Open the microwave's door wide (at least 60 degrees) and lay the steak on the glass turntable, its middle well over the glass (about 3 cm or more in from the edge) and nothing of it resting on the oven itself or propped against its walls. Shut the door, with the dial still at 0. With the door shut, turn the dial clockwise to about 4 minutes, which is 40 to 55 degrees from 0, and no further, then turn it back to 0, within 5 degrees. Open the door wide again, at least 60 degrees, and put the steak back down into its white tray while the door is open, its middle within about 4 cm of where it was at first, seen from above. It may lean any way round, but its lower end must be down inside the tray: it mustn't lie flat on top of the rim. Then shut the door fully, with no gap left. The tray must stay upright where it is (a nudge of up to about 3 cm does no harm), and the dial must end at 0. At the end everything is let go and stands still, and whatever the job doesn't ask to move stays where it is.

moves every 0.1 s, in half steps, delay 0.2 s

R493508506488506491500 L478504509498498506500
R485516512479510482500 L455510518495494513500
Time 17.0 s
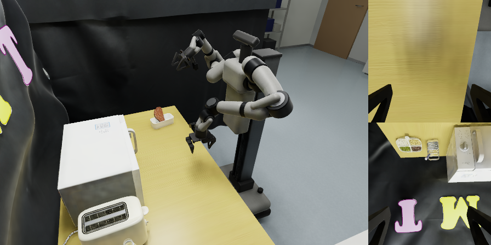C535 R484625566427562471535497406089e554644632 L519696464502600501594497535089e585609430

R475530521464518470500 L420516538498490523500
R469538527454524462500 L402520547501486526500
R465544530449528460500 L397520560507482528500e424582516
R464544527449528460500e519538490 L407522568509480527500e432588524
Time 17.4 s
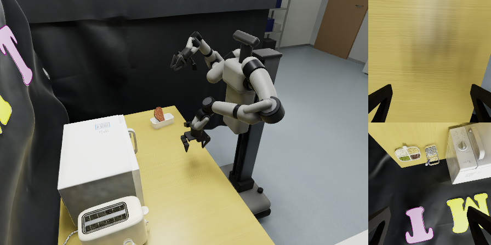C535 R480629568433566467525478406089e556646632 L509697468492600499591508540089e578617430

R464546527450530462500e516542487 L410516565513480528492
R461540530451532465500 L409514567517478528492
R462542528452532467491 L418518566520474527490
R462546527451534465491 L417518568522474527495
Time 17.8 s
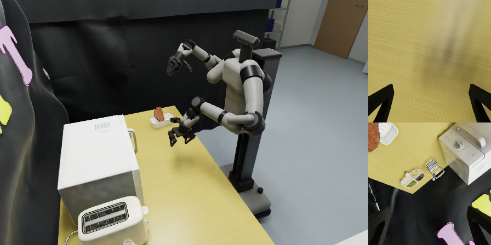C535 R473639572445570455495443418089e560652630 L488699480471596503581523553083e566635435

R466552528454536464490e516540480 L419514562526472529492
R467550526454534464495e511544476 L421510552526470529495
R469546525453534466492 L428508539526468529491e500592575
R473544520456534464495 L431504536528468529494e504580576
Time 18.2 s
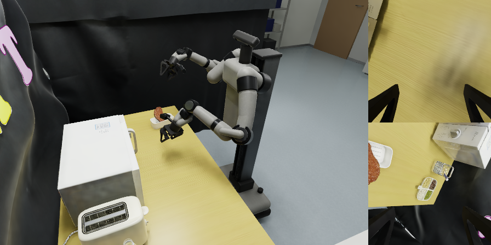C535 R465649577451567444460426446076e563658628 L471701492451587510564528572072e562658447

R478550520454534462492 L437500519528468528490
R482554521454532462495e513536475 L445500511528468528494
R485554522454534462493e514542469 L452498493526466527490
R488550521454534462500 L454498481527464525494
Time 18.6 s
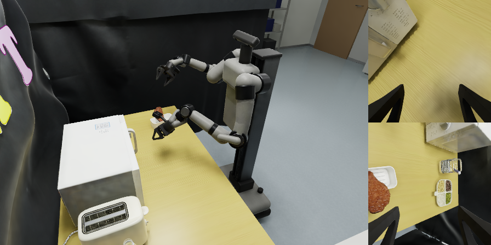C535 R460660581454560434429431486065e566664625 L456700497430570512538523590058e564675463

R494544515454530462493 L458492463524462526494
R498550512453528459495 L462488454523462525500
R502552518453530461500 L463484444521462525500e505530583
R505554521453532461500e520538458 L461482439521460525500e496524590
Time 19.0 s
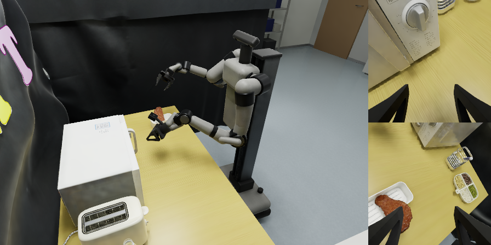C535 R459668583456552427414451518058e569669620 L448697492417556505514512598050e566683475

R511556521453532459500e524540453 L471488464518472520500
R515554516453532461500 L478494483511482510500
R518550515454530462500 L489498490503490503500
R521556518454532462500 L496502492e497502531
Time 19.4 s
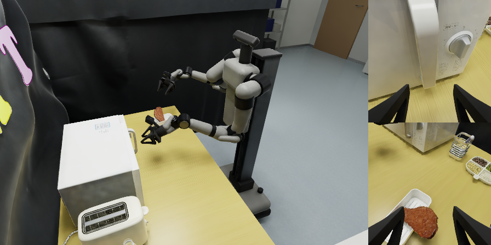C535 R460679586453540422412488547056e573675614 L441693483410542492492500600050e566686488

R525562520455534460500 L500504496e501504532
R531568520453536459500e529532438 L501504503
R525552518466526470500e520528446
R516534514477518481500
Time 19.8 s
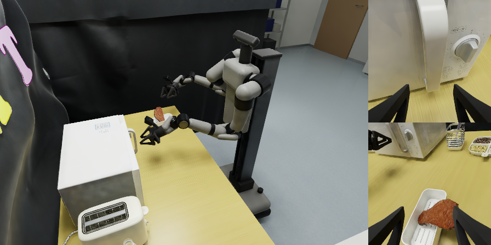C535 R465690589445528422429533562056e577680605 L440694481410542489488500599050e565687493

R505516508490510492500
R500506504496506499500 Le501502513
R499504504 Le501502513
R499504502
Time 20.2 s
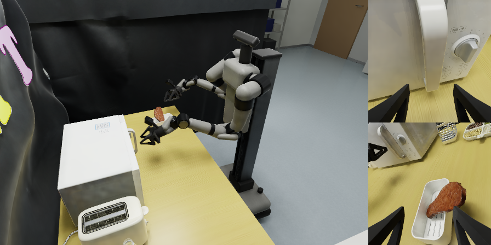C535 R468694590441525423437545563056e580683600 L440693481410542489488500599050e565687493

R499504502
R499504502
hold
hold
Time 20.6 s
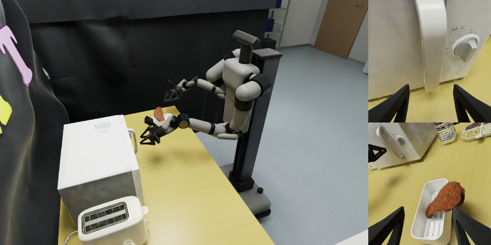C535 R468695590440525424437545564056e580683599 L440694482410542489488500599050e565687494

hold
hold
hold
hold
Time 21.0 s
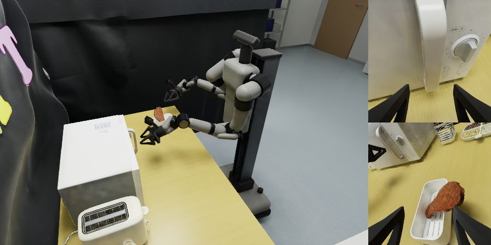C535 R468695590440525424437545564056e580683599 L440694482410542489488500599050e565687495

hold
R496508500496502494500 L486506497
R491514501492502488500 L474512497
R486522503484506479500 L460520500500500500491
R482526504482508474500 L456528505500500500491
R476530502479508471500 L461524503498500499493
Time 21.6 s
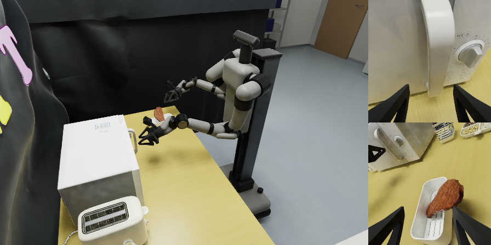C535 R466698591440525424443553563056e577684599 L436694480409541489487499599045e562686495

R473532503475508469500 L470520502
R469532497475508469500 L478516502e481492510
R465532491477508470500 L484514503e487494512
R461522473487506484486 L491514507
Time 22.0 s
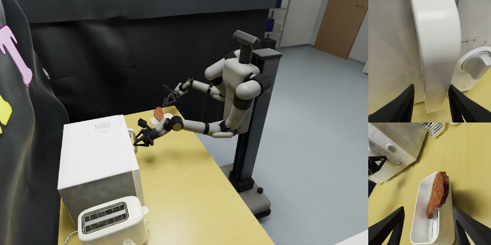C535 R463704591441525424459572556056e570685598 L431696480409540488487500599039e558684496

R459514461495502496486 L497518508
R467510462498500499488 L500518506
R473506475 L500516506
R482506485502502501495 L500516506
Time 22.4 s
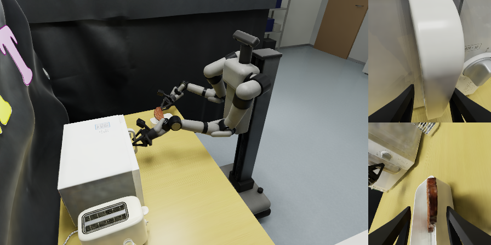C535 R456709585441525423468580550041e562687596 L429696480409540488487500599039e556683497

R489508490 L500516506
R494506498 L500512504
R497502501 L499506504
R499502504500500500465 L499504502500500500461
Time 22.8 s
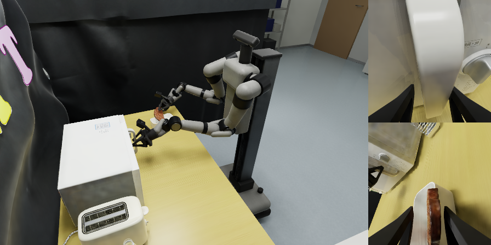C535 R453710581441525423468580551035e560687594 L429697480409540488487500599039e556683497

R499502504500500500465 L500502500500500500461
R499502502500500500480 L501498498500500500476
R499500502500500500493 L501500498500500500478
R498498499500500500493 L501500498500500500478
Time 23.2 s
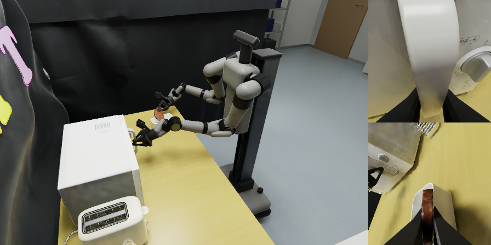C535 R452710581441525423468580551008e559687593 L429698481409541489488500599023e557683497

R500500500500500500493 L501498498500500500478
R500500500
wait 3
R500496500 L508498501500504500490
R499492502 L516498504502508501490
R500482500 L534498506502516501490
R499474502 L550500510500522500490
R496460500 L571500511499532502490
R494452500 L585500512499540502490
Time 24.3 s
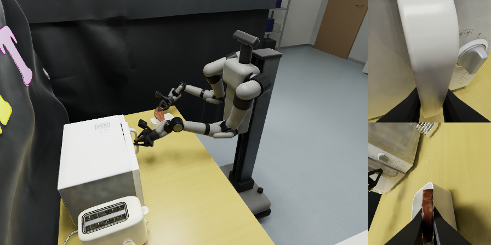C535 R453709582441526424469580551008e559687593 L434698482409540497497500600023e563685493

R494422504 L605498509501546503490
R494396504 L620498504501550503490
R491412501 L626500493499548502490
R491446497 L626500487499546502490
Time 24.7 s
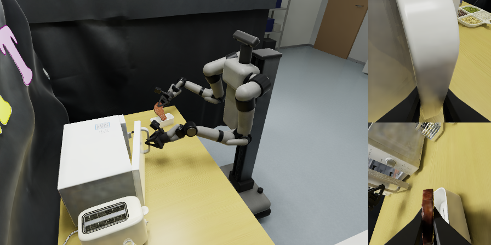C535 R453699583441526424470581551008e557687593 L450698484411539522523499597023e578689483

R498480499e498494512 L622500475498542499490
R502492501e507496515 L621500466498538499490e601466441
L614498457496532499490e593462449
R500506504 L612498452495530496490
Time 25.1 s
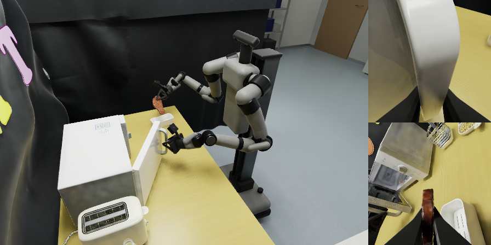C535 R451688582441524423467580550008e553686593 L477698480424537553556498583023e602685470

L604498443495522496490
L601498435496516499490
L592498430496512499490
Re508494518 L587498428497512497490
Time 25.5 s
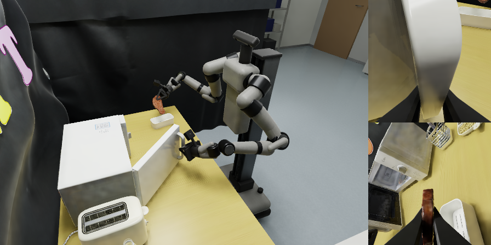C535 R451689583441525423468580551008e553686595 L499698468434540564569499572023e616679465

Re509494521 L577498420497510497490e529476491
R503502503 L572496416497508497490
L564496408496506494490
L560496403496506494490
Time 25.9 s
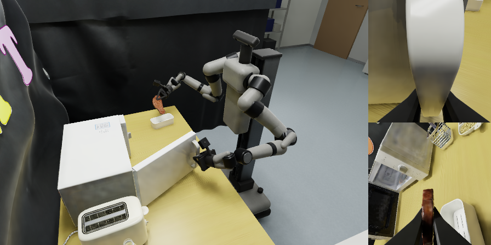C535 R451689582441525423467580551008e554685597 L513698452439544566573500568022e623676466

L547496413498506495490
Re508492520 L537496424498506495490e501464451
Re509492522 L526496448499506497490e505460453
R500504500 L522498459
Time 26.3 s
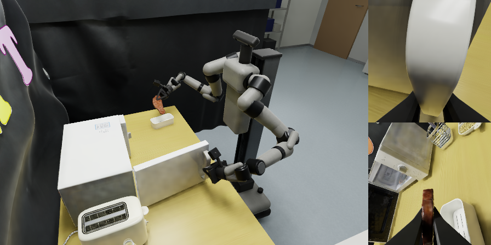C535 R451688582441524423467580551008e554685597 L523698434442548566575500566023e623673461

L513496481
L509496493
L510496497
L510496497
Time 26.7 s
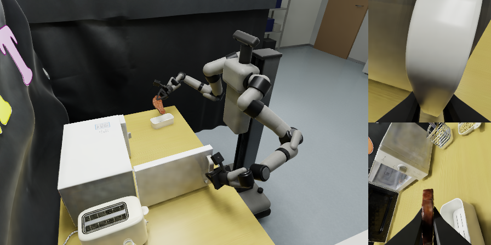C535 R451689582441525423467580551008e555684599 L525698428444549566576501565023e623668455

L510496497
L510496497
L509496499
L510496497
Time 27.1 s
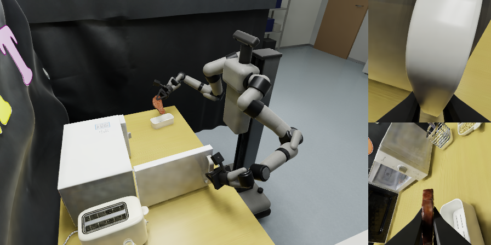C535 R451689582441525423467580551008e555684599 L525698428444549566576501565023e623668455

R496502482496494499493 L510496497503502499522
R491504460492490497493 L510494495503502499522
R486504435488484498493 L525476479503502499520
R479498420485480499493 L530460466e515470482
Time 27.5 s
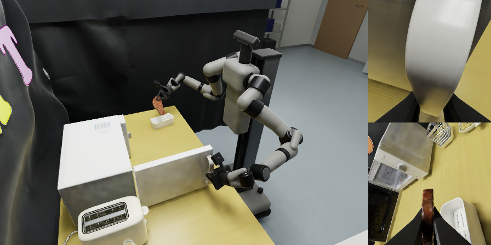C535 R451691579444525421468582548008e554684599 L527698427444549567577500564040e623667454

R477500400483476494493e456490505 L512442445498496499500e503458463
R477496389481472493493e445486505 L486436439498496499500
R478494385482472491493 L455418437499494504500
R479492390483474489493 L441402434499492508500
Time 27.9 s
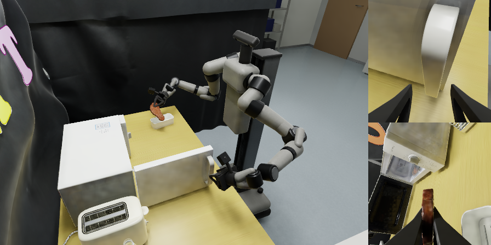C535 R448693559459517410466588532008e546683598 L529689418443550566575500566043e622662449

R482490389483474489493 L423396448498490510500e459442438
R485490386483474487493e432476483 L413402459501488509500e459436442
R489488387483476489493e432472481 L400414482502488507505
R487488391486478491493 L393416496503486510505
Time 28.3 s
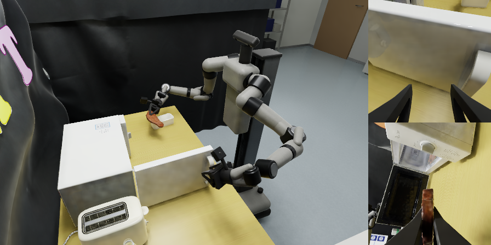C535 R445694539476510404469594518008e535681595 L518672408437546562571504570043e616655441

R488492389488478491493 L389424523501486509505
R495490376487476495493 L387430546501490509500
R500488391488480498493 L391444575499494508500
R500486415491484501493 L400454580499494508500
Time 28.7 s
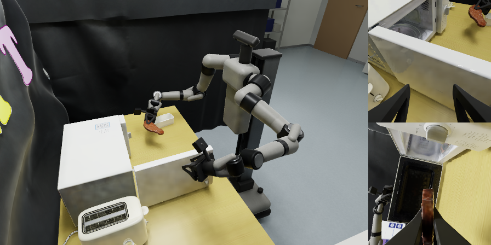C535 R445696516492504400477597506008e523675590 L498659406428542555562505578049e607646433

R500488438495490502493 L410466593499496508506
R501490451495492502493 L417476597497496508505
R502490473495496502493 L427484605495496507505
R500490487 L434490610496498505500e461516501
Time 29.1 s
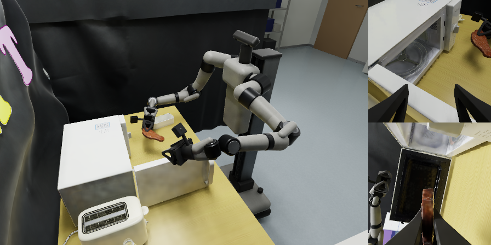C535 R445696501502501400477597500008e515671583 L479654420423539551557507582053e600641429

R500490496 L444504618496498505505e461528507
R500492496 L448508628497498508500
R500490496 L461518633495498507505
R500490496 L472526628495498507500
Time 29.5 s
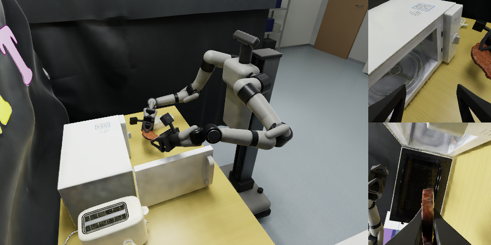C535 R446696499503500400477597499008e514670581 L465658443420539547554510584059e593645430

R500492496 L485536627497500508500
R499494497 L495544624500498506500
R498496499 L508550616501496509500
L522562613505496510500e509550533
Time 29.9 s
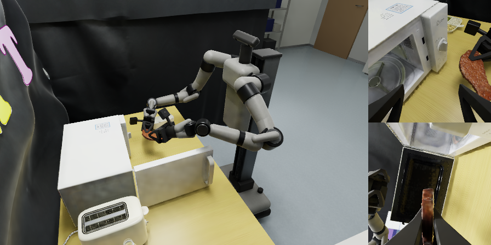C535 R446696499503499400477597498008e514670581 L461666464419538544552514584062e588652434

L535572596512492515500e532548535
L543572580515490518500
L541556551515490516500
L535544532516492514500
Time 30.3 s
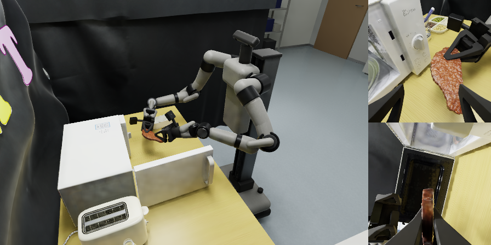C535 R446695498503499400477597498008e514670581 L467684484413529540545515588062e592663441

L524528509514492514500
L520530503513492511500e519508511
L511524498507492505500e508500501
L503510497
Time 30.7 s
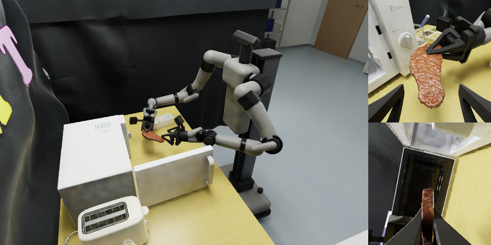C535 R446695498503499400477597498008e514670581 L472689489410517540541510590062e598669447

L499498491
L498498493
L498498493
L498498495
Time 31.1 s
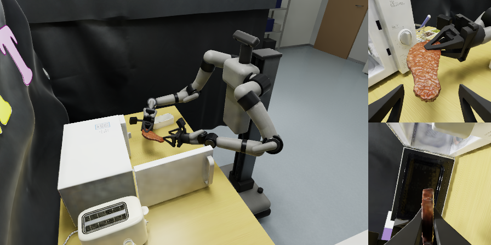C535 R445695498503499400477597498008e514670581 L473691490409515538540508591062e599669447

L500498496
hold
hold
hold
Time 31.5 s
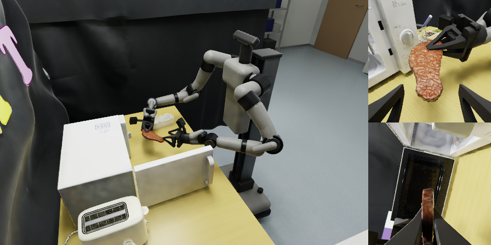C535 R445695498503499400477597498008e514670581 L473691489408515538539509592062e599669447

hold
L488502504
L478506507
L464516512499498497500
L456524516499496497500
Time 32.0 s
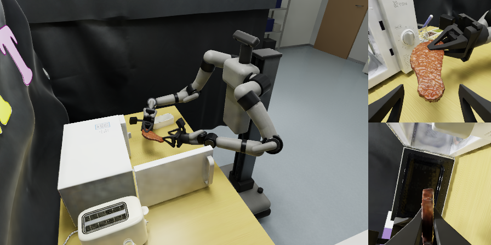C535 R445695498503499400477597498008e514670581 L472691489408515537538510592062e598670447

L461526513500498500495
L469526510502500501495
L482524508503502499495
L489516513
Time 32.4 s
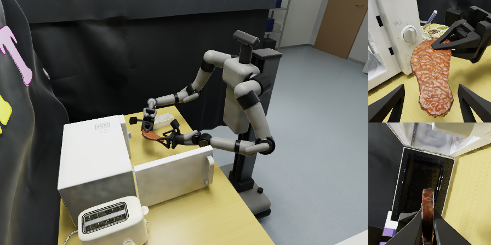C535 R445695498503499400477597498008e514670581 L465696490407516534536511593059e592674452

L494508511
L497504509
L499502508500502500460
L499502508500502500460
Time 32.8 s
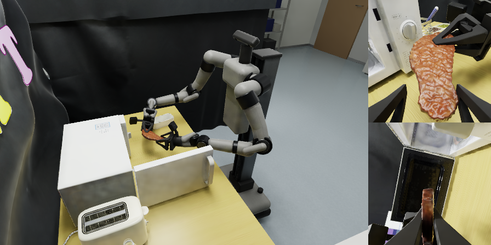C535 R445695498503499400477597498008e514670581 L463698490407516534536510593056e591676453

L497502501500502500460
L497502501500502500460
L498502499500500500460
L500502500500500500460
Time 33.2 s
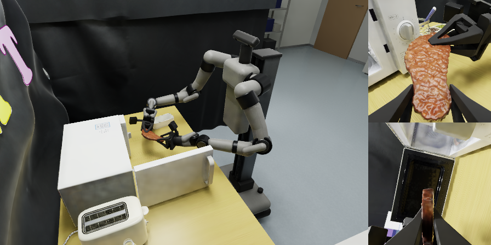C535 R445695498503499400476597498008e514670581 L463698492408516535537510593040e590676454

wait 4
R502502501500498500538
R502502501502498501538
R500500517502500501530 L498502489501494498490
R497504537502502501510 L496500482501490496490
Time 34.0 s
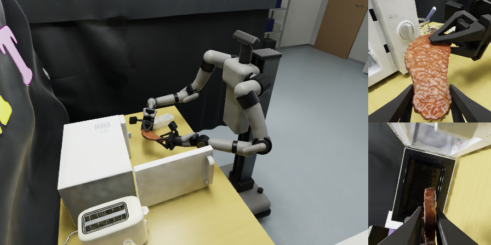C535 R445694498504498400476597497025e514670581 L463699491408516535537510593040e590676454

R494502562 L493500461505480493490
R497504578 L493498450506472489490
R490506550508506514500 L489496436507464488490
R487508512516512525500 L485486431509460488490
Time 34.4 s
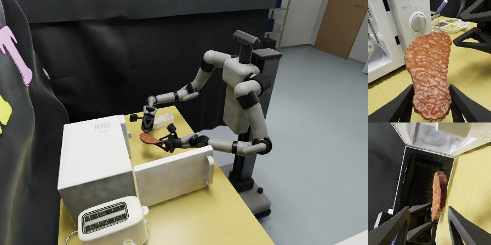C535 R445694506504499400476597498044e514670585 L462702485406521526528509596040e590676454

R487506484521516535500 L483482425510458489490e493536548
R485510484522520538500 L484484428510458489490e485542563
R484512486522522538500 L478486439509462493490
R484508486522522538500 L469490446507470494490
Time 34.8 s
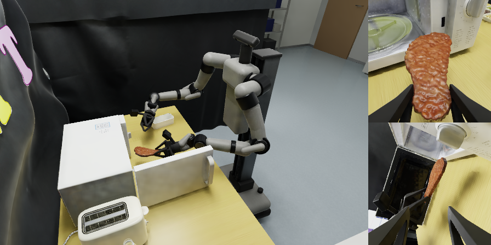C535 R442695508493512401456589514044e520673589 L459704465406534496496502600040e587680460

R484504486522522538500 L448496434503474499490e440516546
R486502486523522536500 L435502427500476500490e426512551
R489500483521522535500 L427506450504486501490
R488498485523522536500 L422502463504492501490
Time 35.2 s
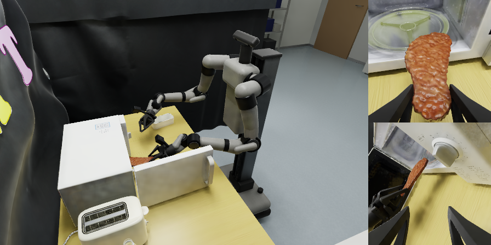C535 R439696506474523406438570535044e527679589 L451705451410536477476502597040e578684468

R488496487523524536495 L424496463500494504490e420484526
R488492487523524536495 L428492471e423482529
R490490488526524533495 L431496490
R490486488527524531500 L435498491
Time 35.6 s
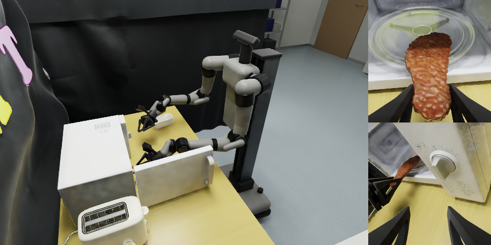C535 R436695503453529417430545556040e532682588 L438708443411537473471501596040e563681473

R488478487525524531500 L445492486
R485478488526526529500 L455488488
R487480489524524522500 L465488496e464480512
R489476490518520515500 L472492496e469484514
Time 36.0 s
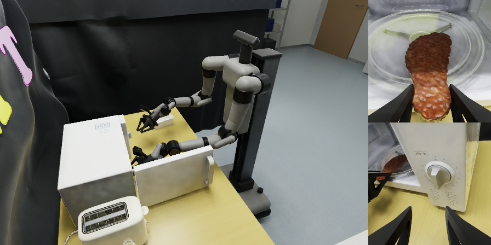C535 R435695501436533431434521572039e534683585 L429710441411537474472500596040e553677475

R488474493513516511500e508512456 L477492500
R492480493510512508500e515516452 L482492504
R498486493501506503500 L481494499
L481502495
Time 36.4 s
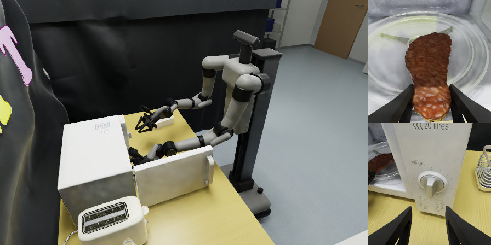C535 R432691500424535445442504582039e533684580 L424711440411537474472500596040e547674477

L484506498
R501498496e520512475 L490510503
R501496496e520510475 L497508503
L500508504
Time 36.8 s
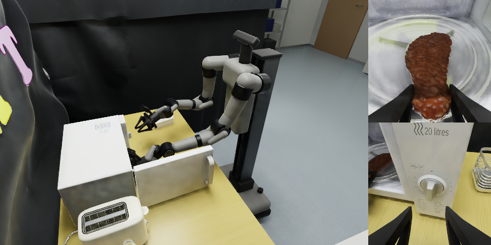C535 R432690500423535446443502582039e535685576 L421711439410535474472500596040e544671476

L500506504501500498520
L500506504501500498520
L501506503501500498518
hold
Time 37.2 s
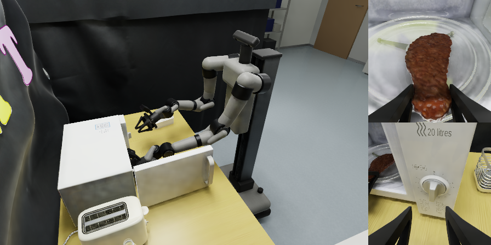C535 R433690499423535446444504582039e536686574 L421712439410535474472500596048e543670477

hold
hold
hold
hold
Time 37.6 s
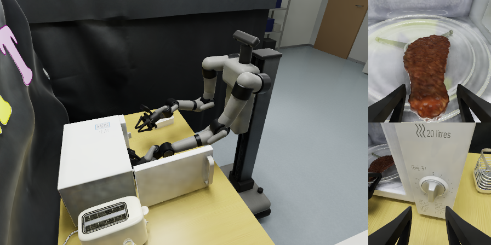C535 R432690499423534446444503583039e537686574 L421712439410535474472500596058e543670477

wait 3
L504496501
L508492503
L521490506
L532482505
L548476507
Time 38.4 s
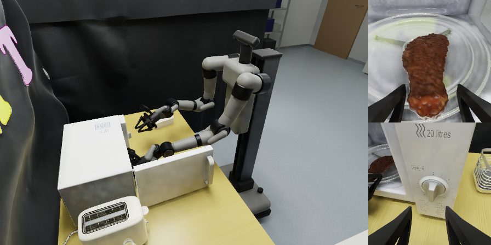C535 R432690499423534446444504583039e537686574 L422712441411537475473500596058e546673477

L560468510
L574466514
L581466517e585550523
L553440519497506503500e557530513
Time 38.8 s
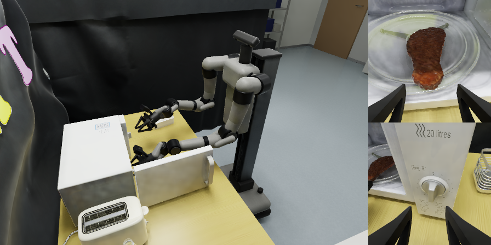C535 R432690499423534446444504583039e537686574 L432709443411538475473500596058e556680477

L520414520497514503500
L501374513492524504500
L501356513492528504500
L513352500489530502493
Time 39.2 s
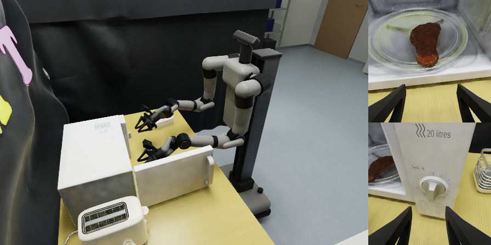C535 R432690499423534446444504583039e537686574 L442699447411541481480501598058e567684476

L521354491489530502493
L535362468487530501485
L541368464487532501490
L551386449485528501485
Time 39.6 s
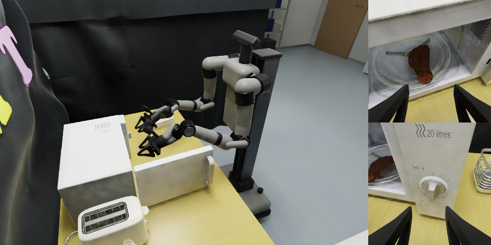C535 R432690499423534446444504583039e537686574 L446678446410543495497505600048e568679464

L555400444487526501491
L560420435489524502485
L564434432489524502491
L569452429490524505485
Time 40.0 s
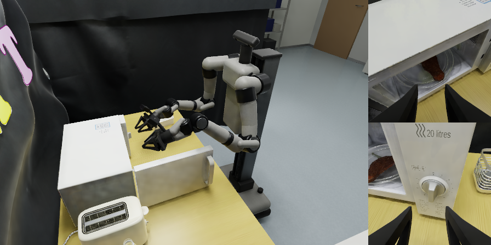C535 R432690499423534446444504583039e537686574 L456660432411545508514511598028e575670448

L574476427493522502491
L580508423501520498489
L585522427503520497495
L588542445506524496493
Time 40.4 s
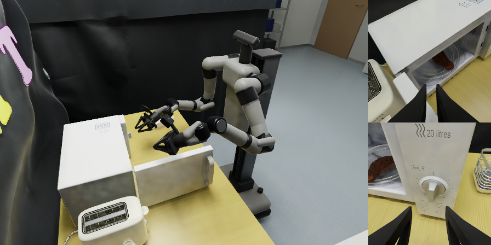C535 R432690499423534446444504583039e537686574 L471650416412543518528517595009e586664441

L589558461508528496500
L586578491511532493500
L584590516512534490500
L565578539510534489500
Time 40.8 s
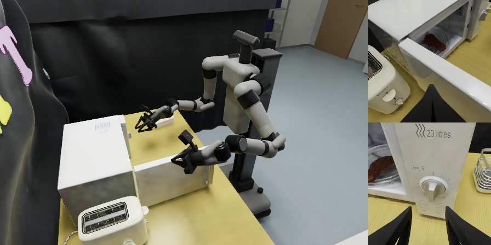C535 R432690499423534446444504583039e537686574 L489659405417544535543511589000e597663441

L549566541508530490500
L530542539504522495500
L522530534503518497500e526484493
L511516521503512499500e521482491
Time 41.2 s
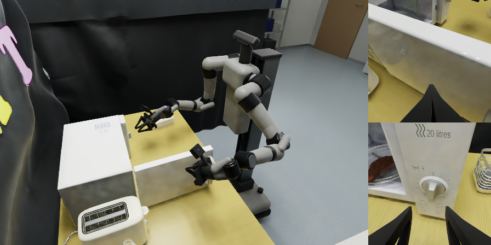C535 R432690499423534446444504583039e537686574 L501674410429546553561501579000e604665443

L504506506
L498496499
L496494500
L496494500
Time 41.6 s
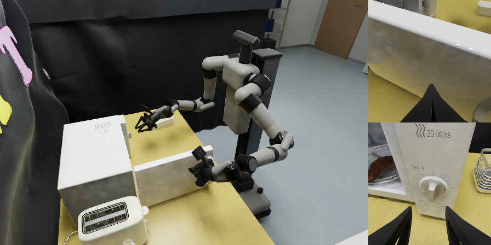C535 R432690499423534446444504583039e537686574 L504678414434546559566498575000e607664443

L496494500
L497496501
L499496502
L499498502
hold
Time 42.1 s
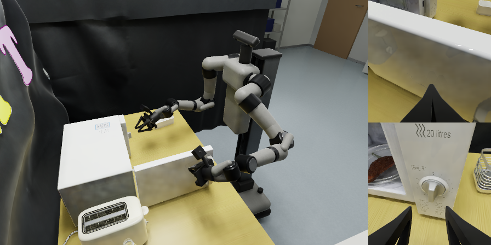C535 R432690499423534446444504583039e537686574 L503677414434546559566499575000e607664443

hold
L492498516
L484496530
L481496551500500500500
L482498561501498503500
L483502562503496503500
L482502561505494504500e514518520
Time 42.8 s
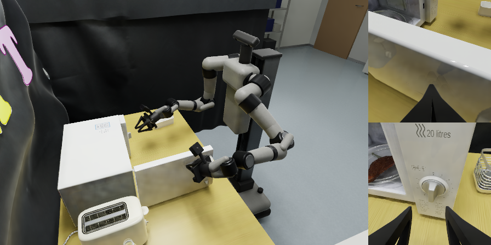C535 R432690499423534446444504583039e537686574 L500677420432546557564500577000e608665444

L471498572506494507500e509520521
L464500587506494507500
L453500591507494509500
L449498586507492509500
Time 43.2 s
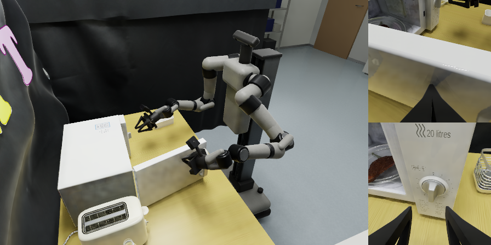C535 R432690499423534446444504583039e537686574 L495677429428543554560500580000e609668447

L442496575504488506500
L436486570500488504500
L428484563500486506500
L425484558500484506500
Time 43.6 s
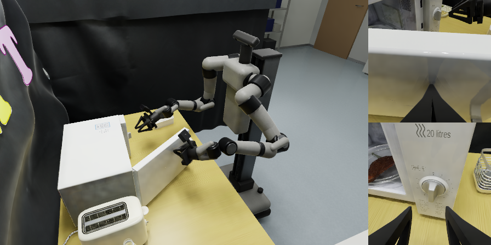C535 R432690499423534446444504583039e537686574 L485679445422538550553498585000e606673451

L421482547500482506500e442510502
L416480542500480506500e434506501
L421480528498480506500
L429490512497478501500
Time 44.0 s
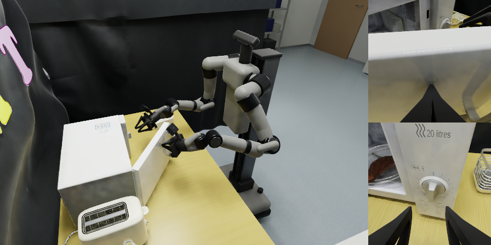C535 R432690499423534446444504583039e537686574 L470678456416536540543498590000e596675452

L438496500498478499500
L443496504501480498500
L449498500501482498500
L453498500500484500500
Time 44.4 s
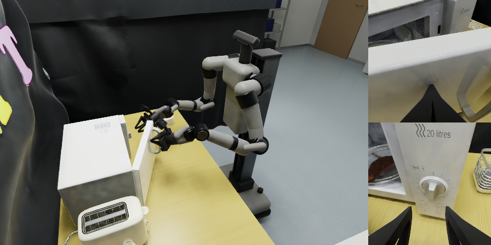C535 R432690499423534446444504583039e537686574 L457677460411536528530500595000e584677454

L458498497500484500500
L463498497501484498500
L467498496499486497500
L471498498499488497500
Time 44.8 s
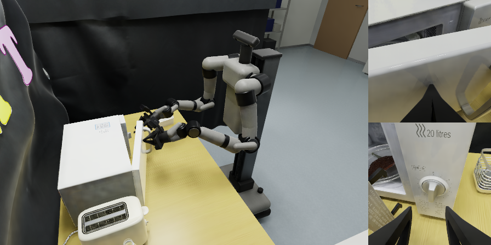C535 R432690499423534446444504583039e537686574 L448677460408536518519500598000e575678458

L474500497501488498500
L475500497500490500500
L477500498500490500500
L477502498501490498500
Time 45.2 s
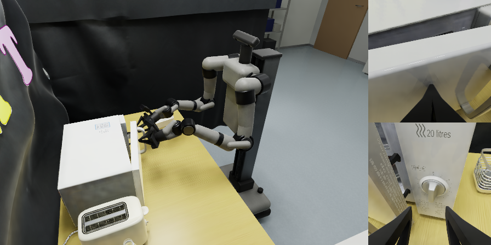C535 R432690499423534446444504583039e537686574 L443677460408537510511500599000e569678461

L475502497501490498500
L477502498501492498500
L480500497501492498500
L482502498500492500500
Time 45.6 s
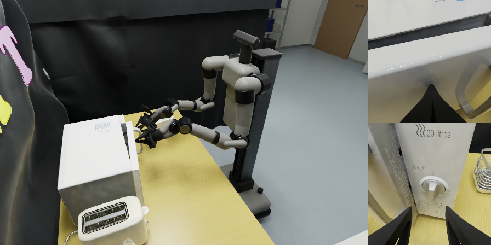C535 R432690499423534446444504583039e537686574 L439677459407537504504500600000e565678464

L485500499
L491502501
L504502500498496499514
L516502502498494499506
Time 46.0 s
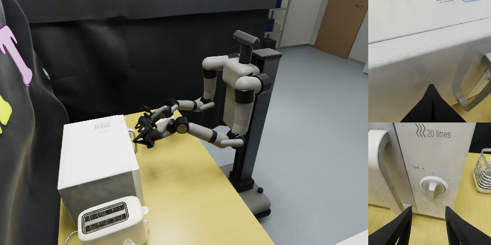C535 R432690499423534446444504583039e537686574 L437677459407538501501499600000e563678465

L538506508500496500517
L553504511500500500512
L557506508500500500535
L554508505500500500528
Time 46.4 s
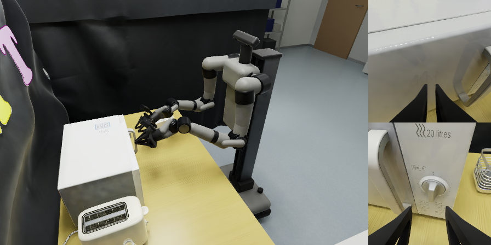C535 R432690499423534446444504583039e537686574 L441678459407538498498500600013e566679466

L531502503500500500516
L513496500
L503492499
L502490501
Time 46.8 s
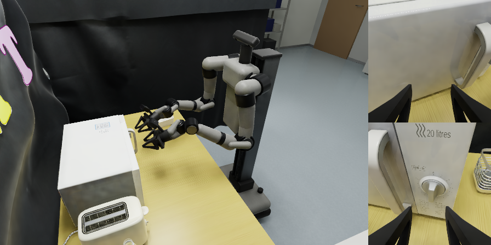C535 R432690499423534446444504583039e537686574 L449681460408539498498500600044e573682467

L502490501
L502488501
L502490501
L500494500
hold
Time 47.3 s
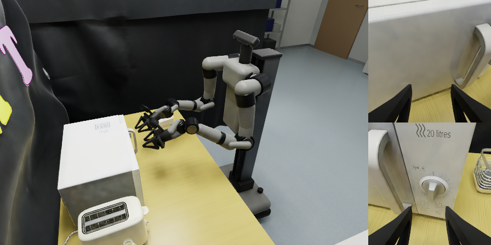C535 R432690499423534446444504583039e537686574 L449680460408539498498500600044e573682467

hold
R492506497499502502500
R484510492499506502500
R465526480500514500500
R448536472500520500500e489494421
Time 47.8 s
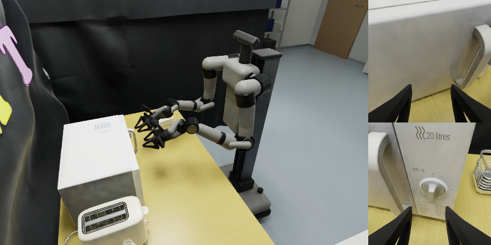C535 R432690499423534446444504583039e537686572 L449680460408539498498500600044e573682467

R459518472499514502500e495494426
R475506480497508501500
R486500493
R493508495
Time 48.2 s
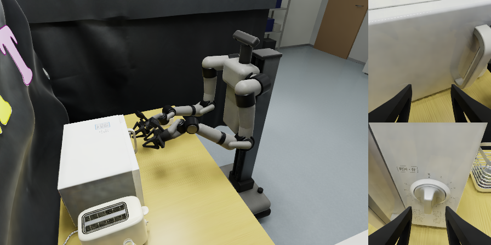C535 R424696495418534455453503588039e536685562 L449680460408539498498500600044e573682467

R496504500e507500481
R496500500e509502482
R500500496
R503504497
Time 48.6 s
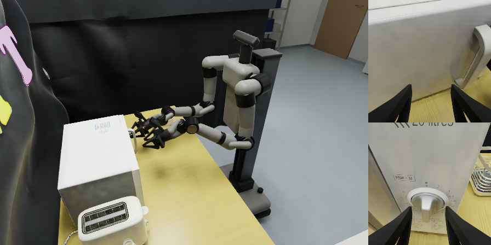C535 R422696495417533456454502589039e535685559 L449680460408539498498500600044e573682467

R501502498498500499495
R501502498500500500495
R501502498500500500492
R501500498500500500492
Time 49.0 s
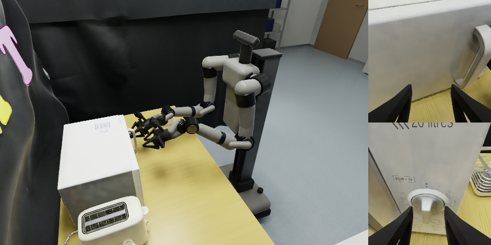C535 R422696495417533456454503589034e536685558 L449680460408539498498500600044e573682467

R501500498500500500492
R500500500500500500492
R500500500500500500492
R500500500500500500492
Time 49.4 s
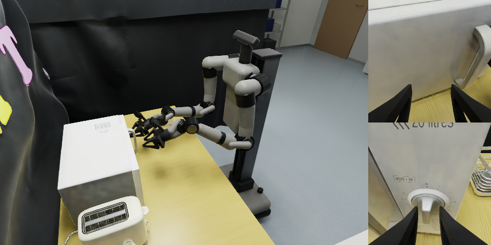C535 R422696494417533456454503589023e536685558 L449680460408539498498500600044e573682467

R500500500500500500492
R500500500500500500495
R500500500500500500495
R500500500500500500506
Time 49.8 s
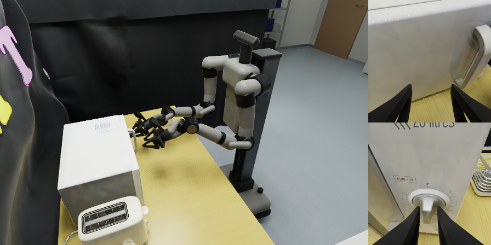C535 R422696494417533456454503589020e536685558 L449680460408539498498500600044e573682467

hold
hold
hold
R500500500492500497500
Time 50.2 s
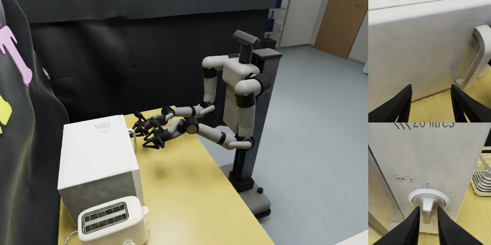C535 R422696494417533456454503589020e536685557 L449680460408539498498500600044e573682467

R500500500485500494500
R500502500476500489500
R500500500471500487500
R500500500464500487500e522502470
R500500500462500486500e521502467
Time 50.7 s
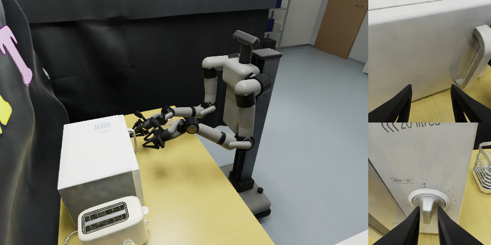C535 R423696494419531451455519587020e538686555 L449680460408539498498500600044e573682467

R500500500461500485500
R500500500461500484500
R500498500461500484500
R500498500461502484500
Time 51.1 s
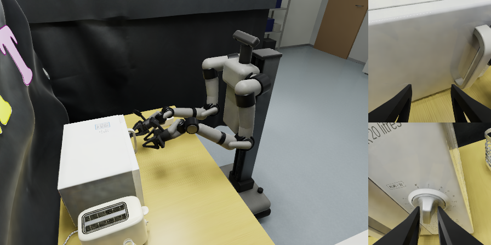C535 R423696494422525443457546578020e541686550 L449680460408538498498500600044e573682467

R500498500464502487500
R500498500468500488500
R499500502474500490500
R499500502477500492500
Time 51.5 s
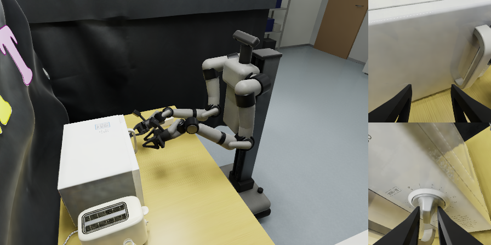C535 R423696494423519438463565566020e543685545 L449680460408538498498500600044e573682467

R499498502485500494500
R499498502492500497500
hold
hold
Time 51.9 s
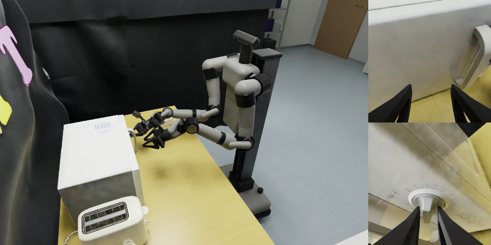C535 R423696494424514436466575557020e543684543 L449680460408538498498500600044e573682467

hold
hold
R499500502506500502500
R499500502513500505500
R500500500526500510500
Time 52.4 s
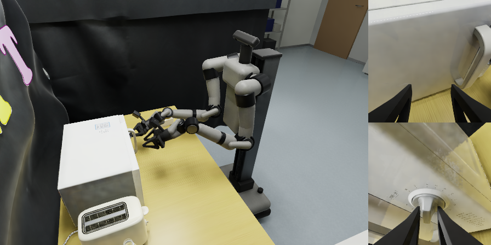C535 R423696494425514436466575556020e543684543 L449680460408538498498500600044e573682467

R500502500534500512500
R500504500539500515500
R499504502543500516500
R499502502545500517500
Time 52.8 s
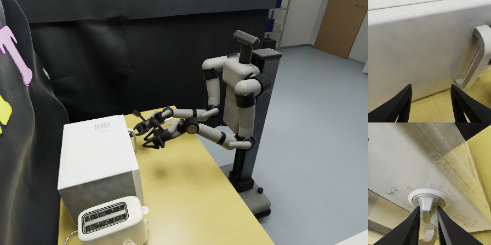C535 R423696494423519439462563567020e543685546 L449680460408538498498500600044e573682467

R499502502545500517500
R499504502545500517500
R499504502545500517500
R499504502541500515500
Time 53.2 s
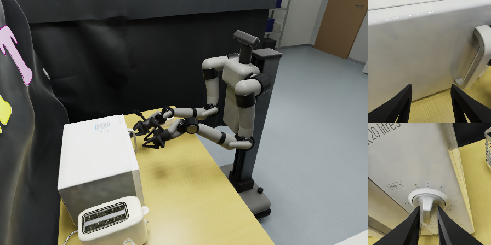C535 R423696494421527446456536582020e541686551 L449680460408538498498500600044e573682467

R499504502538500514500
R500504500531500509500
R500504500525500507500
R500504500515500506500e500498496
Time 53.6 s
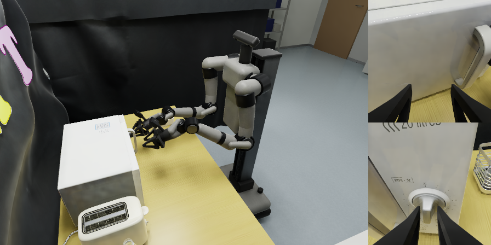C535 R423696494418532453454510588020e538686555 L449680460408538498498500600044e573682467

R500504500509500503500e505500491
hold
hold
hold
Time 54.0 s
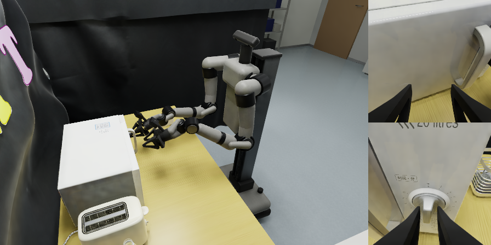C535 R423696494416533457454500589020e538685555 L449680460408538498498500600044e573682467

hold
hold
R500502500502500501522
R502504501502500501522
R506500502502500501514
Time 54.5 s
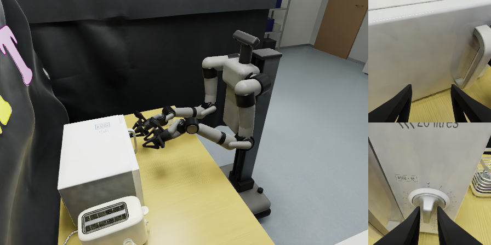C535 R423696494416533457454500589023e538685555 L449680460408538498498500600044e573682467

R511496504
R522494510502492501500 L497508509
R527488512502484501500e519512528 L491514518500498500500
R523494525493482491500e516510527 L484526530501494498500
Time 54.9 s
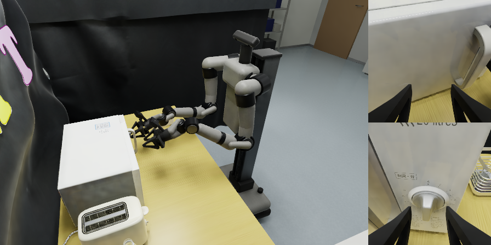C535 R424695495417533455453500588040e539686556 L449680460408539498498500600044e572683468

R515498533484484481500 L480534535501492498500e483514547
R510494547477484476500 L475550544502492494500e478516558
R516490544471480474500 L474556554506492496500
R518490549470480476505 L473560562504492495500
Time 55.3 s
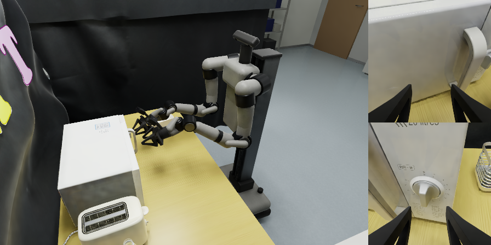C535 R428694500426536443443511582040e541688560 L446681466407537495495501600044e570684472

R520490550470480478505 L472560558502490494500
R520490550469482480506 L475554550500492494500e479508569
R517490551470482483500 L480544542500494494500e483506570
R517492547470480483505 L481536529
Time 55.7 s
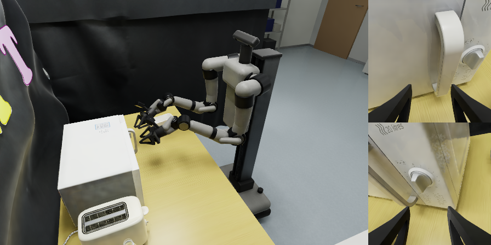C535 R431692511443532424437542565045e541688565 L440690478409539489488501599044e565685483

R514492548473480481500 L477532517
R512494543477480483500 L467532503501502498495
R507488539477482487500 L455532496501500498495e465488525
R504492529482488491500 L463526501501500498495e470490529
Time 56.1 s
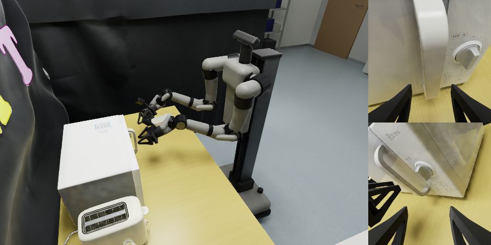C535 R434691519456523413436560548048e539688570 L436694481409540489487499599044e562685490

R504496523488492493500 L476518508
R503496510493494495500 L488518510
R500498506 L492518505
L494516504
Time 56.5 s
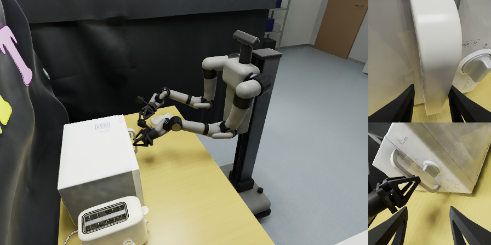C535 R435690525464514408437569535048e537687574 L430696480409540488486499599038e557683493

L496514505e498500512
L498514506499502497461e500500513
L502518507501502498461
L504520501499500497476
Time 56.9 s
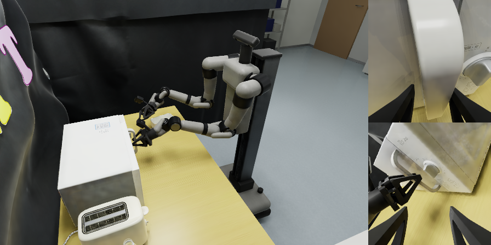C535 R435690525465514407437570535048e536686574 L429696480409540488487500599031e556683493

L504520501500500496478
L504518501501500496478
L502516501500500496478
L502518501
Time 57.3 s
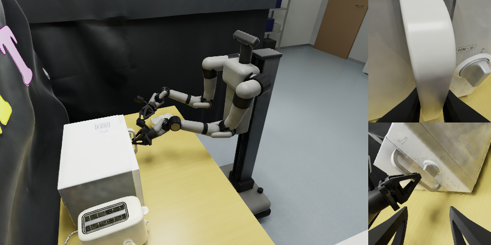C535 R435690525465514407437570535048e536686575 L429696481409539489488499599023e557683494

L502516501
L502516501
L502518501
L502516501
L502516501
L502518501
L502518501
L511518504500506496490
L519518505500510494490
L537516509500518494490
L553518513500524494490
L575518515499534497490
L588518516499542497490
L609518511499548497490
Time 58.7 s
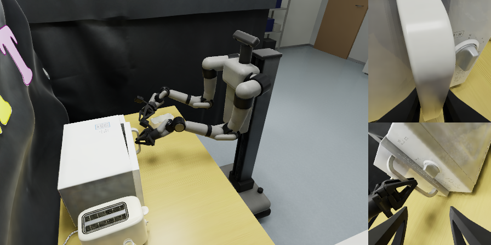C535 R435690525465514407437570535048e536686575 L435696482408540501500500600023e564685489

L624518505499550497490
L632518495498548499490
L630518488498546499490
L628518477497542497490
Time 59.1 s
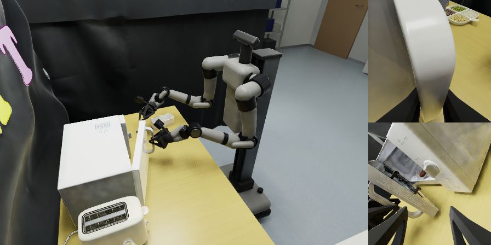C535 R435690525465514407437570535048e536686575 L459696484414538534536499593023e586687474

L624518469496538494490
L620518459494534493490e595456450
L617518454494532493490e588454458
L611516443494524493490
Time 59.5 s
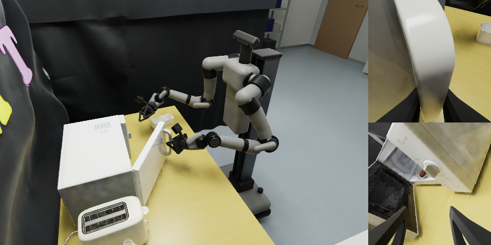C535 R435690525465514407437570535048e536686575 L480696479425537555559500581023e604683465

L605516436496516492490
L597516429496512492490
L592514425498512495490
L585514414498508493490
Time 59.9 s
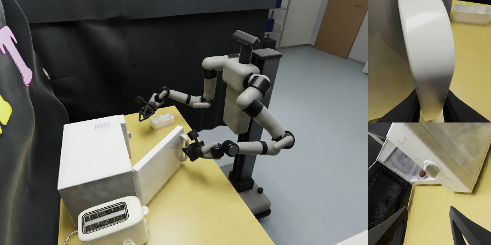C535 R435690525465514407437570535048e536686575 L501696467435541564571501570023e619676462

L578514410497504490490
L571514405497504490490
L567514401496506492490
L553512409497504490490
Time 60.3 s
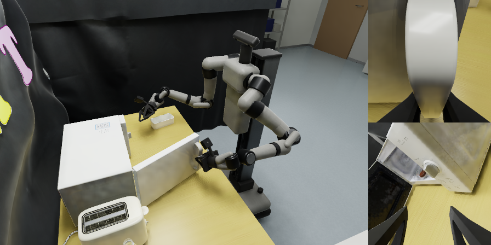C535 R435690525465514407437570535048e536686575 L516697449440545566575502566022e625673462

L543512420497504490490
L530512443500504494490e501470464
L525510456500500494490e504468467
L518512475500498494490
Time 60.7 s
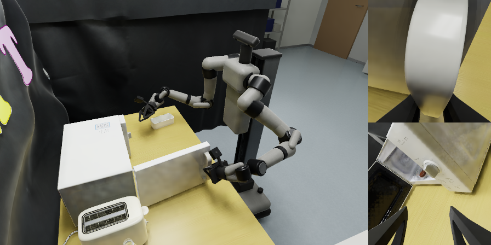C535 R435690525465514407437570535048e536686575 L524697432444549567577503563023e623670458

L513512488
L513510494
L513510494
L513510494
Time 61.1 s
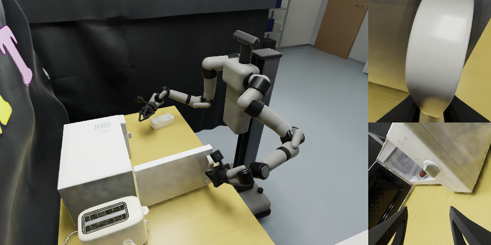C535 R435690525465514407437570535048e536686575 L525697429445551566578502563023e624666454

L513510494
L513510494
L513510494
L514510492503498497523
L514508492503498497523
L528490476503498497520
L536466466e511478487
L514452439491488507500e509480488
L489456432482478513500
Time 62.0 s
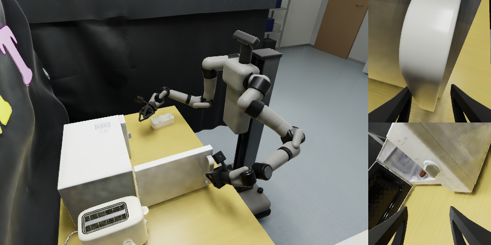C535 R435690525465514407437570535049e536686575 L529695426445550566577501564044e624666454

L459440427479470522500
L444420420477466528500
L425412438480470527500
L415410460482476525500
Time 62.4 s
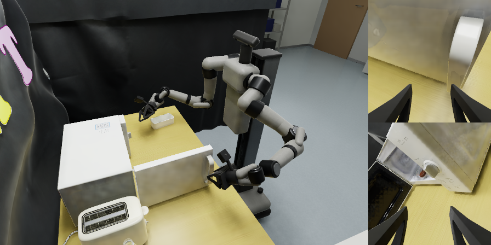C535 R435690525465514407437570535049e536686575 L525684412430550551565516574044e624664452

L400410495487482525500
L393412512492486523500
L393420531495490519505
L394422540496490518505
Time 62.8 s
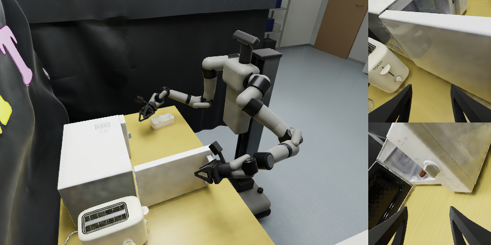C535 R435690525465514407437570535049e536686575 L506666404413540530545534583044e617664448

L392430556496492516505e450498475
L395436564499492515500e444498477
L405446567501490513500
L414454566502488511500
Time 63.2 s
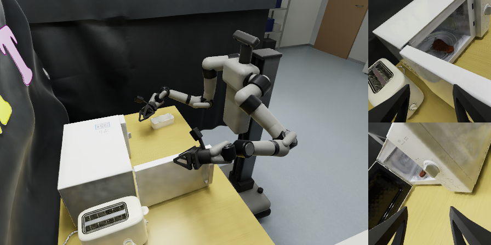C535 R435690525465514407437570535049e536686575 L488656411408532524535537586049e609663443

L424468568504488508500
L430474568506488507500
L437480566506486507506
L442486566504486506506
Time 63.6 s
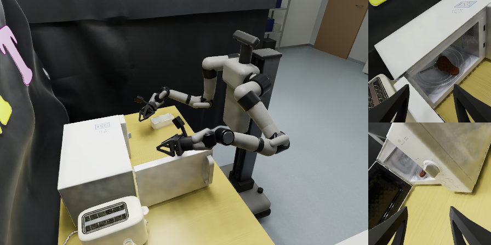C535 R435690525465514407437570535049e536686575 L470652424405527515524534591050e598663440

L447494568505486504505
L450500567508484503500
L453516568510480502500
L455528569513476500500
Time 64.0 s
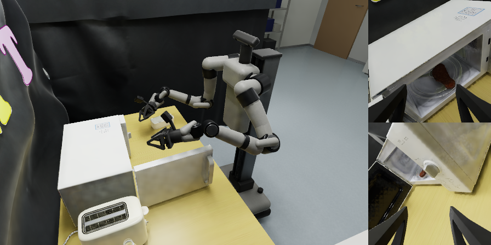C535 R435690525465514407437570535049e536686575 L460655434404527507515529595056e589665441

L461552565515472499500e446542553
L465568553518470498500e451550569
L477602528519468494500
L484618520522470493500
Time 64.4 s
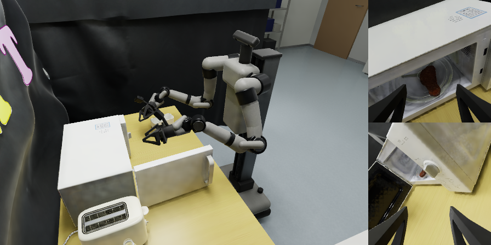C535 R435690525465514407437570535049e536686575 L452664448404528493499520598056e579672450

L492632504522476493500
L495628490519480494500e496548590
L499610474516484497500e499542583
L496596482519492501500
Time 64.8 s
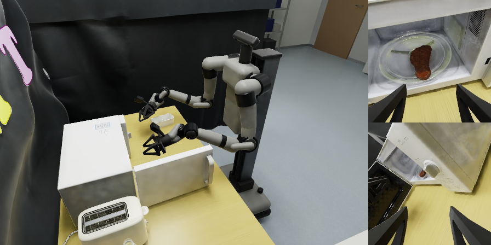C535 R435690525465514407437570535049e536686575 L450687450408534479481508598056e576681463

L496568482512498502500
L498548478508498503500
L496524492e495508524
L497512501e496506522
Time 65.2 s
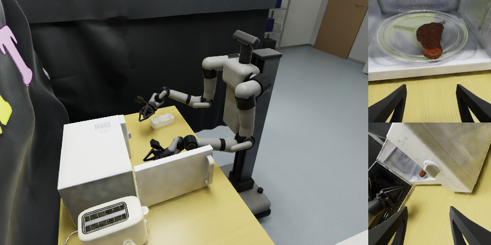C535 R435690525465514407437570535049e536686575 L449704444410536477475499597056e576686474

L497504508
L498500506
L498500506
L498500506
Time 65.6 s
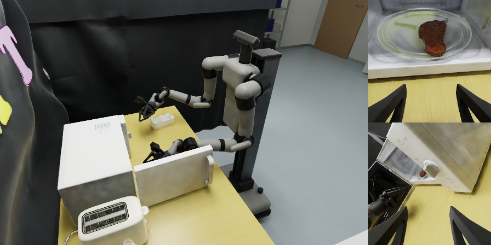C535 R435690525465514407437570535049e536686575 L449705444409536477474497597056e575687476

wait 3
L487502500
L474504497498502499500
L455504494
L441496491496500500500e442484506
L429494491e426476509
L421496490
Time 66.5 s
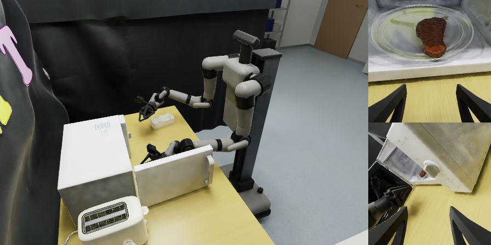C535 R435690525465514407437570535049e536686575 L443708444410538477475500597056e568684476

L426498481
L432498481
L450496486
L465494491
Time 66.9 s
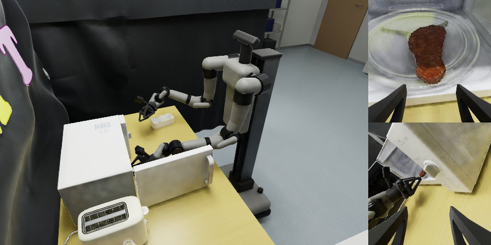C535 R435690525465514407437570535049e536686575 L431710442410538477475499597056e556679476

L475494493
L481498493
L483502494
L481506493
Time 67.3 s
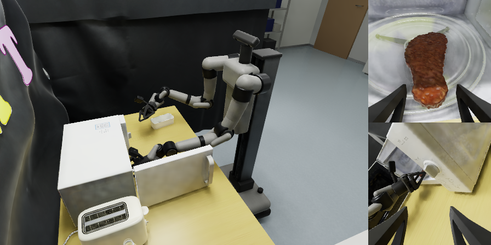C535 R435690525465514407437570535049e536686575 L424711440410537477475499597056e548674476

L486506493
L491504495
L497502497
L499504497
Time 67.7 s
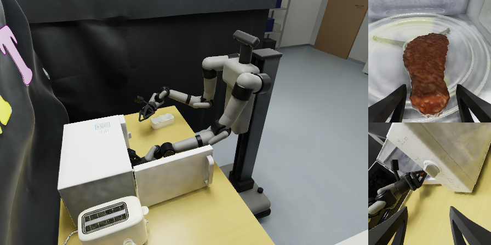C535 R435690525465514407437570535049e536686575 L421712439410537477475499597056e544671476

L501504498498500499460
L501504498498500499460
L501502496500500500460
L501502496500500500460
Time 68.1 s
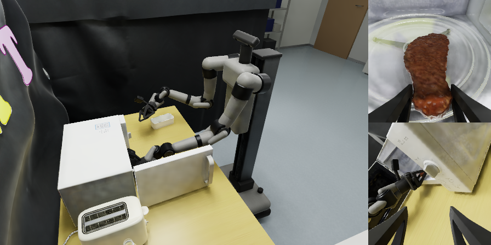C535 R435690525465514407437570535049e536686575 L421712439410536477475500597042e544670476

L501504498501500498460
L501504498501500498460
hold
hold
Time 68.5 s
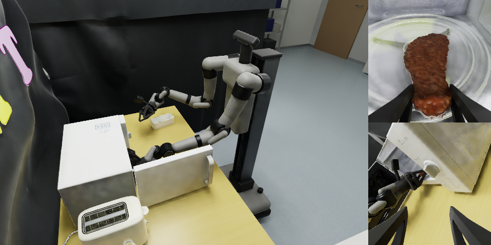C535 R435690525465514407437570535049e536686575 L421712439410536477475500597040e544670476

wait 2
L503496499
L506492500
L514482503
L524480505
L524480505
L521480501
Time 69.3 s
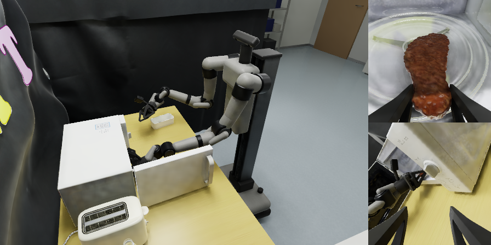C535 R435690525465514407437570535049e536686575 L423711440410538478476499597040e546672476

L525476503
L530474507
L541472511
L550470514
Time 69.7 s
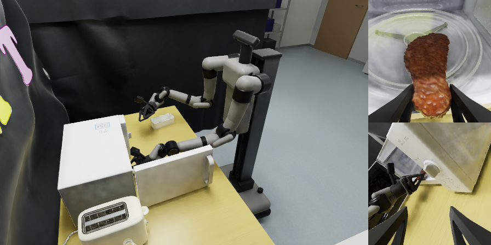C535 R435690525465514407437570535049e536686575 L428711442410539478476499597040e553677476

L558470517
L563470521499500504490
R503502491495498496500 L567470533499506504490
R507502481488498491500 L568470542496508505490e575530521
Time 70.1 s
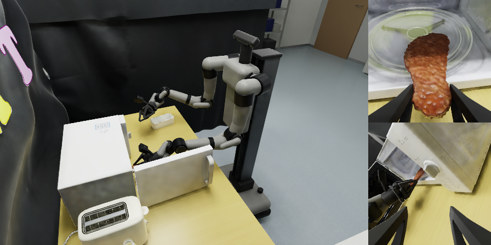C535 R435690525465514407437570535049e536686574 L438708445410539478476499597040e564683477

R514504469480494486500 L570472560496512505490e581526524
R517502459473494481500 L572472576498518506490
R523504451466492477500 L561466595490522515490
R526500441460492475500 L548462601482520525490
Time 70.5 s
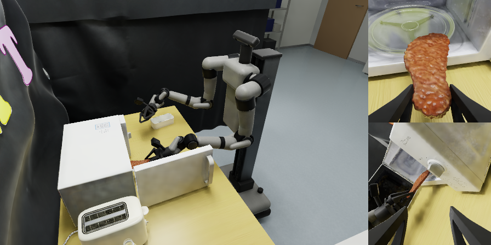C535 R437691521468508406442578526049e536686571 L453705457408537485484500599040e580689480

R527502439459490472500 L535462607481518529490
R527500438459490472500 L530458592480514531490
R525504445464492476500 L522458572481510529490
R523498451467492479500 L519460565484508526490e527502519
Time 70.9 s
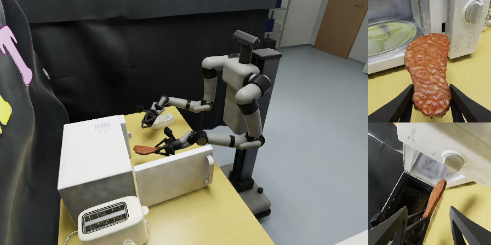C535 R441691512473490404455589504049e536686564 L460702475403524495497509600040e592690481

R518498464474494484500 L514468543489506519490e519504524
R512500473481496489500 L512478536495504513490
R508496484489496494500 L504478518498502510490
R506498489494498498500 L499478508500500506490
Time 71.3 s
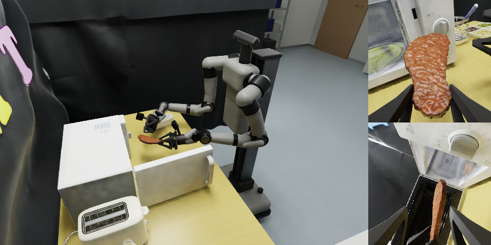C535 R444692505474476406467593485049e536686558 L464698486401510499501520598040e597690483

R505496493 L498482499
R502496494 L498484499
R502496494 L499482497
R502496494 L499482497
R501498496 L501486498
L500486500
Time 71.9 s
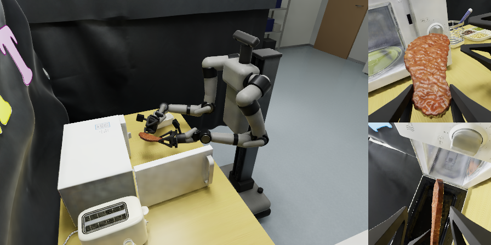C535 R445691503475474407468593482049e536686558 L464697488400508500502520598040e598690484

L499486497
L500490500
L500494500
hold
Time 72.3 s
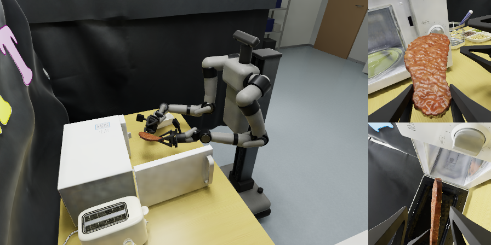C535 R445691503475473407468593482049e536686557 L464696488400507500502520598040e598690484

hold
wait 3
R497498490501500498495
R492496480501500496495
R482494455502498490489
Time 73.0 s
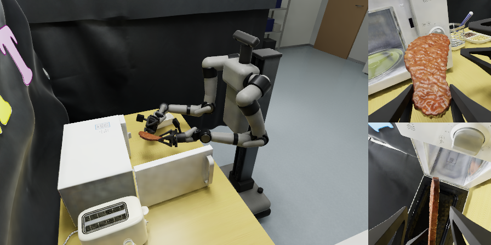C535 R445691503475472407468593481047e536685556 L464696488400507500501520598040e598690484

R474492437503498486493
R475486442503498491494
R480488461504498495500
R489500477504500495500
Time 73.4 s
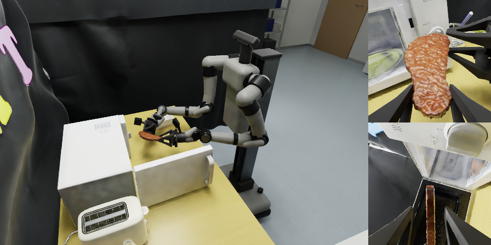C535 R442690494474473407475595480036e533683551 L464696488400507500501520598040e598690484

R493502485
R494504493
R496508499
R497506501504500500466
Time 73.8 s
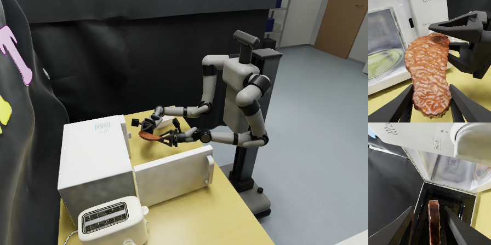C535 R441689489474474407477595479035e531681548 L464696488400507500501520598040e598690484

R497504503504500500466
R497504503504500500480
R497502503504500500493 L501504498
R497502501503500499493 L501504498
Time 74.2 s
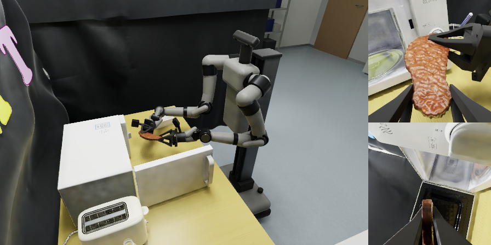C535 R441689489474475407477595480009e531680548 L464695488400507500501520598040e598690484

R497502503503500499493 L500504500
R497500501 L500504500
L501504498
Re501504509 L501504498
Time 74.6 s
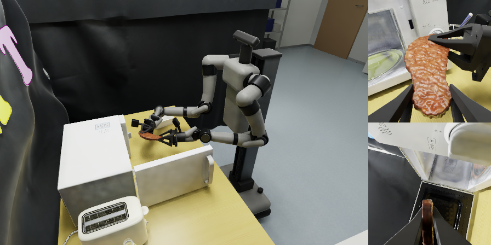C535 R440689489474475407478596481008e530680548 L464695488400506500501520598040e598690484

Re501504509
hold
hold
hold
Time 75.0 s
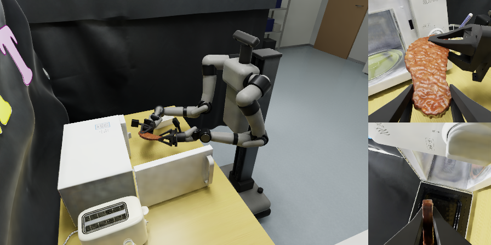C535 R440690489474477406479596482008e530680548 L464695488400506500501520598040e598690484

L501504498500500500527
L503502499500500500527
L513494500500500500525
L524484511502502501506e524500515
L536456513e538498514
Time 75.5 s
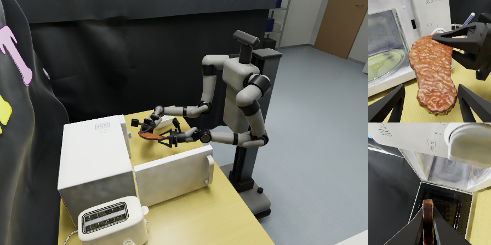C535 R440689489474476406478596482008e530680549 L464695487400506499500520598063e598690485

L542434513
R501502520502500501493 L506434500499512497500
R500502540505502504493 L467450490500524494500
R498500568509504505493 L440444467499530491500
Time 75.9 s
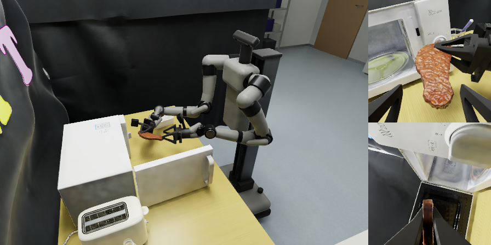C535 R440689489474476406478596482008e530681549 L470687488400507500501520598066e602689485

R497498584510506508493 L433422462499532491500
R500502604514510509493e518522560 L434412454497530490500
R502502620515512510493e524524567 L436408449497528490500e409462413
R503510629520514510493 L448414432496522488488e417450412
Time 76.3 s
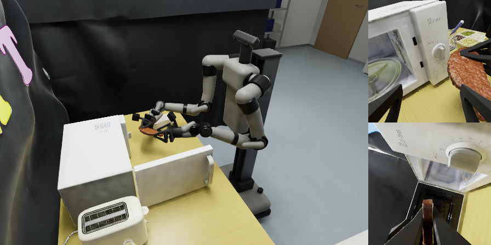C535 R439688505471481406471595489008e532683557 L458676479404518521524519595066e590686472

R508510627520516510493 L462432418494518481488
R513502620522514510493 L490444405496512482482
R515500621523514508493 L508446403497508484490
R515502621525514507493 L529460400497506484484
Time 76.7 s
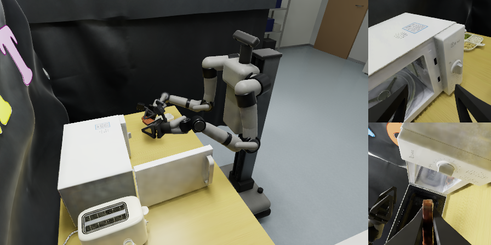C535 R439690528462491408466594505008e536686567 L451661465408525531536518592050e578679459

R518504620528514506493e531504571 L541474402499506485490
R519510620532514505493e535500573 L556484399500506487485
R518518624537518503493 L565494405501508485492e545464455
R514520606532516501493 L573504407503510486486e553468462
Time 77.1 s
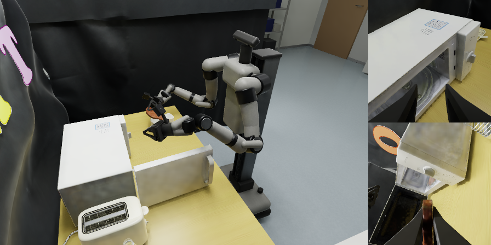C535 R442690555451507413463588528008e543688580 L459650441412534534541516590027e579670447

R514520584525514501493 L578512410504512489491
R510518559519510501493 L583524414506514489488
R507516545515508501493e523496530 L587532421509516488494
R503508520508504501493e514496525 L592546430509518488491
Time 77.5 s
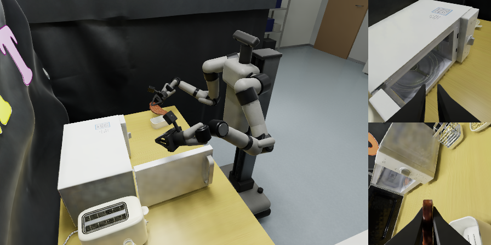C535 R444694573442522422466581547008e548687588 L475649422417539540548513587009e587664441

R504504508 L596554437509520488500
R503504503 L590580463509520486500
L584596480509520486500
L562600510506516489500e554502509
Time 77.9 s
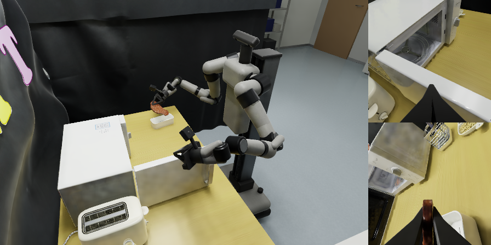C535 R444695576440524423466579551008e550687591 L491656411424542551558507581000e595662440

L544592520503508491500e554500509
L525570524501502492500
L513550524
Re504496512 L502522522
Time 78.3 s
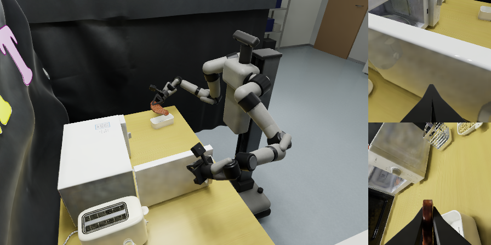C535 R444695576440524424466579551008e550687591 L502673411432545558565500576000e604663442

Re504496512 L497506514e510494497
L497500509e506492496
R500504500 L497502508
L497502508
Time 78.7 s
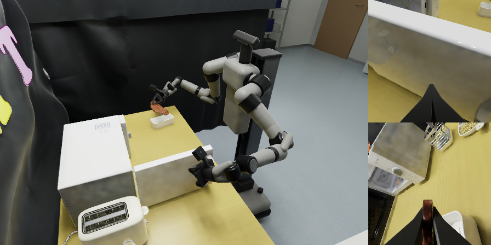C535 R444694576440524423466579551008e550686593 L503677413432545558565499576000e607664443

L497502508
L498502506
L498500506
L499500504
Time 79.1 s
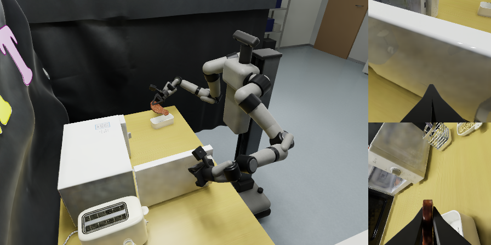C535 R444695576440524424466579552008e550686593 L503677414432545558565499576000e607664443

hold
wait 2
R500510500
R501520498
R504548500501498498493
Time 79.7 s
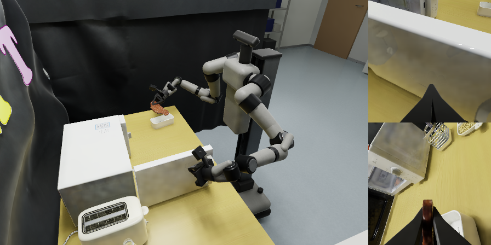C535 R444695576440524424466579551008e551686593 L503678414433545558565499576000e607664443

R505570498
R507562498
R507542498
R503520499
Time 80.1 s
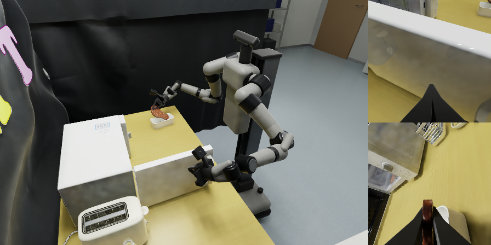C535 R445705575441525423467579552008e553686594 L503678414433545558565499576000e607664443

R500514496
R501508498
R501506498
hold
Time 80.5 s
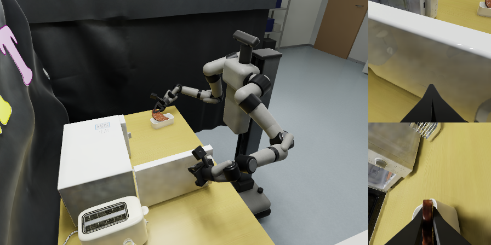C535 R445710575441526424468579552008e554687594 L503678414433545558565499576000e607664443

hold
R501498498500500500526
R501498498500500500526
R500498500500500500521
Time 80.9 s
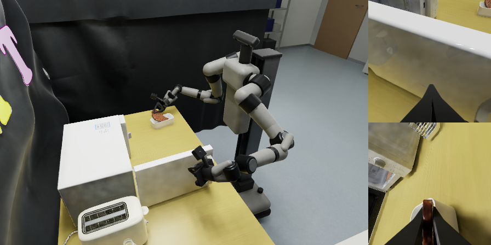C535 R445711575441526424467579552010e554687594 L503678414433545558565499576000e607664443

hold
hold
hold
hold
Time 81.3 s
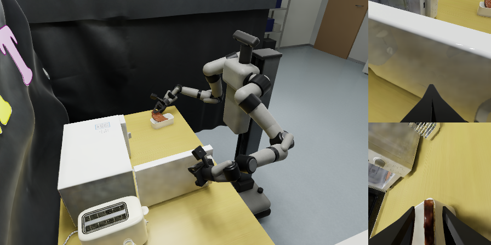C535 R445711575441526424468579552032e555687595 L503678414433545558565499576000e607664443

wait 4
R504498506 L494498515499500497500
R510494512 L487496529
R520490527 L485496541
R529488536 L484502543502496501500
R538464548502498501514 L485504548503494503500
R543442552502498501514 L483504551507492505500e514518520
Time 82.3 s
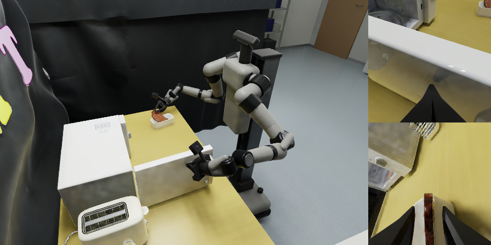C535 R448710579440526424468579552032e556687595 L500676420433547558565500576000e608664444

R532434540502498501521 L473504562509490505500e509520521
R523442524500498500515 L465504572509490505500
R514460509500498500513 L454502577508490507500
R508472507501498503506 L450500571508490507500
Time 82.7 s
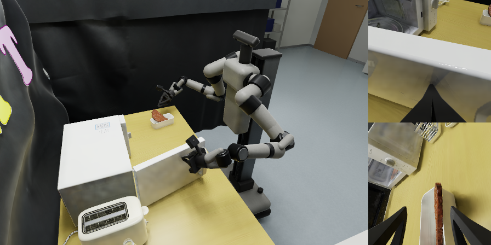C535 R455699588441526424468580552057e560685599 L494677434428542555560500580000e609668447

R502486501 L443498562504486506500
R500492500 L435492555500484504500
R501496498 L430490546500482504500
R501496498e507492515 L425490542500482504500
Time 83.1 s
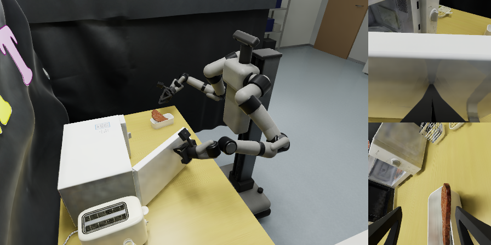C535 R456696590441526424468579552062e561684600 L485678447423538551555498584000e606672450

R501496498e508492518 L419488534500480504500
R499504504 L414486530500478504500
R499506502 L422488516499476504500e432506505
L428494503500476500500e434502505
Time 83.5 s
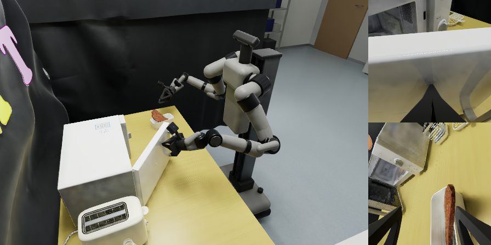C535 R457694589441525423466579551062e561683602 L470678457416536541544499590000e596675452

L438508490500476496500
L440506490500478496500
L446506491500480496500
Re506494513 L451506488500482496500
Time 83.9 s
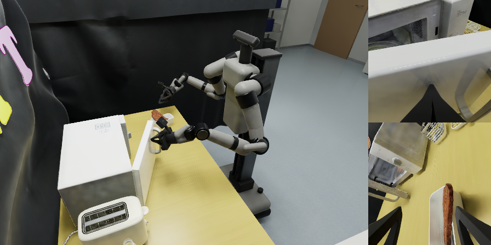C535 R456695589441526423467579552062e561683602 L457676461411535529531500595000e584676454

Re508494514 L457508488501482498500
L462510488501482496500
L466510489501484496500
L468510488500486496500
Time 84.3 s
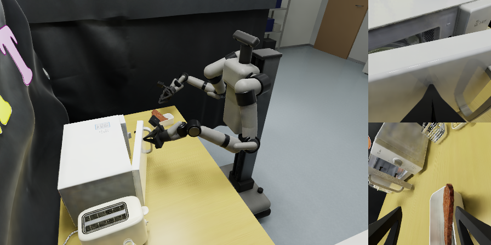C535 R456695589441525423466579551062e562683604 L448676461408535519520500598000e575677457

L472510490500486496500
L474512488500488496500
L476512489500490496500
L476514489500490496500
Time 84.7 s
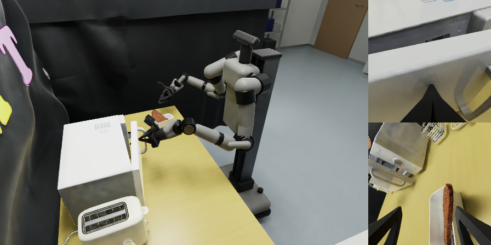C535 R456695589441525423467579552062e562682604 L443675461407536511512500599000e569678461

Re506494513 L474512488500488496500
Re506492513 L474514488501488496500
L479514488501490496500
L481514489500490496500
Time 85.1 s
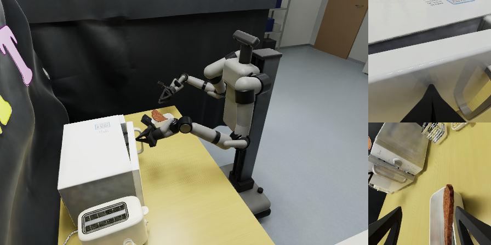C535 R456694589441525423466579551062e562682605 L440675460407536505506500600000e566678463

L485516490500492496500
L490514492500496496500
L504514495500496496514
L517516495500494496506
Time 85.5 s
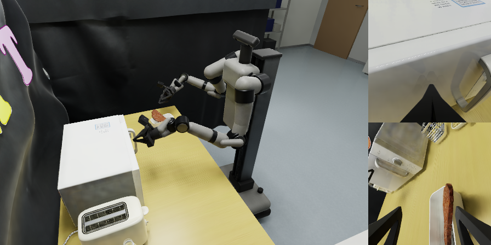C535 R456695589441525423466579552062e563682606 L437676459407537501501499600000e563678465

L537520499500496496517
L554518505501498498512
L555518501499498497535
L552522498500498496527
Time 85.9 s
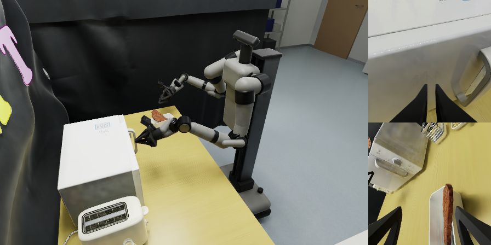C535 R456695589441526423467579552062e563681606 L442677460407537499499500600017e567680466

Re505494510 L529514496499498497515
Re505494510 L510508495
L501504496
L502502494
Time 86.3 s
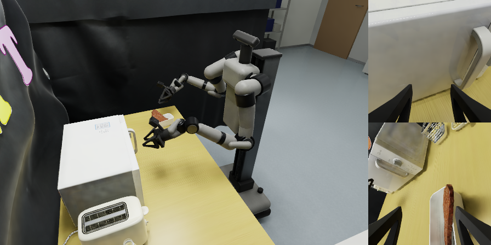C535 R456695589441525423466579551062e563681606 L449679460408538499498500600043e573682466

L501502496
L500502496
hold
hold
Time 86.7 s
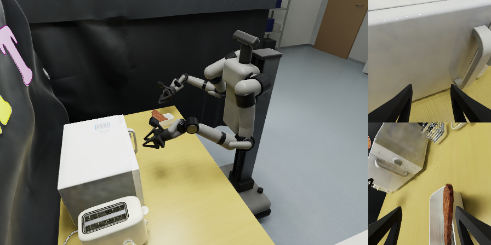C535 R456695589441525423466579552062e563681607 L449680460408538499498500600043e573682466

hold
hold
hold
hold
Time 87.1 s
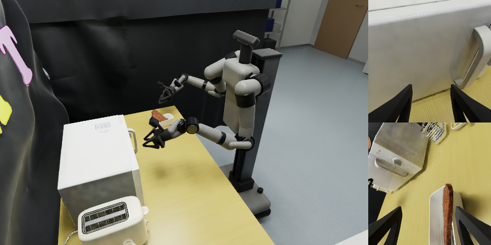C535 R456695589441526423466579552062e563681607 L449679460408538498498500600043e573682466

hold
hold
hold
hold
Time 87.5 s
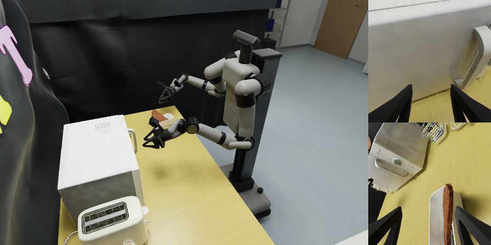C535 R456695589441525423466579552062e563681607 L449679460408538498498500600043e573682466

done
